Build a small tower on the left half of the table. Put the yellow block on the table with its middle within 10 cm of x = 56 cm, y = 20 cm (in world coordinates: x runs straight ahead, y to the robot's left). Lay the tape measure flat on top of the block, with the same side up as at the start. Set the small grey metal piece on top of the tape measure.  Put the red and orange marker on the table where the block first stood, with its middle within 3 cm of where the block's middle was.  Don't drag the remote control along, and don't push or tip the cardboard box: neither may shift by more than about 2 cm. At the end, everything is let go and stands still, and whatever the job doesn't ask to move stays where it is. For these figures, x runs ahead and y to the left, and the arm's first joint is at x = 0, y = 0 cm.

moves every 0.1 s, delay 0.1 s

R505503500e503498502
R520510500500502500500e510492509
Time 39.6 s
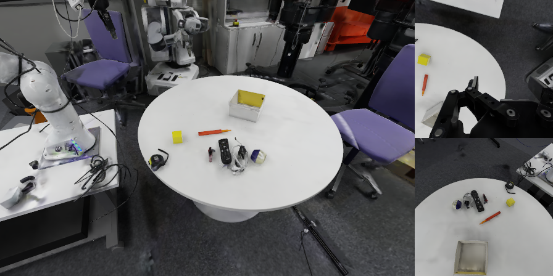C543 R389568494501598521446483582088e299519401

R543523500499505501500e522484519
R570540496498508501500e538474532
R593560490497511502500e557467543
R609579481496512503500e575464551
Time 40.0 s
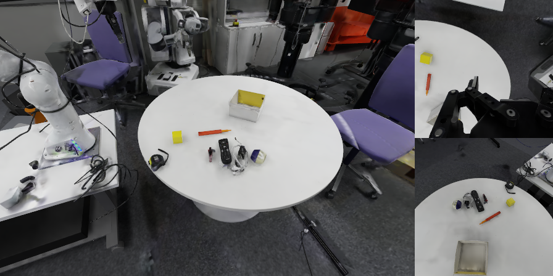C543 R400574493503598521451483586088e303516404

R583563484496508503500e563473541
R585575475495509504500e574477542
R588586463494510502500e583483541
R594604446493511502500e597490542
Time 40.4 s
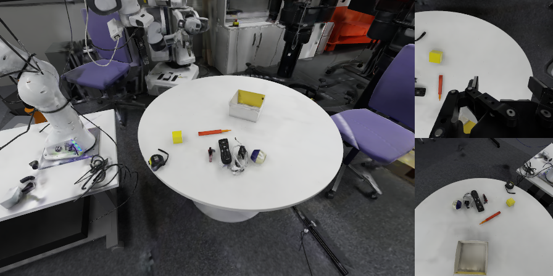C543 R425596486502598517462485591088e321509416

R570583456494508502500e578495532
R563594446493508503500e585503529
R555599439492507502500e588511524
R550606428492507501500e592518520
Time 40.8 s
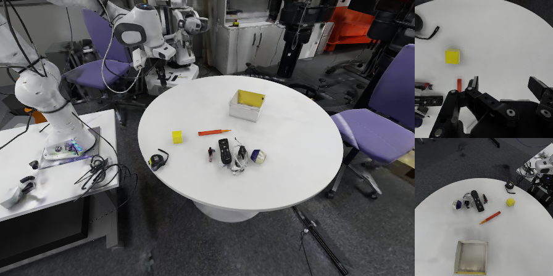C543 R447627468502599510474491596088e346507425

R536580445494505501500e571517515
R526579445494504502500e568521511
R519570450494503501500e560523506
R516562453495502500500e553523503
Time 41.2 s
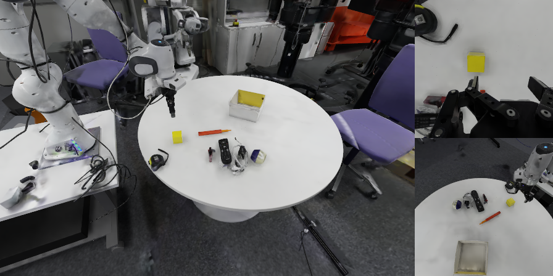C543 R454650451500600504480496598088e364511429

R513548462496501500500e542519502
R510530477e527514501
R510513490
R511503497
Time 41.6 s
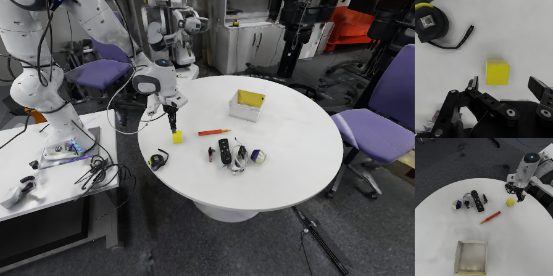C543 R455664440499600501483499599088e375516429

R510498498
R509499498
R507499498
R506500498
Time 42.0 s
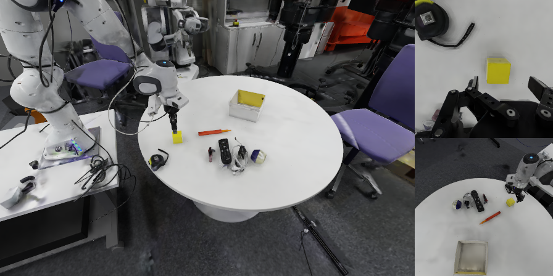C543 R456664440499600500482500598088e376516430

R504501498
R503502498
R501502498
R501502499
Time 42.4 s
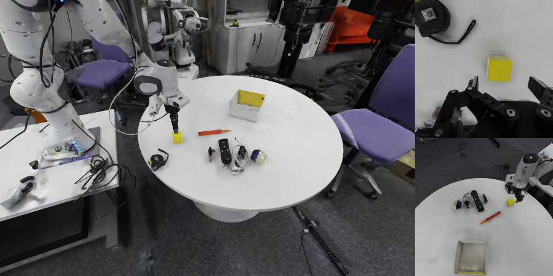C543 R457664440500600500482500598088e376516429

hold
hold
hold
hold
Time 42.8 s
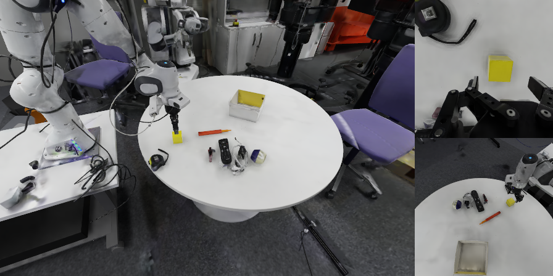C543 R457665440500600500482500598088e377517430

hold
R501509501500501500492
R502519502500503499492
R502529502500503499495
R501535503500504500500
R500538504500504500500
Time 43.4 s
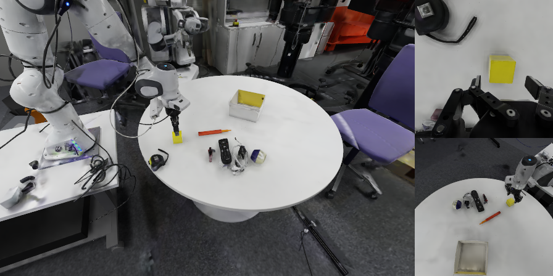C543 R458670439501600499482501598080e381519430

R501538505501504500500
R501527506501504501500
R500517506501504501500
R501507506502504501500
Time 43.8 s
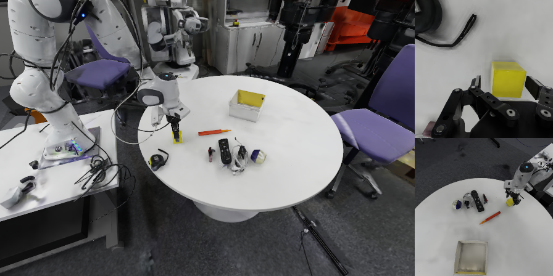C543 R457679439501600498482502598080e387524432

R501501507502504500500
R500499507502504500500
R500499506502504500500
R499498506502504500460
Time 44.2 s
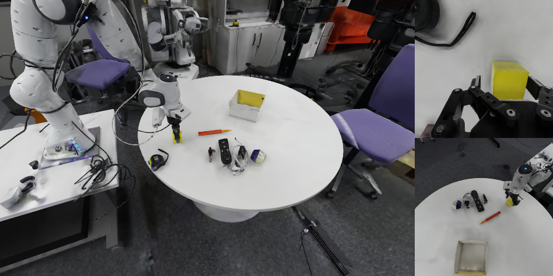C543 R458680439500600499483501598080e389525432

R499498505501503500460
R499498503501502500460
R499498502500501500460
R499497501500501500460
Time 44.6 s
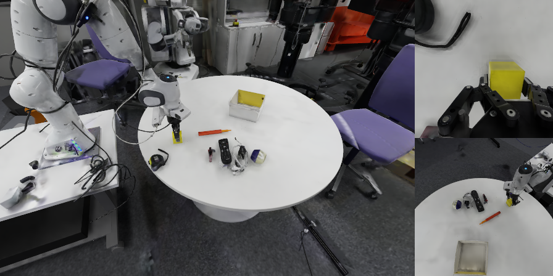C543 R458680440500600500485500599053e389525432

R499497500500500500460
R499497500500500500460
R499496500500500500460
R499491500
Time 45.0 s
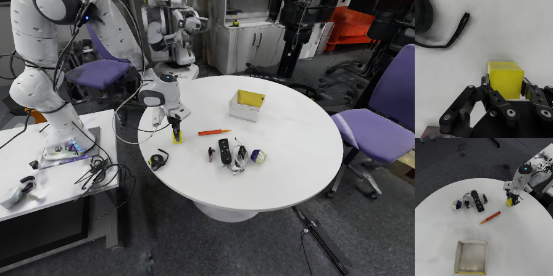C543 R458680440500600500485500599050e388524432

R498485500
R498471500
R495459499
R493465498
R491474497
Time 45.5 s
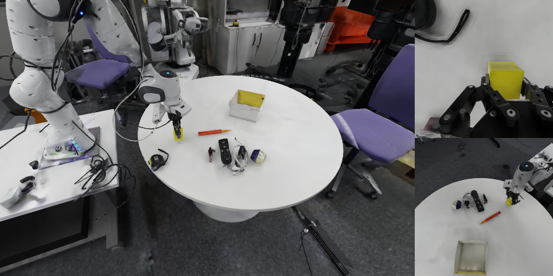C543 R460674441502600501486499599050e385522431

R489487496499499503490
R488496495498499503490
R490500495498499503490
R491500495498499502490
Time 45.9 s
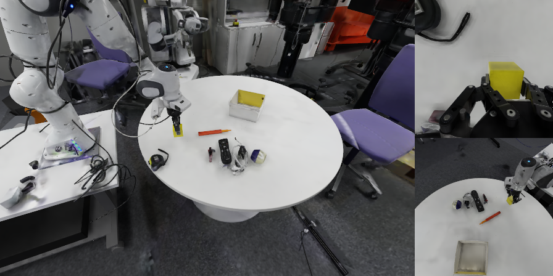C543 R459669442501600501486499599050e381519430

R493499496
R496498497
R498497499
R499498500
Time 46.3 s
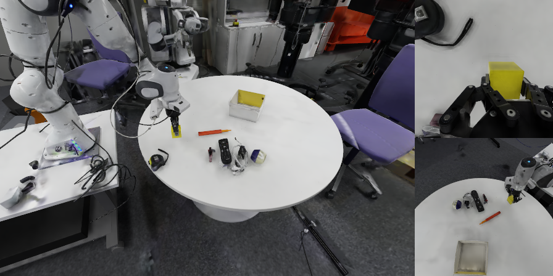C543 R457670440500600500485500599050e381519430

hold
hold
hold
hold
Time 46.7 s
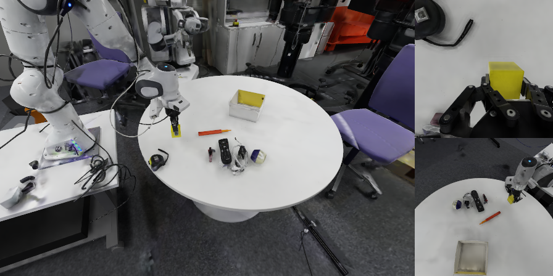C543 R457669440500600500485500599050e380518431

hold
R501493510
R501486520
R501485533
R501485541
R502490545
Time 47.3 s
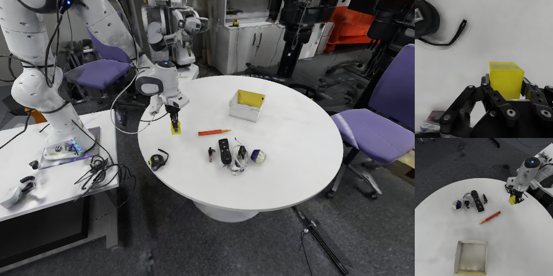C543 R457666446500600499485501599050e378518432

R503495546
R504499546
R505501546
R506503546
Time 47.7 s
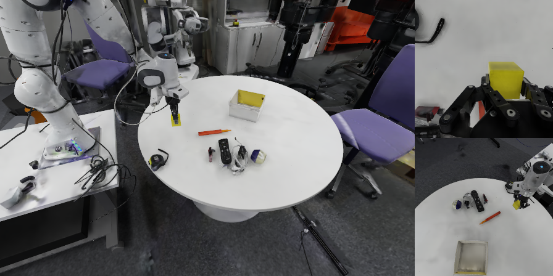C543 R456664459501600500485501599050e376517435

R507506547
R508508548
R508510548
R508511549
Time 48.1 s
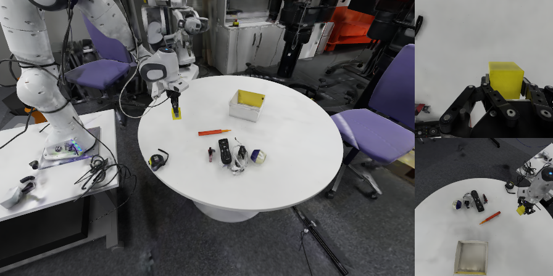C543 R455662472501600500485500599050e376518439

R508512549
R508514549
R509515549
R509518549
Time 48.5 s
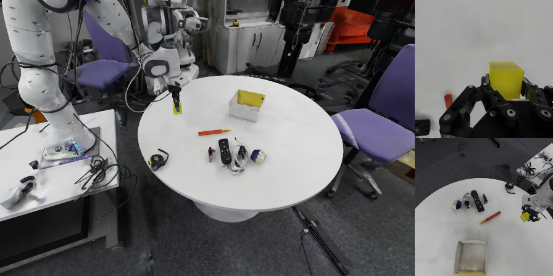C543 R455663485501600500485501599050e377520444

R509521548
R508519536
R508524531
R508526526
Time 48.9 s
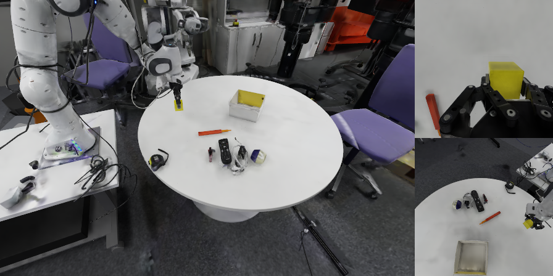C543 R455666496501600500485501599050e380524449

R508526525
R507522521
R507522517
R507522513
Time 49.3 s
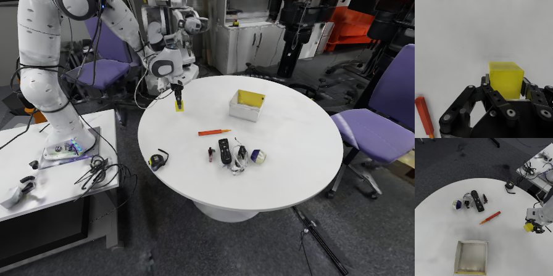C543 R455671500500600499485501599050e383527453

R507522511
R508521510
R508521511
R508520511
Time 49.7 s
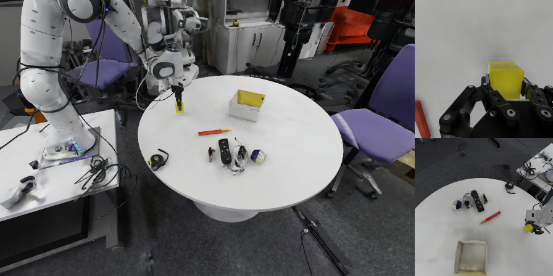C543 R455674501499600498485502599050e384529454

R508520512
R508518512
R507515511
R507513511
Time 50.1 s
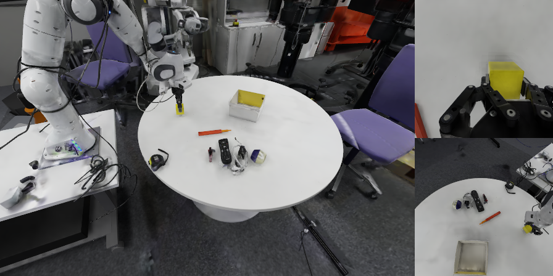C543 R455677501499600498485502599050e386531455

R507511511
R507510511
R507510510
R506509509
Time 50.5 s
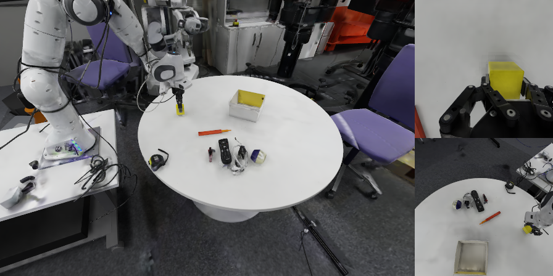C543 R456678502500600498485502599050e386532456

R504507506
R503504503
R502501500
R501498499
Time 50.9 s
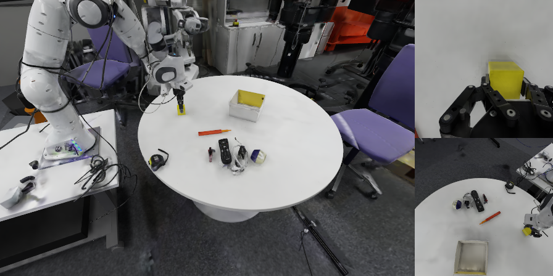C543 R457680504500600499485501599050e388534457

R500497498
R499498498
R498498499
R498498499
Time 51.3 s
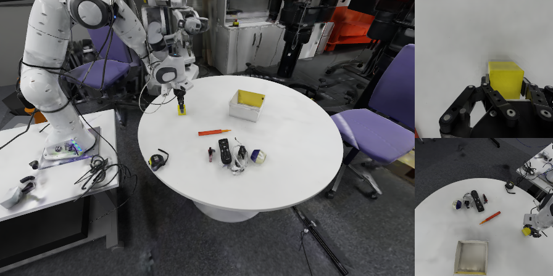C543 R458680504500600500485500599050e388534457

R498498499
R498498499
R498498499
R498498499
R498497499500500501522
R498496499500500501522
R498494498500500501522
R498494498500500501514
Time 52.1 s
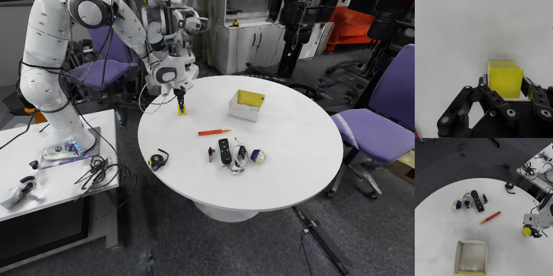C543 R458680504500600500485500599063e388534456

R497482497
R497471496
R502464489
R508462481
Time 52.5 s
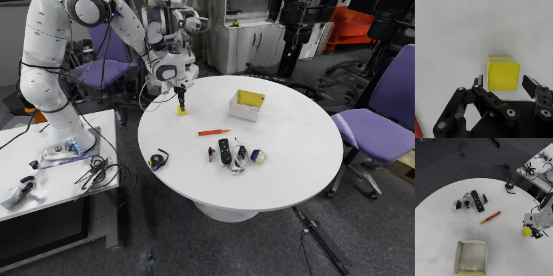C543 R459675505501600500486500599072e387532455

R515470472499499502495
R521479466499498502495
R524490463499498502493
R527497464499498502500
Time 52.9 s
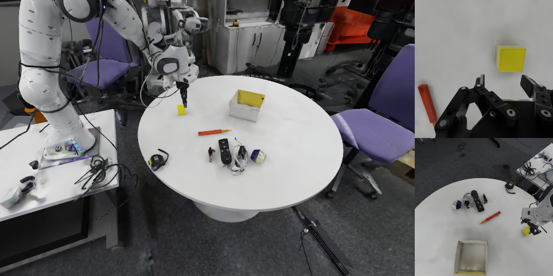C543 R465666498502600500486500599067e385528450

R529501466499498502494
R532503468499498502500
R534506469499497502494
R535509470500497503500
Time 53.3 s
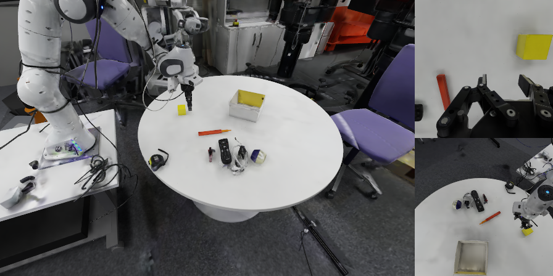C543 R473664487502600500485500599060e387528446

R536511470500498503494
R537512471500498503500
R537512472500498503495
R537512472500498503500
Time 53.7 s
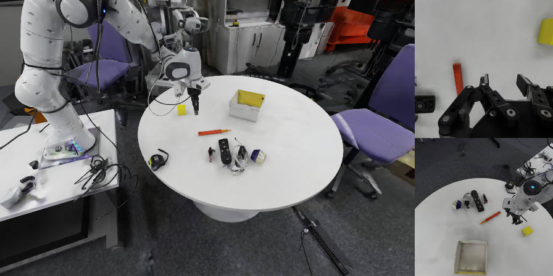C543 R483664476502600499484501599054e392530442

R538512472500498502494
R538512472501498502500
R528511482501498502500
R526511484501498503500
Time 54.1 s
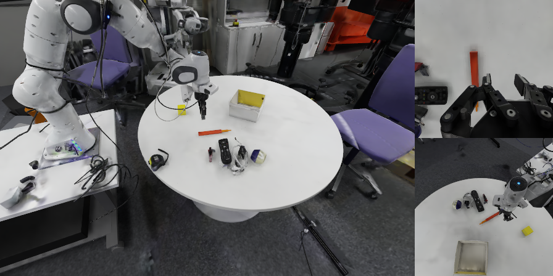C543 R493665466502600499483501599047e396534440

R524511487501498503500
R524510487501498503500
R519510491
R517510492
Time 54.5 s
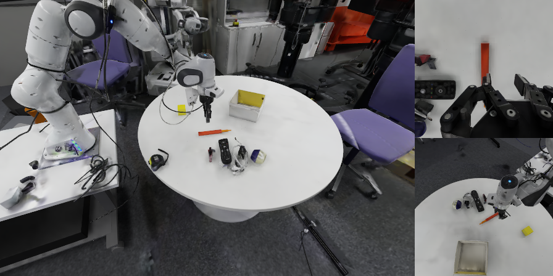C543 R498665461501600499483501598047e399537438

R515510494
R514509494
R513509495
R512508495
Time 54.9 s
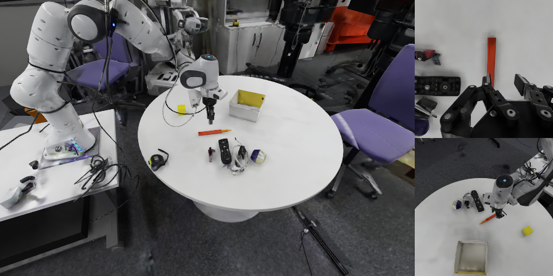C543 R502666458501600499482501598047e401539437

R512508495
R511508495
R511509496
R508509498
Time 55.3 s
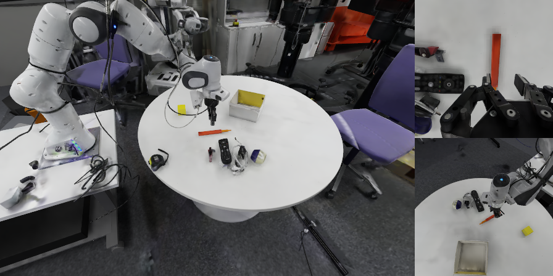C543 R504666456501600499482501598047e403540436

R506509500
R505508501
R504508502
R504507502
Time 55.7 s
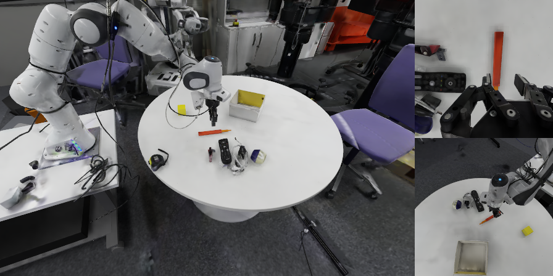C543 R505666455501600500482501598047e403541436

R504507501
R503505501
R502503501
hold
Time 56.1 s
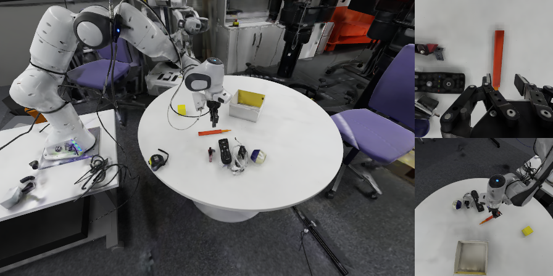C543 R506668455499600501481499598047e405543436

hold
R499498500
R498498499
R498499499
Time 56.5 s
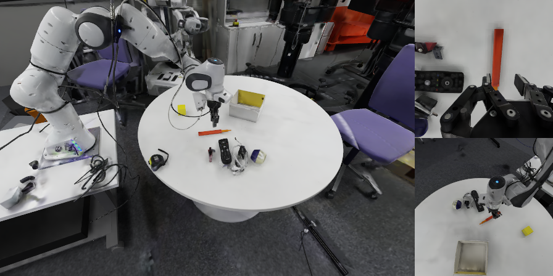C543 R507669456499600500481500598047e405544437

R498499499
R498499499
R498499499
R498499500
R498499500
R499509499
R500519499500501499500
R500529499
R502537499
R504541499
R506542500500501497500
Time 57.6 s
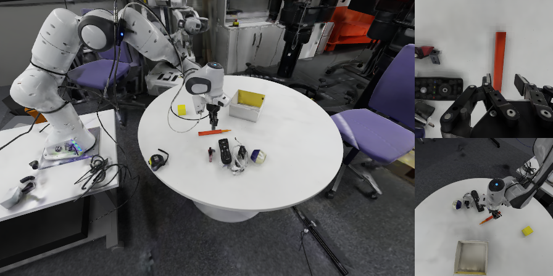C543 R505675455498600500481500598047e406547437

R507531500500501497500
R507520501
R509510502
R510504502
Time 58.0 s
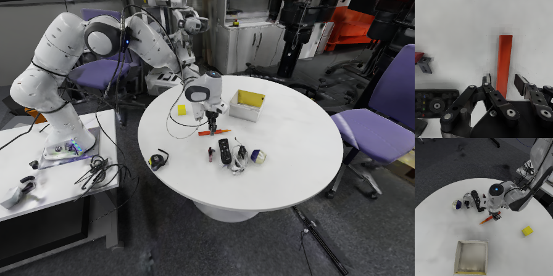C543 R504683454497600499481500598047e409551437

R510502502
R510503502
R509503502501501497460
R509504502501501498460
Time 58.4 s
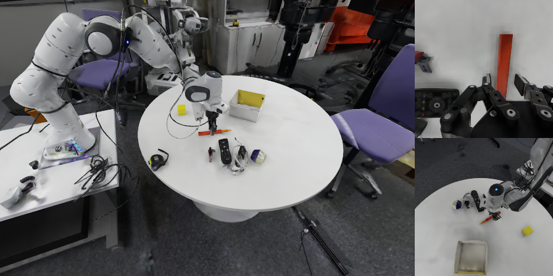C543 R504683455498600499481500598045e409551437

R507504502500501498460
R506504501500501499467
R504503501500500499477
R502503500500500500481
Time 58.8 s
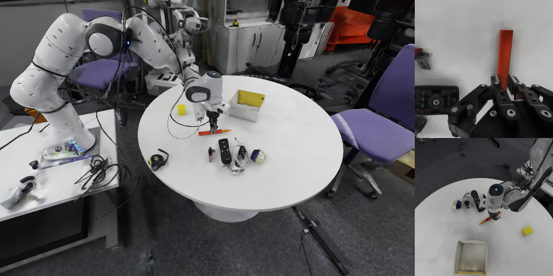C543 R506683455500600500482500598019e409552437

R500503500500501500481
R499503500500501500481
R499503500
R499503500
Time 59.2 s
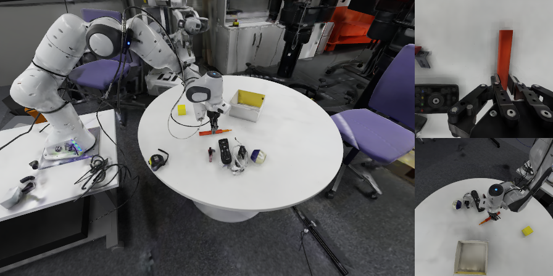C543 R506683455500600500482500598019e409552437

R499503500
R499503500
R498496500
R498489499
R498474499
R498459499
R497460499
R495464499
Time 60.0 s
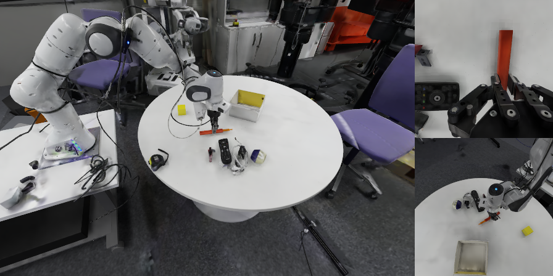C543 R508680455502600500483500599019e409551437

R491473498
R488480497499499503490
R487483497499499503490
R487484497499499503490
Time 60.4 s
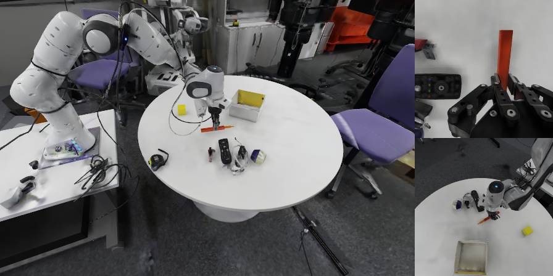C543 R509677456502600501483500599019e408549437

R489484497
R491487497
R494492498
R497497498
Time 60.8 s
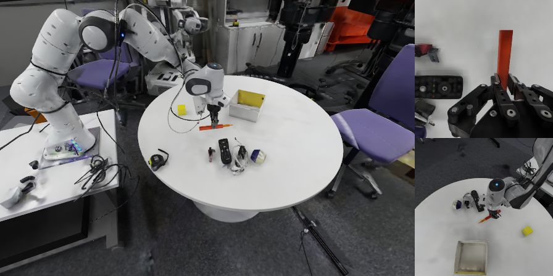C543 R506673455500600500483500599019e406546437

R499502499
R501504499
R503504500
R504502500
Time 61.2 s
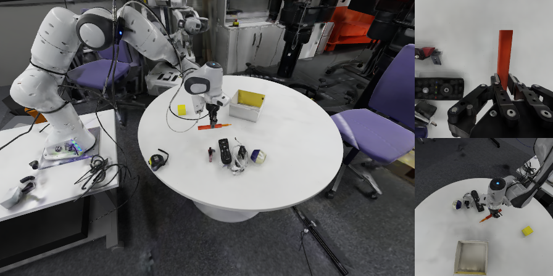C543 R505672455499600500483500598019e405545437

R505502501
R505502501
R504502501
R505502501
R505502501
R499490499
R493479497
R480475494
R466473491500501500490
R453478488
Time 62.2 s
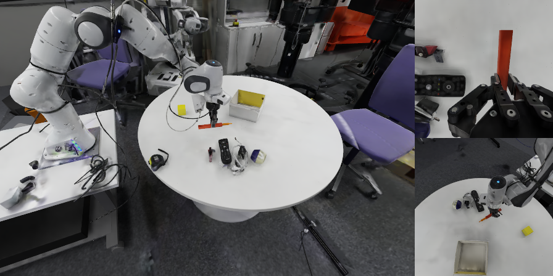C543 R505670454500600500482500598019e404543436

R445483486500503500490
R441490485500503500490
R440494486500504500490
R440497486501505500490
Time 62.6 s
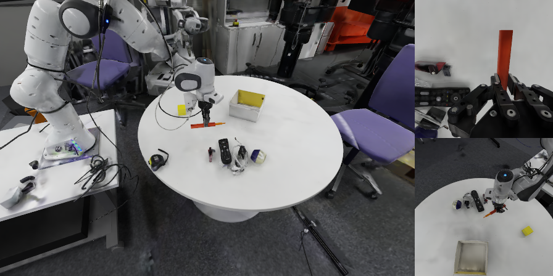C543 R494667451499600499483501599019e398535435

R440498487501506499490
R441498488501507499490
R441498488501507499490
R442500489501507499490
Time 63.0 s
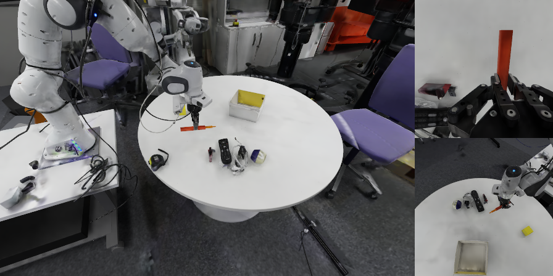C543 R479669446499600499486501599019e391528433

R443501489501507499490
R444505490501507499490
R446507491501506499490
R458504494502506499490
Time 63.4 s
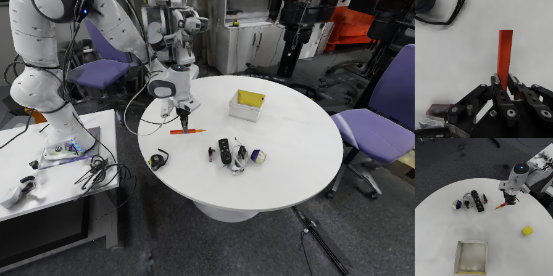C543 R467672443499600498489501599019e387524432

R464507496502505499490
R470509496502505499490
R473511497501504499490
R478508498501504499490
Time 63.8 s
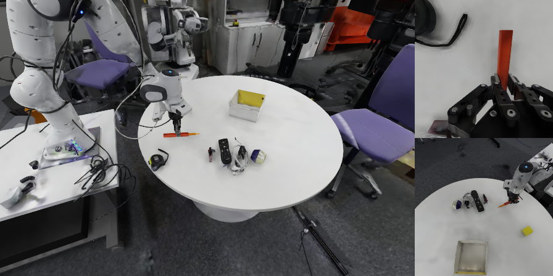C543 R459676441499600499491501600019e386523432

R484509499501503499490
R489510500501503499490
R491511501501503499490
R492513501502503500490
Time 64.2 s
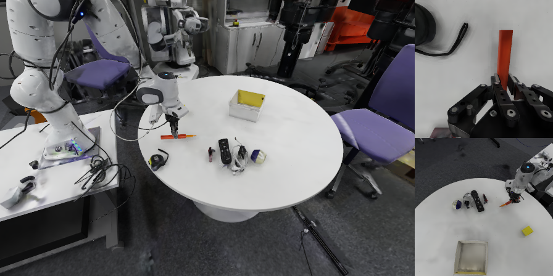C543 R456678440499600499491501600019e386523432

R493513501502503500490
R493513502502503500490
R494513502
R495511503
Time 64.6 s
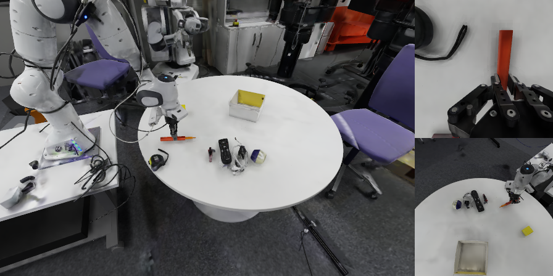C543 R455681440499600498492502600019e388524432

R496508503
R497505503
R497503503
R498502503
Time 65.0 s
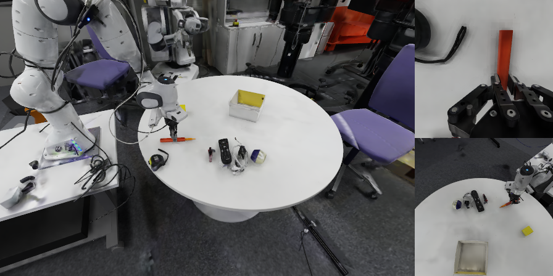C543 R454683440499600499493501600019e389525433

R497502502
R497502501
R497502500
R496502500
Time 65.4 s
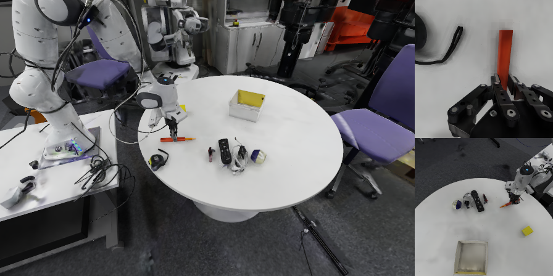C543 R454683440500600500495500600019e389526432

R496502500
R496502500
R496502500
R496502500
R496502500
R496500500499500500517
R496499500499500500517
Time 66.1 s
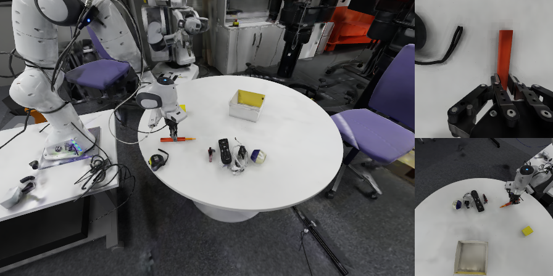C543 R454683440500600500495500600019e389526432

R496498500499500500517
R499496500499500500509
R500483498
R500470496500502500500
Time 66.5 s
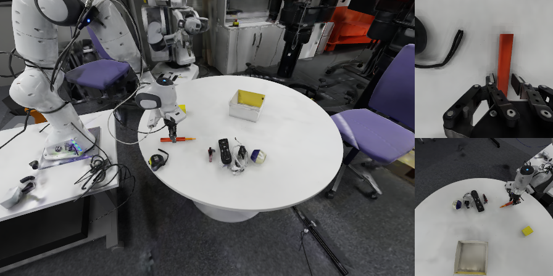C543 R453684440499600500495500600036e389525432

R496462487500508500508
R490456478499515500508
R484459469499521501513
R480464466499525502508
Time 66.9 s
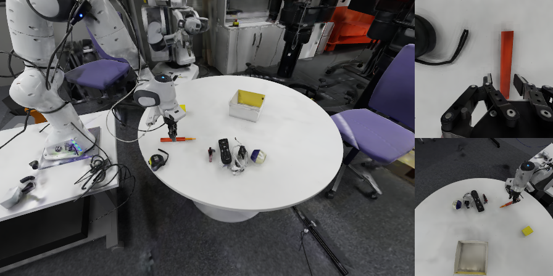C543 R454678437501600500501500600045e385522431

R478471468500527502513
R478477470500528502507
R479481472500528502512
R480483473500528502507
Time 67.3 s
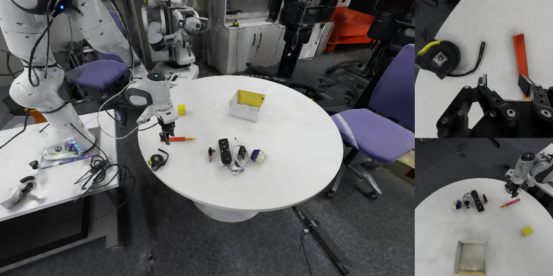C543 R450672426501600500525500597060e379518428

R481484474501528502512
R482485474501528501507
R482485474501528501512
R482485473501529501507
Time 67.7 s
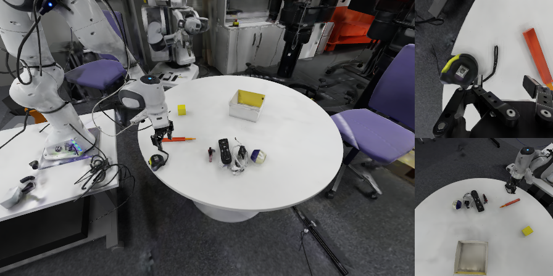C543 R446671417501600499549500587074e376516425

R482486473501527501512
R483486475501525501507
R485487479501521501505
R487487483501517501500
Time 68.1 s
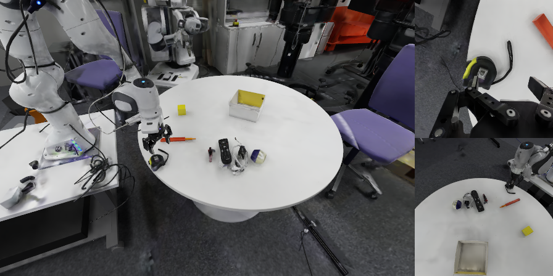C543 R441669407500600499570501571087e373514423

R489488487501514501500
R490489490502511501500
R491489492502509501500
R492490493502508501500
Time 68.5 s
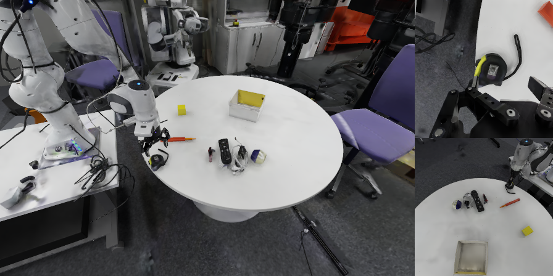C543 R439669402500600499576501565087e372514422

R492490494501508501500
R492490494501508501500
R493490496501507501500
R494490498501506501500
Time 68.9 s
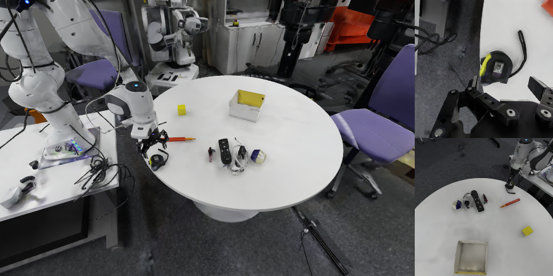C543 R438668400500600499579500561087e371513421

R495490500501504501500
R496490502501504501500
R496491502501503501500
R496491502501503501500
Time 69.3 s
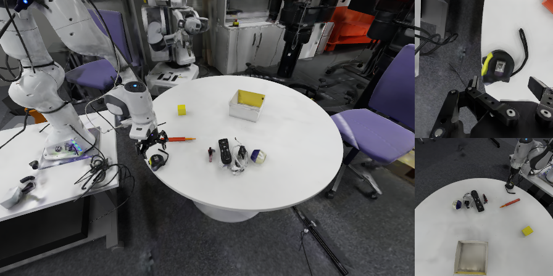C543 R438668399500600499580500559087e370513421

R496491502501503501500
R496492502
R497493503
R498496503
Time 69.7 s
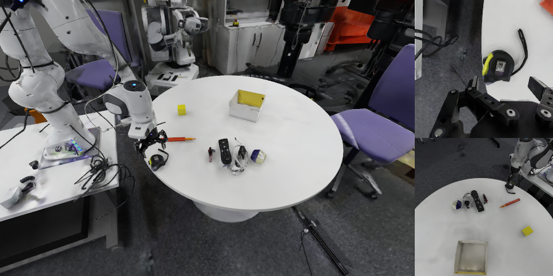C543 R437667399500600500582500557087e369512420

R499499502
hold
R501502500
R501502499
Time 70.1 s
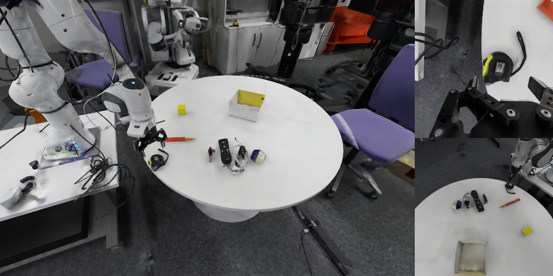C543 R437665400500600500582500557087e367512420

R501502499
R501502499
R501502499
R501502499
R501502499
R501502499
R502513499
R503523499500500499500
R503533500
R505539500
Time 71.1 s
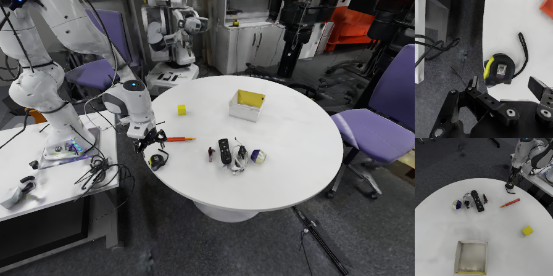C543 R436668400499600500583501556087e369513420

R505543497
R506543495
R507532495
R506521495500499499500
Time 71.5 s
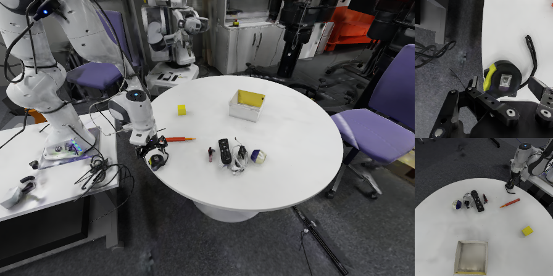C543 R435679401499600500583501556087e379518421

R507510496
R508503497
R508500497500499497500
R507500498500499497500
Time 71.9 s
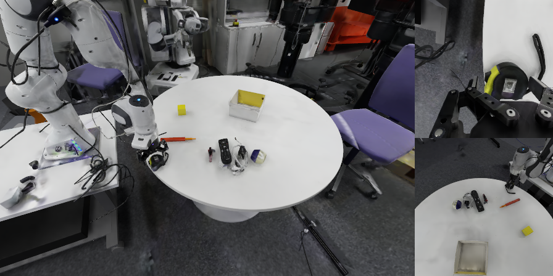C543 R435683400497600500583502556087e384521421

R506500498500499497460
R505500498500499498460
R503501498500499499460
R502501498500500499460
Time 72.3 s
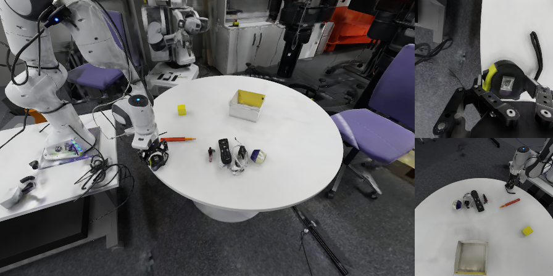C543 R436682400499600500583500556073e384521421

R501501499500500499460
R501501499500500500460
R500501499500500500460
hold
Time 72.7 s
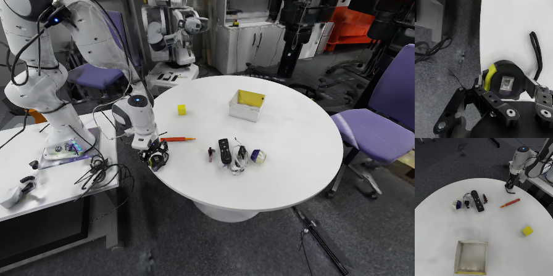C543 R436682400500600500583500556072e384521420

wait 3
R499495500
R499488500
R499473500
R499458500
R499459504
R497464509
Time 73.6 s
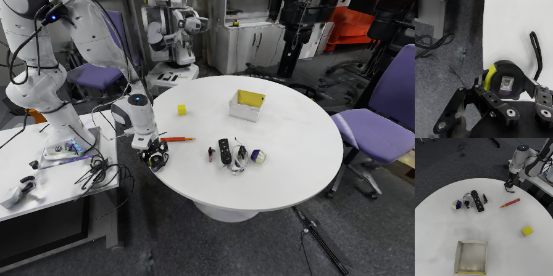C543 R437679397500600498582501558072e382520421

R493474512502502501490
R489483511502502502490
R489487510502502502490
R489489509502502501490
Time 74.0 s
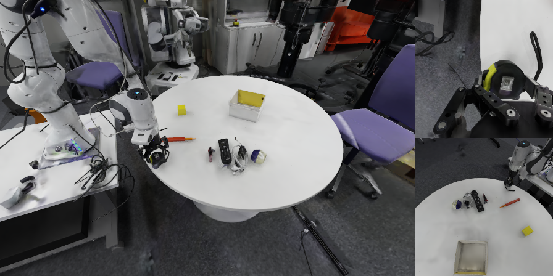C543 R438675398501600499582500558072e377517422

R493488508
R496489506
R499491504
R501495502
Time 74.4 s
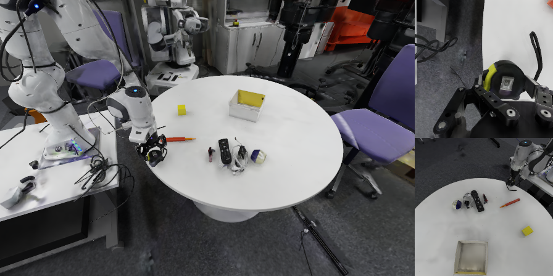C543 R436672400500600500582500557072e374515422

R502498500
R502501499
R501503498
R501503498
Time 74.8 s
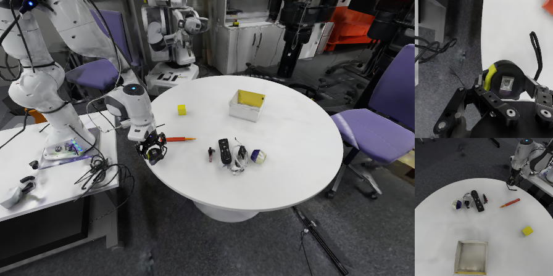C543 R436671400500600501583499556072e372514421

R501503498
R501503498
R501503498
R501503498
R502503498
R502503498
R503502499
R504501499
R504500499
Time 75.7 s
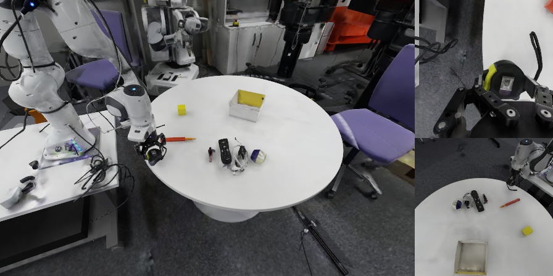C543 R435672400500600500583500556072e373514421

R503500499
hold
hold
hold
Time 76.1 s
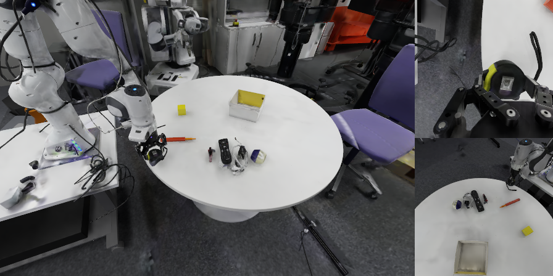C543 R436672400500600500583500556072e373514422

hold
R501487506
R502475511
R503468523500497500490
R503465536501495500490
R502468545502493501490
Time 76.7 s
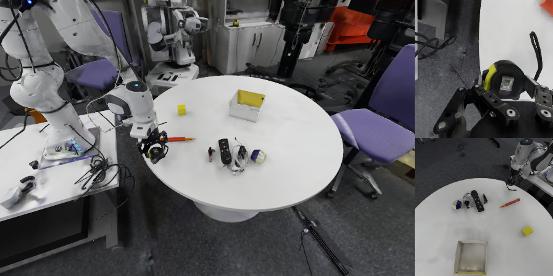C543 R438668402500600498581501559072e371513422

R500474549502492501490
R499481549502491501490
R499485550502490501490
R499489550501488502490
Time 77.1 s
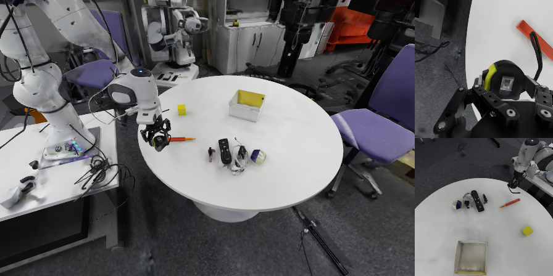C543 R441662415501600499575500566072e365511423

R500491550501487502490
R502491549501486502490
R504492548501486502490
R504492547500485502490
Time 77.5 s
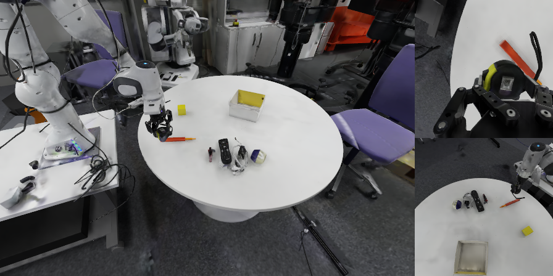C543 R443661429501600500566499575072e364511426

R505494547500483502490
R505495546500482502490
R506497545500481502490
R506498545499481502490
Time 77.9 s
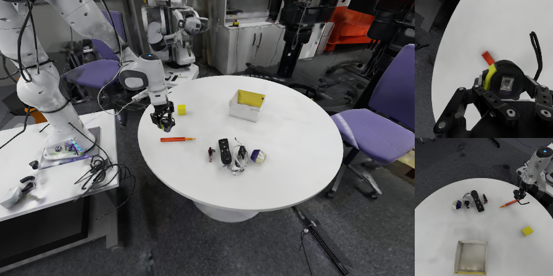C543 R445659444502600500553499585072e364511429

R507499545499481502490
R507499546499481502490
R507499546499481502490
R508498545499481503490
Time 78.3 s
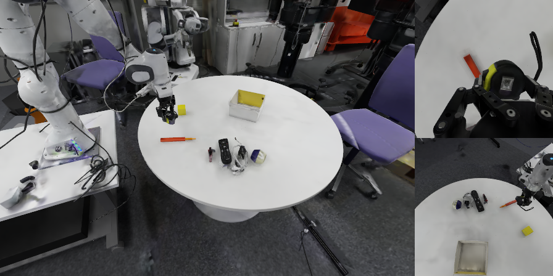C543 R447658457502600501538499593072e366512433

R508498545499482503490
R508498545499482502490
R508498546499482502490
R508499546499483502490
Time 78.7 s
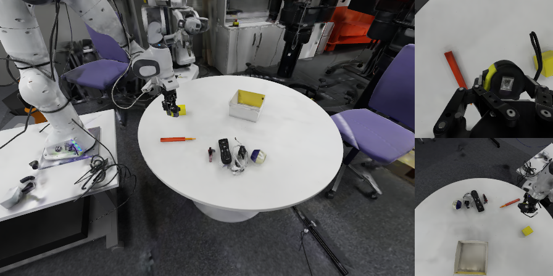C543 R449657471502600501522499598072e368514438

R508499546499483502490
R509500545498484502490
R509501545498485502490
R509504545498486502490
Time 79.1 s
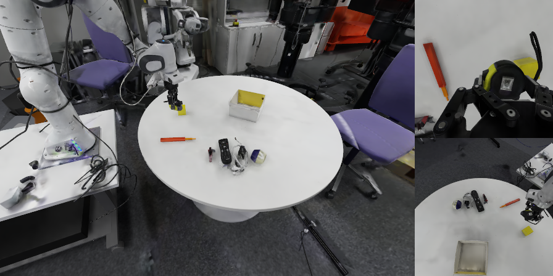C543 R452657485502600501507499600072e372517442

R510507545498487502490
R507506532499491502490
R507511527499493502490
R506513522498494502490
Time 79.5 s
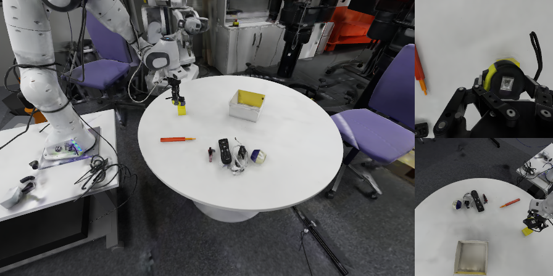C543 R454659497501600501498499600072e376520447

R505514521498494502490
R503510517498495502490
R501511512499496501490
R501510507499497501490
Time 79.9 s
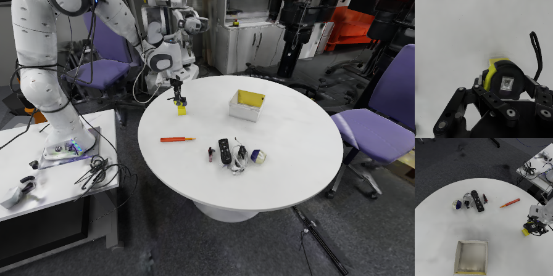C543 R455664503500600501494499600072e379524451

R501510504
R501509504
R502508504
R502508505
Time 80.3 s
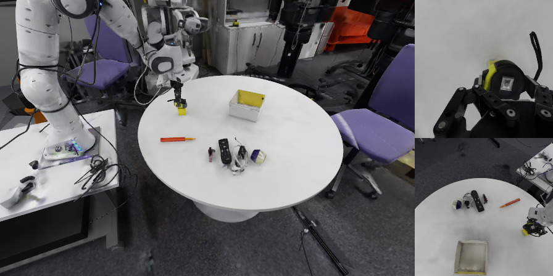C543 R455667503499600500494500600072e381526453

R502508505
R502507506
R502504505
R502501505
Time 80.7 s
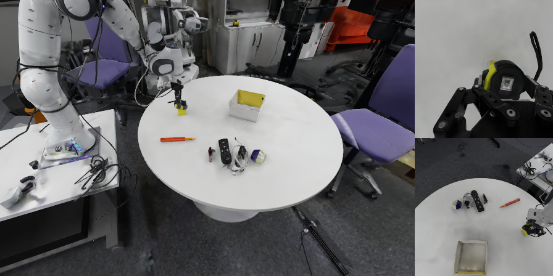C543 R455670503499600500494500600072e382527454

R502499505
R501499505
R501499505
R501499504
R501500502
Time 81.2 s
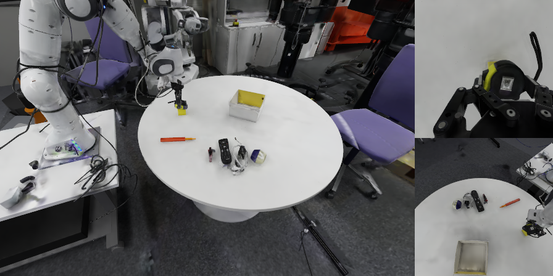C543 R455670504499600500493500600072e383528454

hold
hold
hold
hold
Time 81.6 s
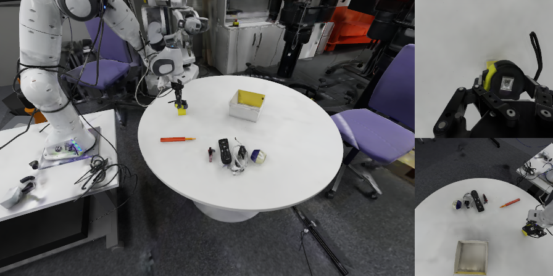C543 R455670504500600500492500600072e383528454

R500498499500500500516
R500497499500500500516
R500496499500500500516
R499495499500501500509
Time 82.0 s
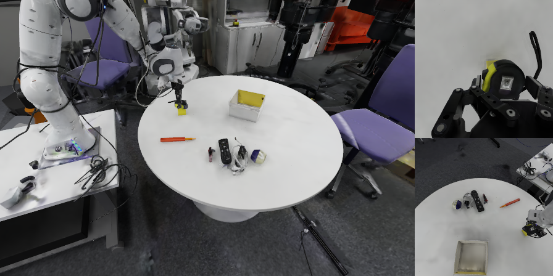C543 R456670504500600500492500600083e383528454

R498482497
R498469495
R503463484
R506460472
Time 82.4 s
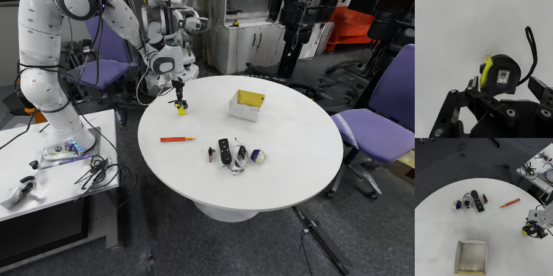C543 R458666506502600501492499600087e382527453

R511469460498501503494
R514478452498500503494
R515489449498500503491
R514496450498500503495
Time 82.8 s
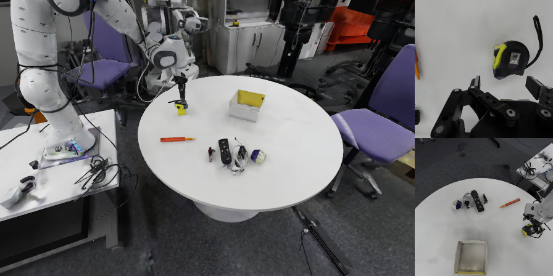C543 R464658497503600501492499600081e380523448

R513500452499501504492
R513502454499501504500
R514503456500501504493
R516504457500501504500
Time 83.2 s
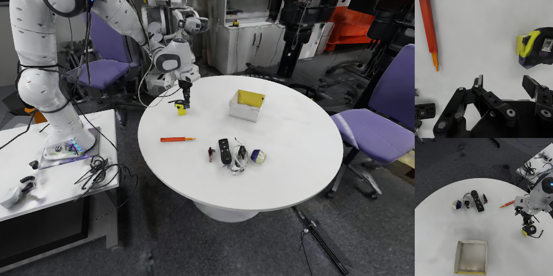C543 R471657483503600500492500600072e382523444

R517506458500501504492
R519507459500501504500
R519508460501501504493
R520509461501501504500
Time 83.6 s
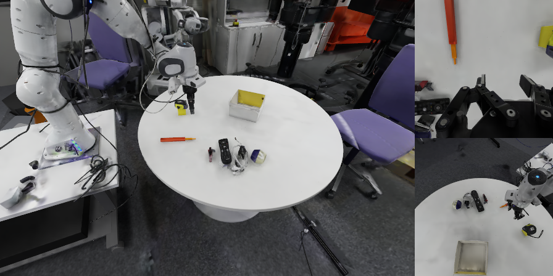C543 R478658470503600499491501600064e385524440

R520509461501501504491
R521508461501502504500
R521508462501502504492
R521508462501501504500
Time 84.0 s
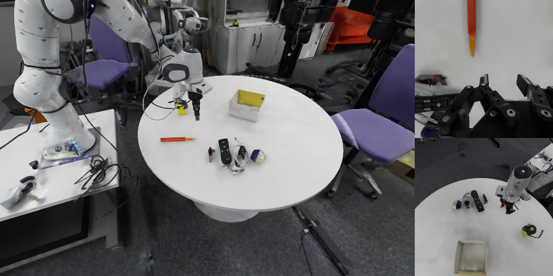C543 R486659457503600499492502600054e389526437

R521508462501501504493
R522509462502501504500
R522509462502501504492
R523509462502501504500
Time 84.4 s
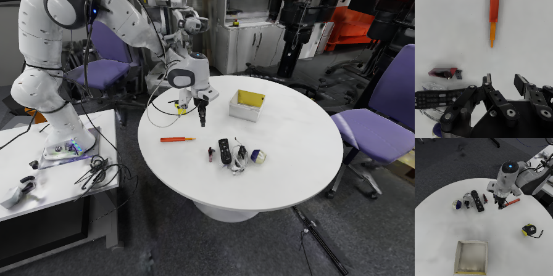C543 R493660445503600498492502600046e393529434

R523509462502502504493
R523509463502502503500
R515508475502501503500
R514509478502501503496
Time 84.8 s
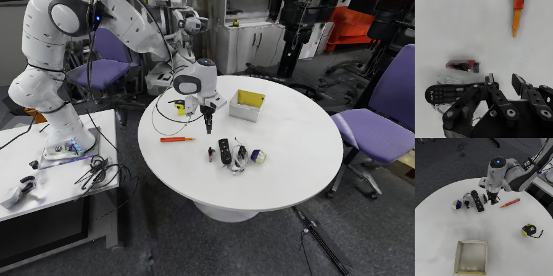C543 R500662432503600498492502600038e398534430

R512509481502501504495
R512509481502501503495
R509508485502501503500
R506510488502501503500
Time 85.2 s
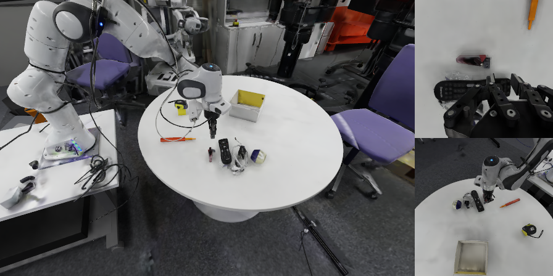C543 R505664425503600498492502600034e401537428

R504511492502501503500
R503512494502501503500
R502511494502501503500
R501510494502501503500
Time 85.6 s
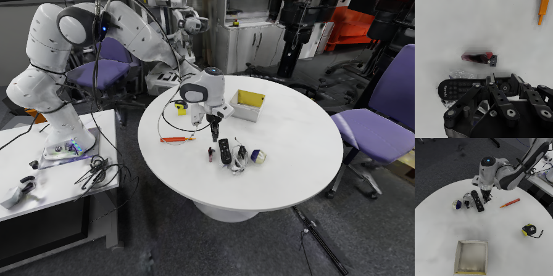C543 R507666423502600498492502600034e403540427

R501510494503502503500
R501509494503502503500
R501508495502502503500
R500506497502501503500
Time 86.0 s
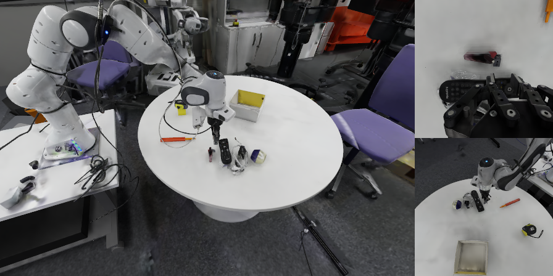C543 R508668421502600498492502600034e405542426

R499505500502501503500
R497503501502501503500
R497502501502501503500
R496502501502501503500
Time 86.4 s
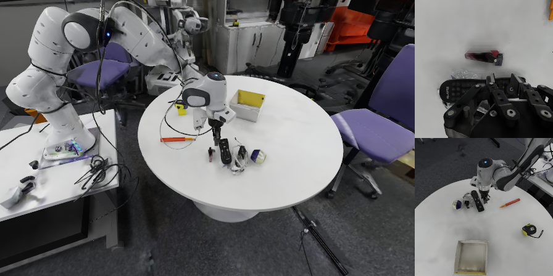C543 R509669420502600498492502600034e406543426

R496502500502501503500
R497501500502501502500
R498501499
hold
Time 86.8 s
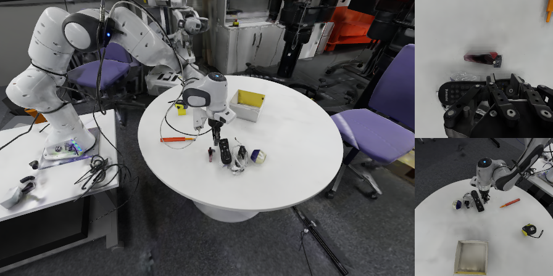C543 R508670420500600500493500600034e406543426

hold
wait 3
R503506501
R506513501
R506520501
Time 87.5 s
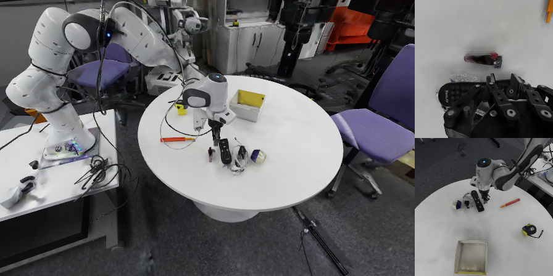C543 R508670420500600500493500600034e406544425

R505524501
R505525501
R505522501
R506516501500500497500
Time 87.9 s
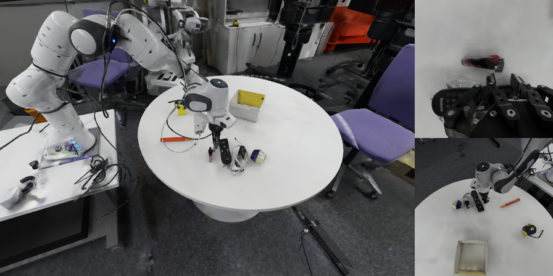C543 R508676420498600500493500600034e408547426

R507513501500500496500
R506510501500500496500
R506510501500500497500
R505507502500500497500
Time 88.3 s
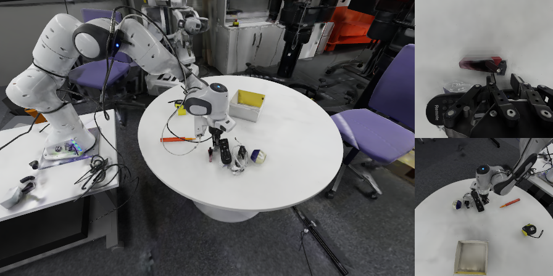C543 R508680420498600499493500600034e410550426

R505508502501500497500
R505509502501500497500
R505507502
R504507502
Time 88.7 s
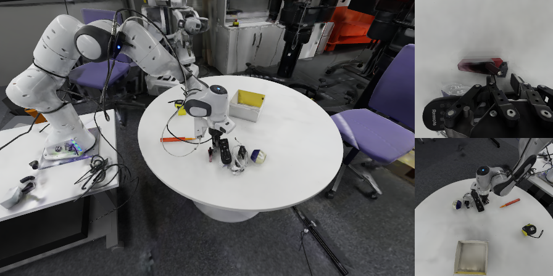C543 R508682420498600500493500600034e410551426

R504505502
R504504502
R505502502
R505502502
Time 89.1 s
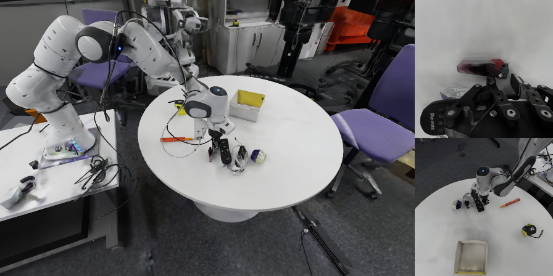C543 R507684420498600500493500600034e411552426

R505501502
R505501503
R503501503
R501501502
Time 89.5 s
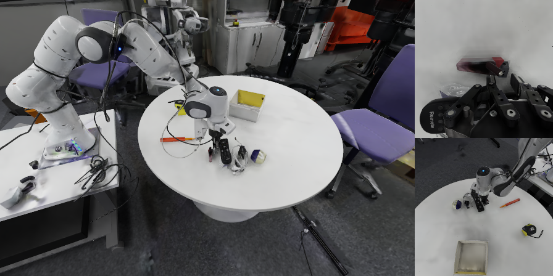C543 R509684420499600500493500600034e411552426

hold
hold
R498500500
R498500500
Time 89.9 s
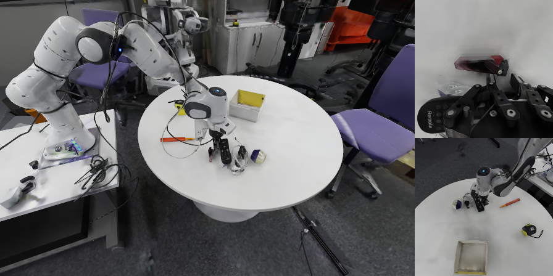C543 R509684421501600500493500600034e411552425

R498500500
R498500500
R498499500
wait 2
R499498500
R498498500
R496498500499500501500
R496498500499500501466
R496498500499500501466
R496498500499500501470
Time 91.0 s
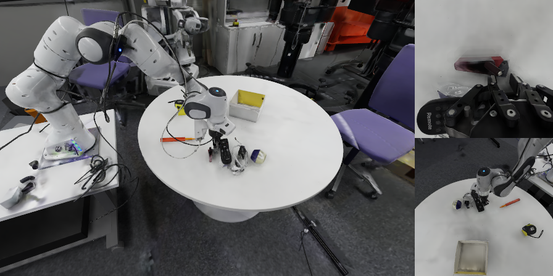C543 R509684420501600500493500600025e411552425

R496499500499500501480
R496499500499500501486
R497499500499500501486
R498499499499500501486
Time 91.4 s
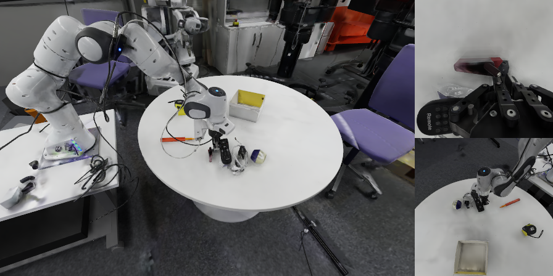C543 R508684421500600500493500600014e411552425

R499499498
R499499498
R499499498
R499499498
R499496501
R499493504
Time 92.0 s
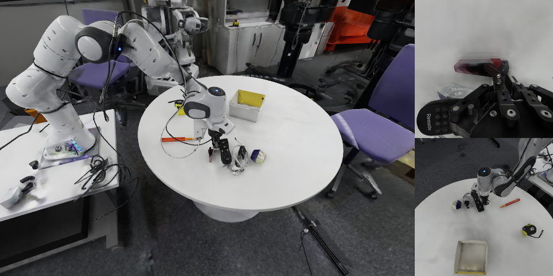C543 R508684421500600500492500600014e411552426

R500486508
R499480511
R499469512
R498461513
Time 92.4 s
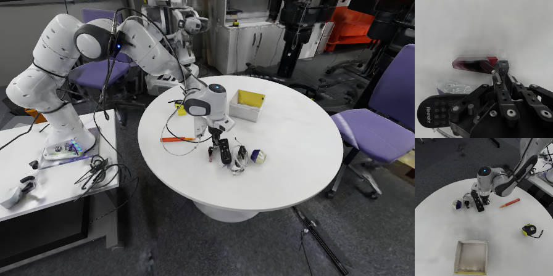C543 R508681423500600500492500600014e409550427

R497469509
R497480505
R496492501
R497500499
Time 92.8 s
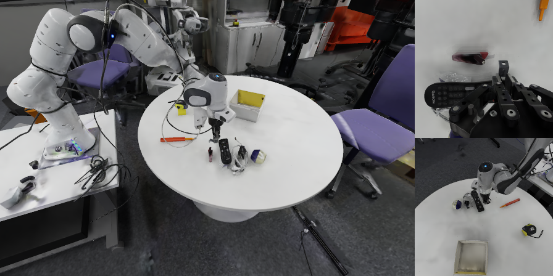C543 R508672426500600500492500600014e407545428

R498503499
R500502500
hold
R502501501
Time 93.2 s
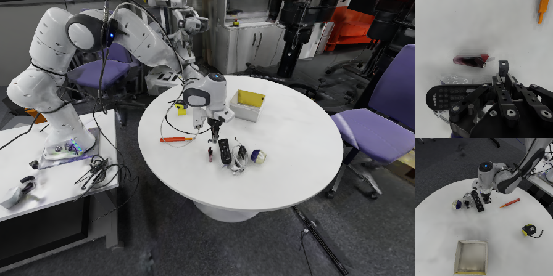C543 R507672425499600499493500600014e406544428

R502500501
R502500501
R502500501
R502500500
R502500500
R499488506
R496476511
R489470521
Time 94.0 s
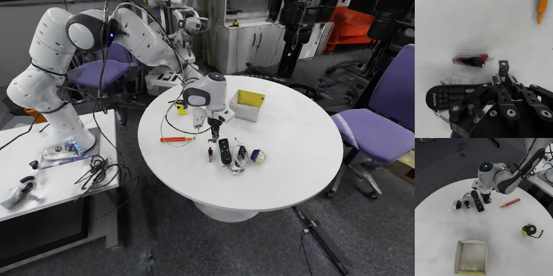C543 R507671426500600499493501600014e406543428

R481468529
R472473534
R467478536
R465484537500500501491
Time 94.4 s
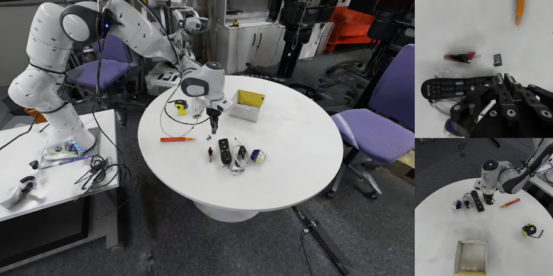C543 R505663435501600499493501600006e402538431

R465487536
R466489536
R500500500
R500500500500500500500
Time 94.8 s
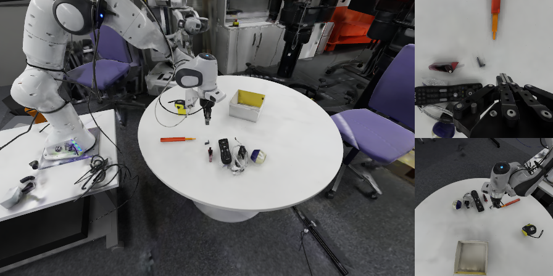C543 R497660446499600499493501600000e397533434

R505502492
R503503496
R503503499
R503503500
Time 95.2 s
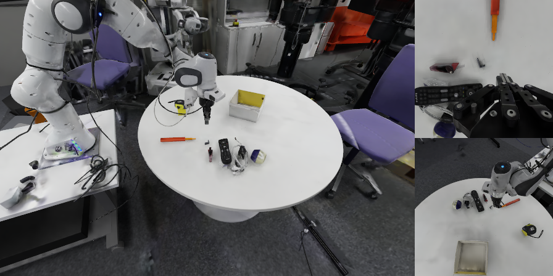C543 R497659445499600499494501600000e396532434

R503503500
R506508489501493499540
R509513479501487499540
R511519472501480499536
R513524470502477498527
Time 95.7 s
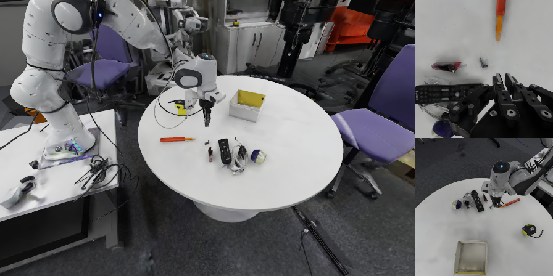C543 R498661441499600498485502599023e397534433

R512532479502480498517
R511538489502484498507
R509543498502490499500
R509545503502493499500
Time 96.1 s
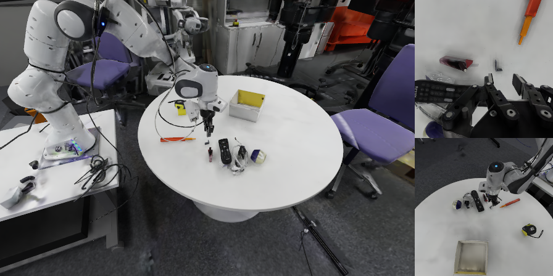C543 R498669434499600499471501596040e401537430

R509545504502495498500
R510544503502496498500
R510532502502497498500
R509520502502498498500
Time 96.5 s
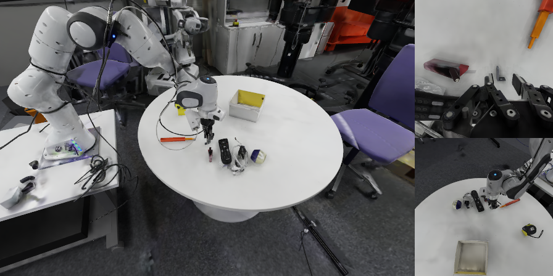C543 R498681435499600499468501595040e405543430

R508509501
R508503502
R507501502
R506501502
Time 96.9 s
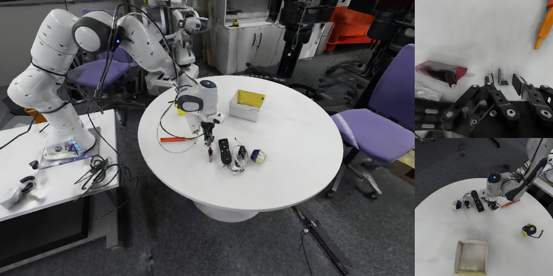C543 R498684435499600499468501595040e407546430

R506501502
R506501502502498499460
R505502501501498499460
R504502501501499500464
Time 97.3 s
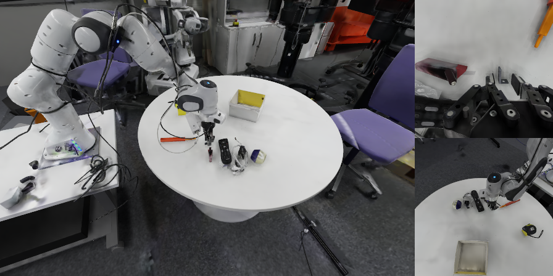C543 R499684435500600499467501595031e407546430

R502503501501499500474
R501502501501500500484
R500502501500500500484
R499502501500500500484
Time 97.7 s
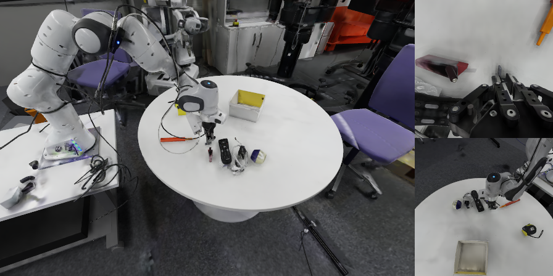C543 R500684435500600500466500594016e407546429

R499502501
R499502501
R499502501
R499502501
R498495501
R498489501
R498474500
R498459500
R497459500
R494464500
R490474499
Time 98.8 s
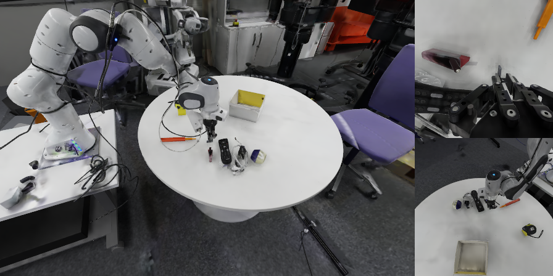C543 R502679435502600500466500594016e406544429

R488483498499500503490
R487487498499500504490
R489488498
R492489498
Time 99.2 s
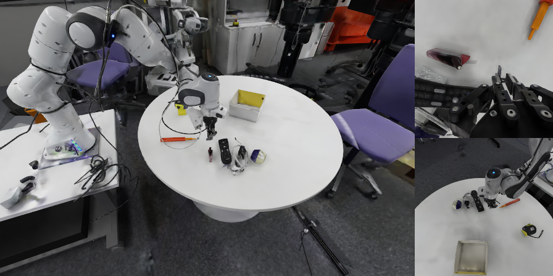C543 R501676436500600501466500594016e405542429

R495493497
R498497497
R500501498
R501503499
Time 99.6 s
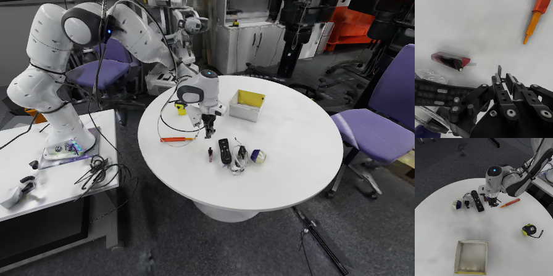C543 R499673435499600500466500594016e403540429

R502503500
R502502500
R503502500
R503502500
R503502500
R503502500
R503502500
R503502500
R501490504
R498477508
R492469517
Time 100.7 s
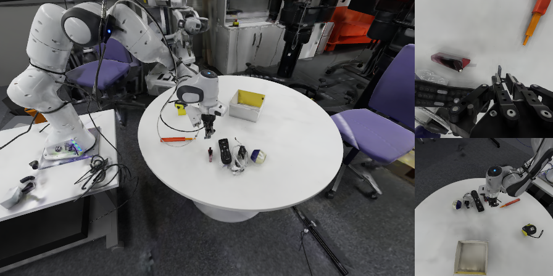C543 R499673436499600500466500594016e403539430

R485463524
R477465530
R470470533
R466476534
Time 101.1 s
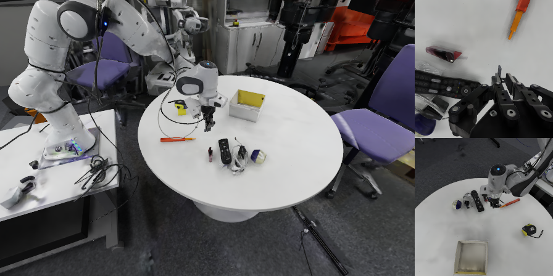C543 R499665443500600500465500594016e399536432

R464480534
R464483533
R465484533
R466485534
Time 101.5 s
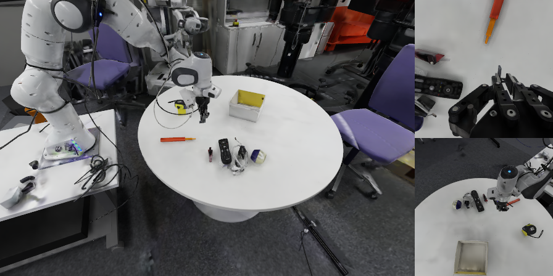C543 R491661455499600500465500594016e394531436

R466486535
R467486536
R467486535
R468486535
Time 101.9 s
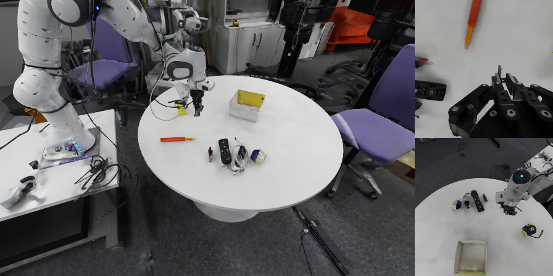C543 R484659466498600500465500594016e390528439

R468486535
R469487535
R469487535
R469487535
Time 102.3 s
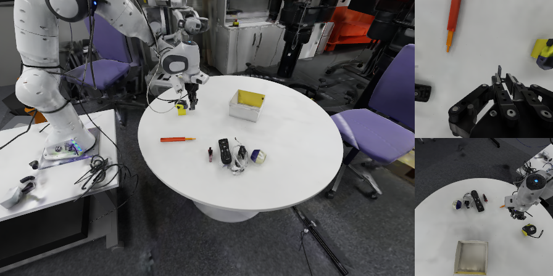C543 R477656478498600500465500594016e386525442

R469487534
R469489534
R470490534
R470493534
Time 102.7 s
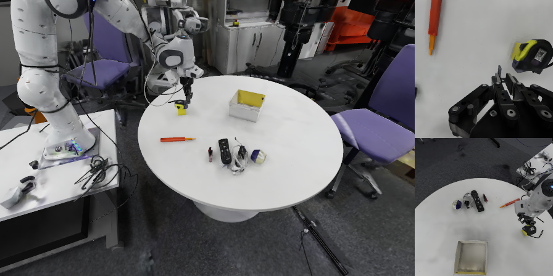C543 R470654490498600500465500594016e382523445

R470496534
R477497522
R480502518
R484506515
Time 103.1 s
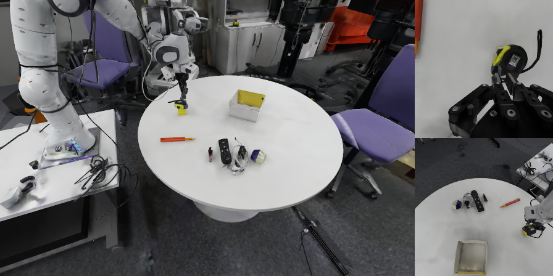C543 R463654500498600499465500594016e380523448

R485509514
R489508512
R493512508
R496514505
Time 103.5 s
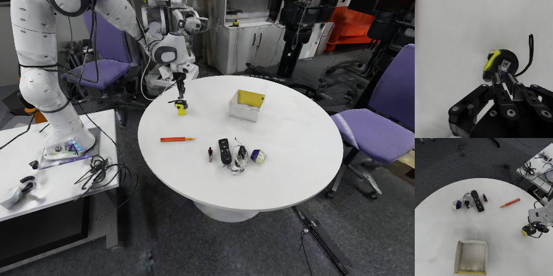C543 R459656504498600499465500594016e380523449

R498515503
R498515503
R498514503
R498512503
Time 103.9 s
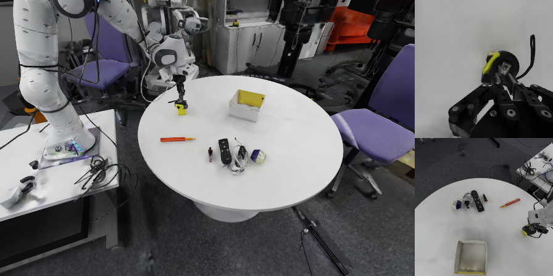C543 R458660504498600499466500594016e381525450

R498511504
R498510504
R498507504
R498504503
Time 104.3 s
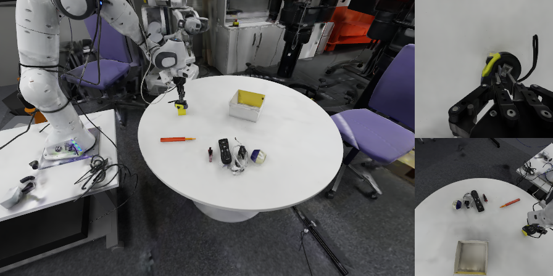C543 R458663504498600499466500594016e382526451

R499502503
R499501503
R499501503
R499501503
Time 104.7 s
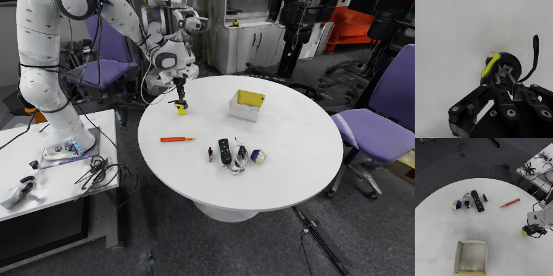C543 R458663504498600499466500594016e382526451

R498501502
R498501501
hold
hold
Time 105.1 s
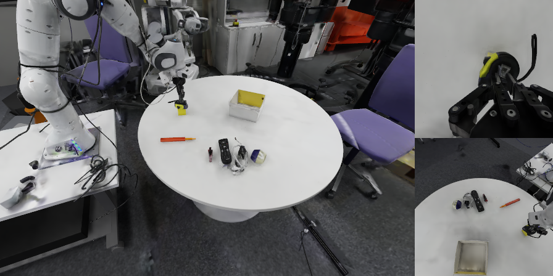C543 R458664505499600499466500594016e382526451

hold
hold
hold
hold
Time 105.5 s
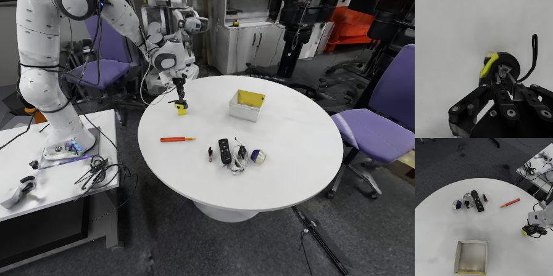C543 R458664505499600500466500594016e382526451

hold
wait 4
R500498499500500500516
R500497499500500500516
R500495499500500500516
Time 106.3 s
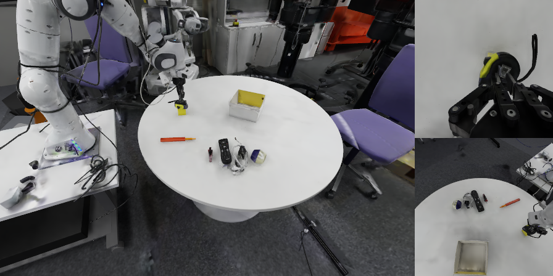C543 R458664505499600500466500594020e382526451

R500494499500500500508
R499486499
R499478499
R498460498500500500528
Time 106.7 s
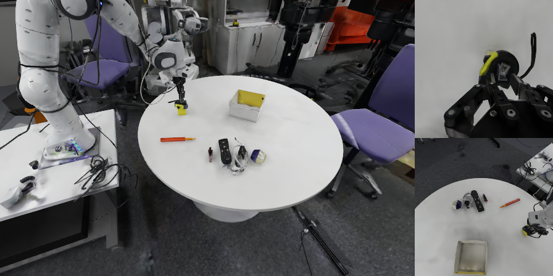C543 R459661506500600501466500594032e381525450

R496445497499500501528
R494433496499500502540
R494427496499500502540
R494446497499500502533
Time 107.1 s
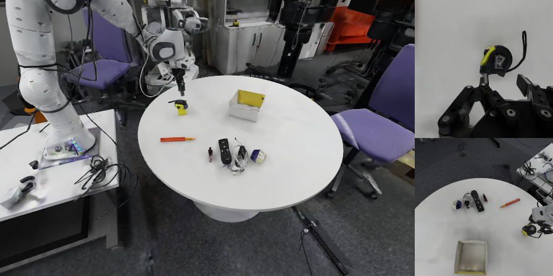C543 R459648506502600500466500594059e376520447

R495468498500500502523
R495489499500500503514
R495501500499500503500
R495505500499500504500
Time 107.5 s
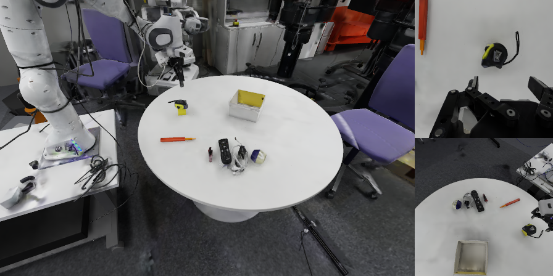C543 R459636505503600501466500594088e370516444

R495504500499500504500
R497503501
R500502503
R502500504
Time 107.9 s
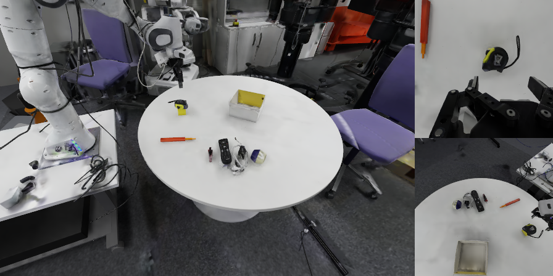C543 R457637504500600499466501594087e370516444

R503500504
R503499503
R502499502
hold
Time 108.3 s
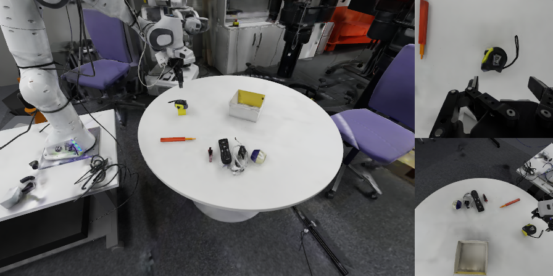C543 R458637505499600499467500594087e371517444

hold
hold
hold
hold
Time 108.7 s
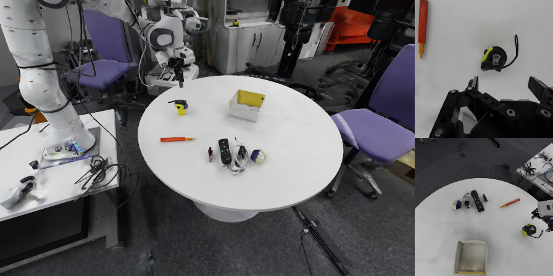C543 R458637505499600500467500594087e371517444

hold
hold
hold
hold
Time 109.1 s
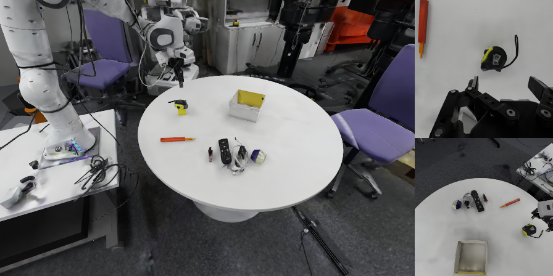C543 R458637505499600500466500594087e371517444

hold
hold
hold
hold
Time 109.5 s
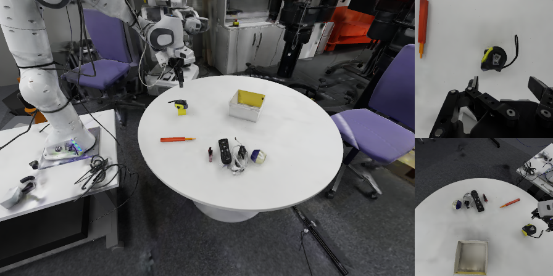C543 R458637505499600500466500594087e371517444

hold
hold
hold
hold
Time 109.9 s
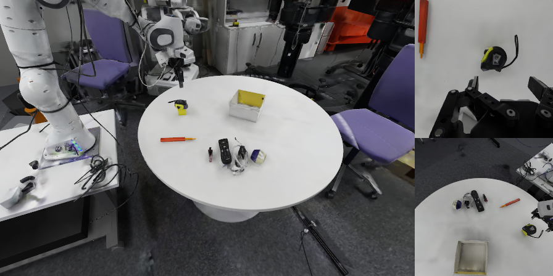C543 R458637505499600500466500594087e371517444

done
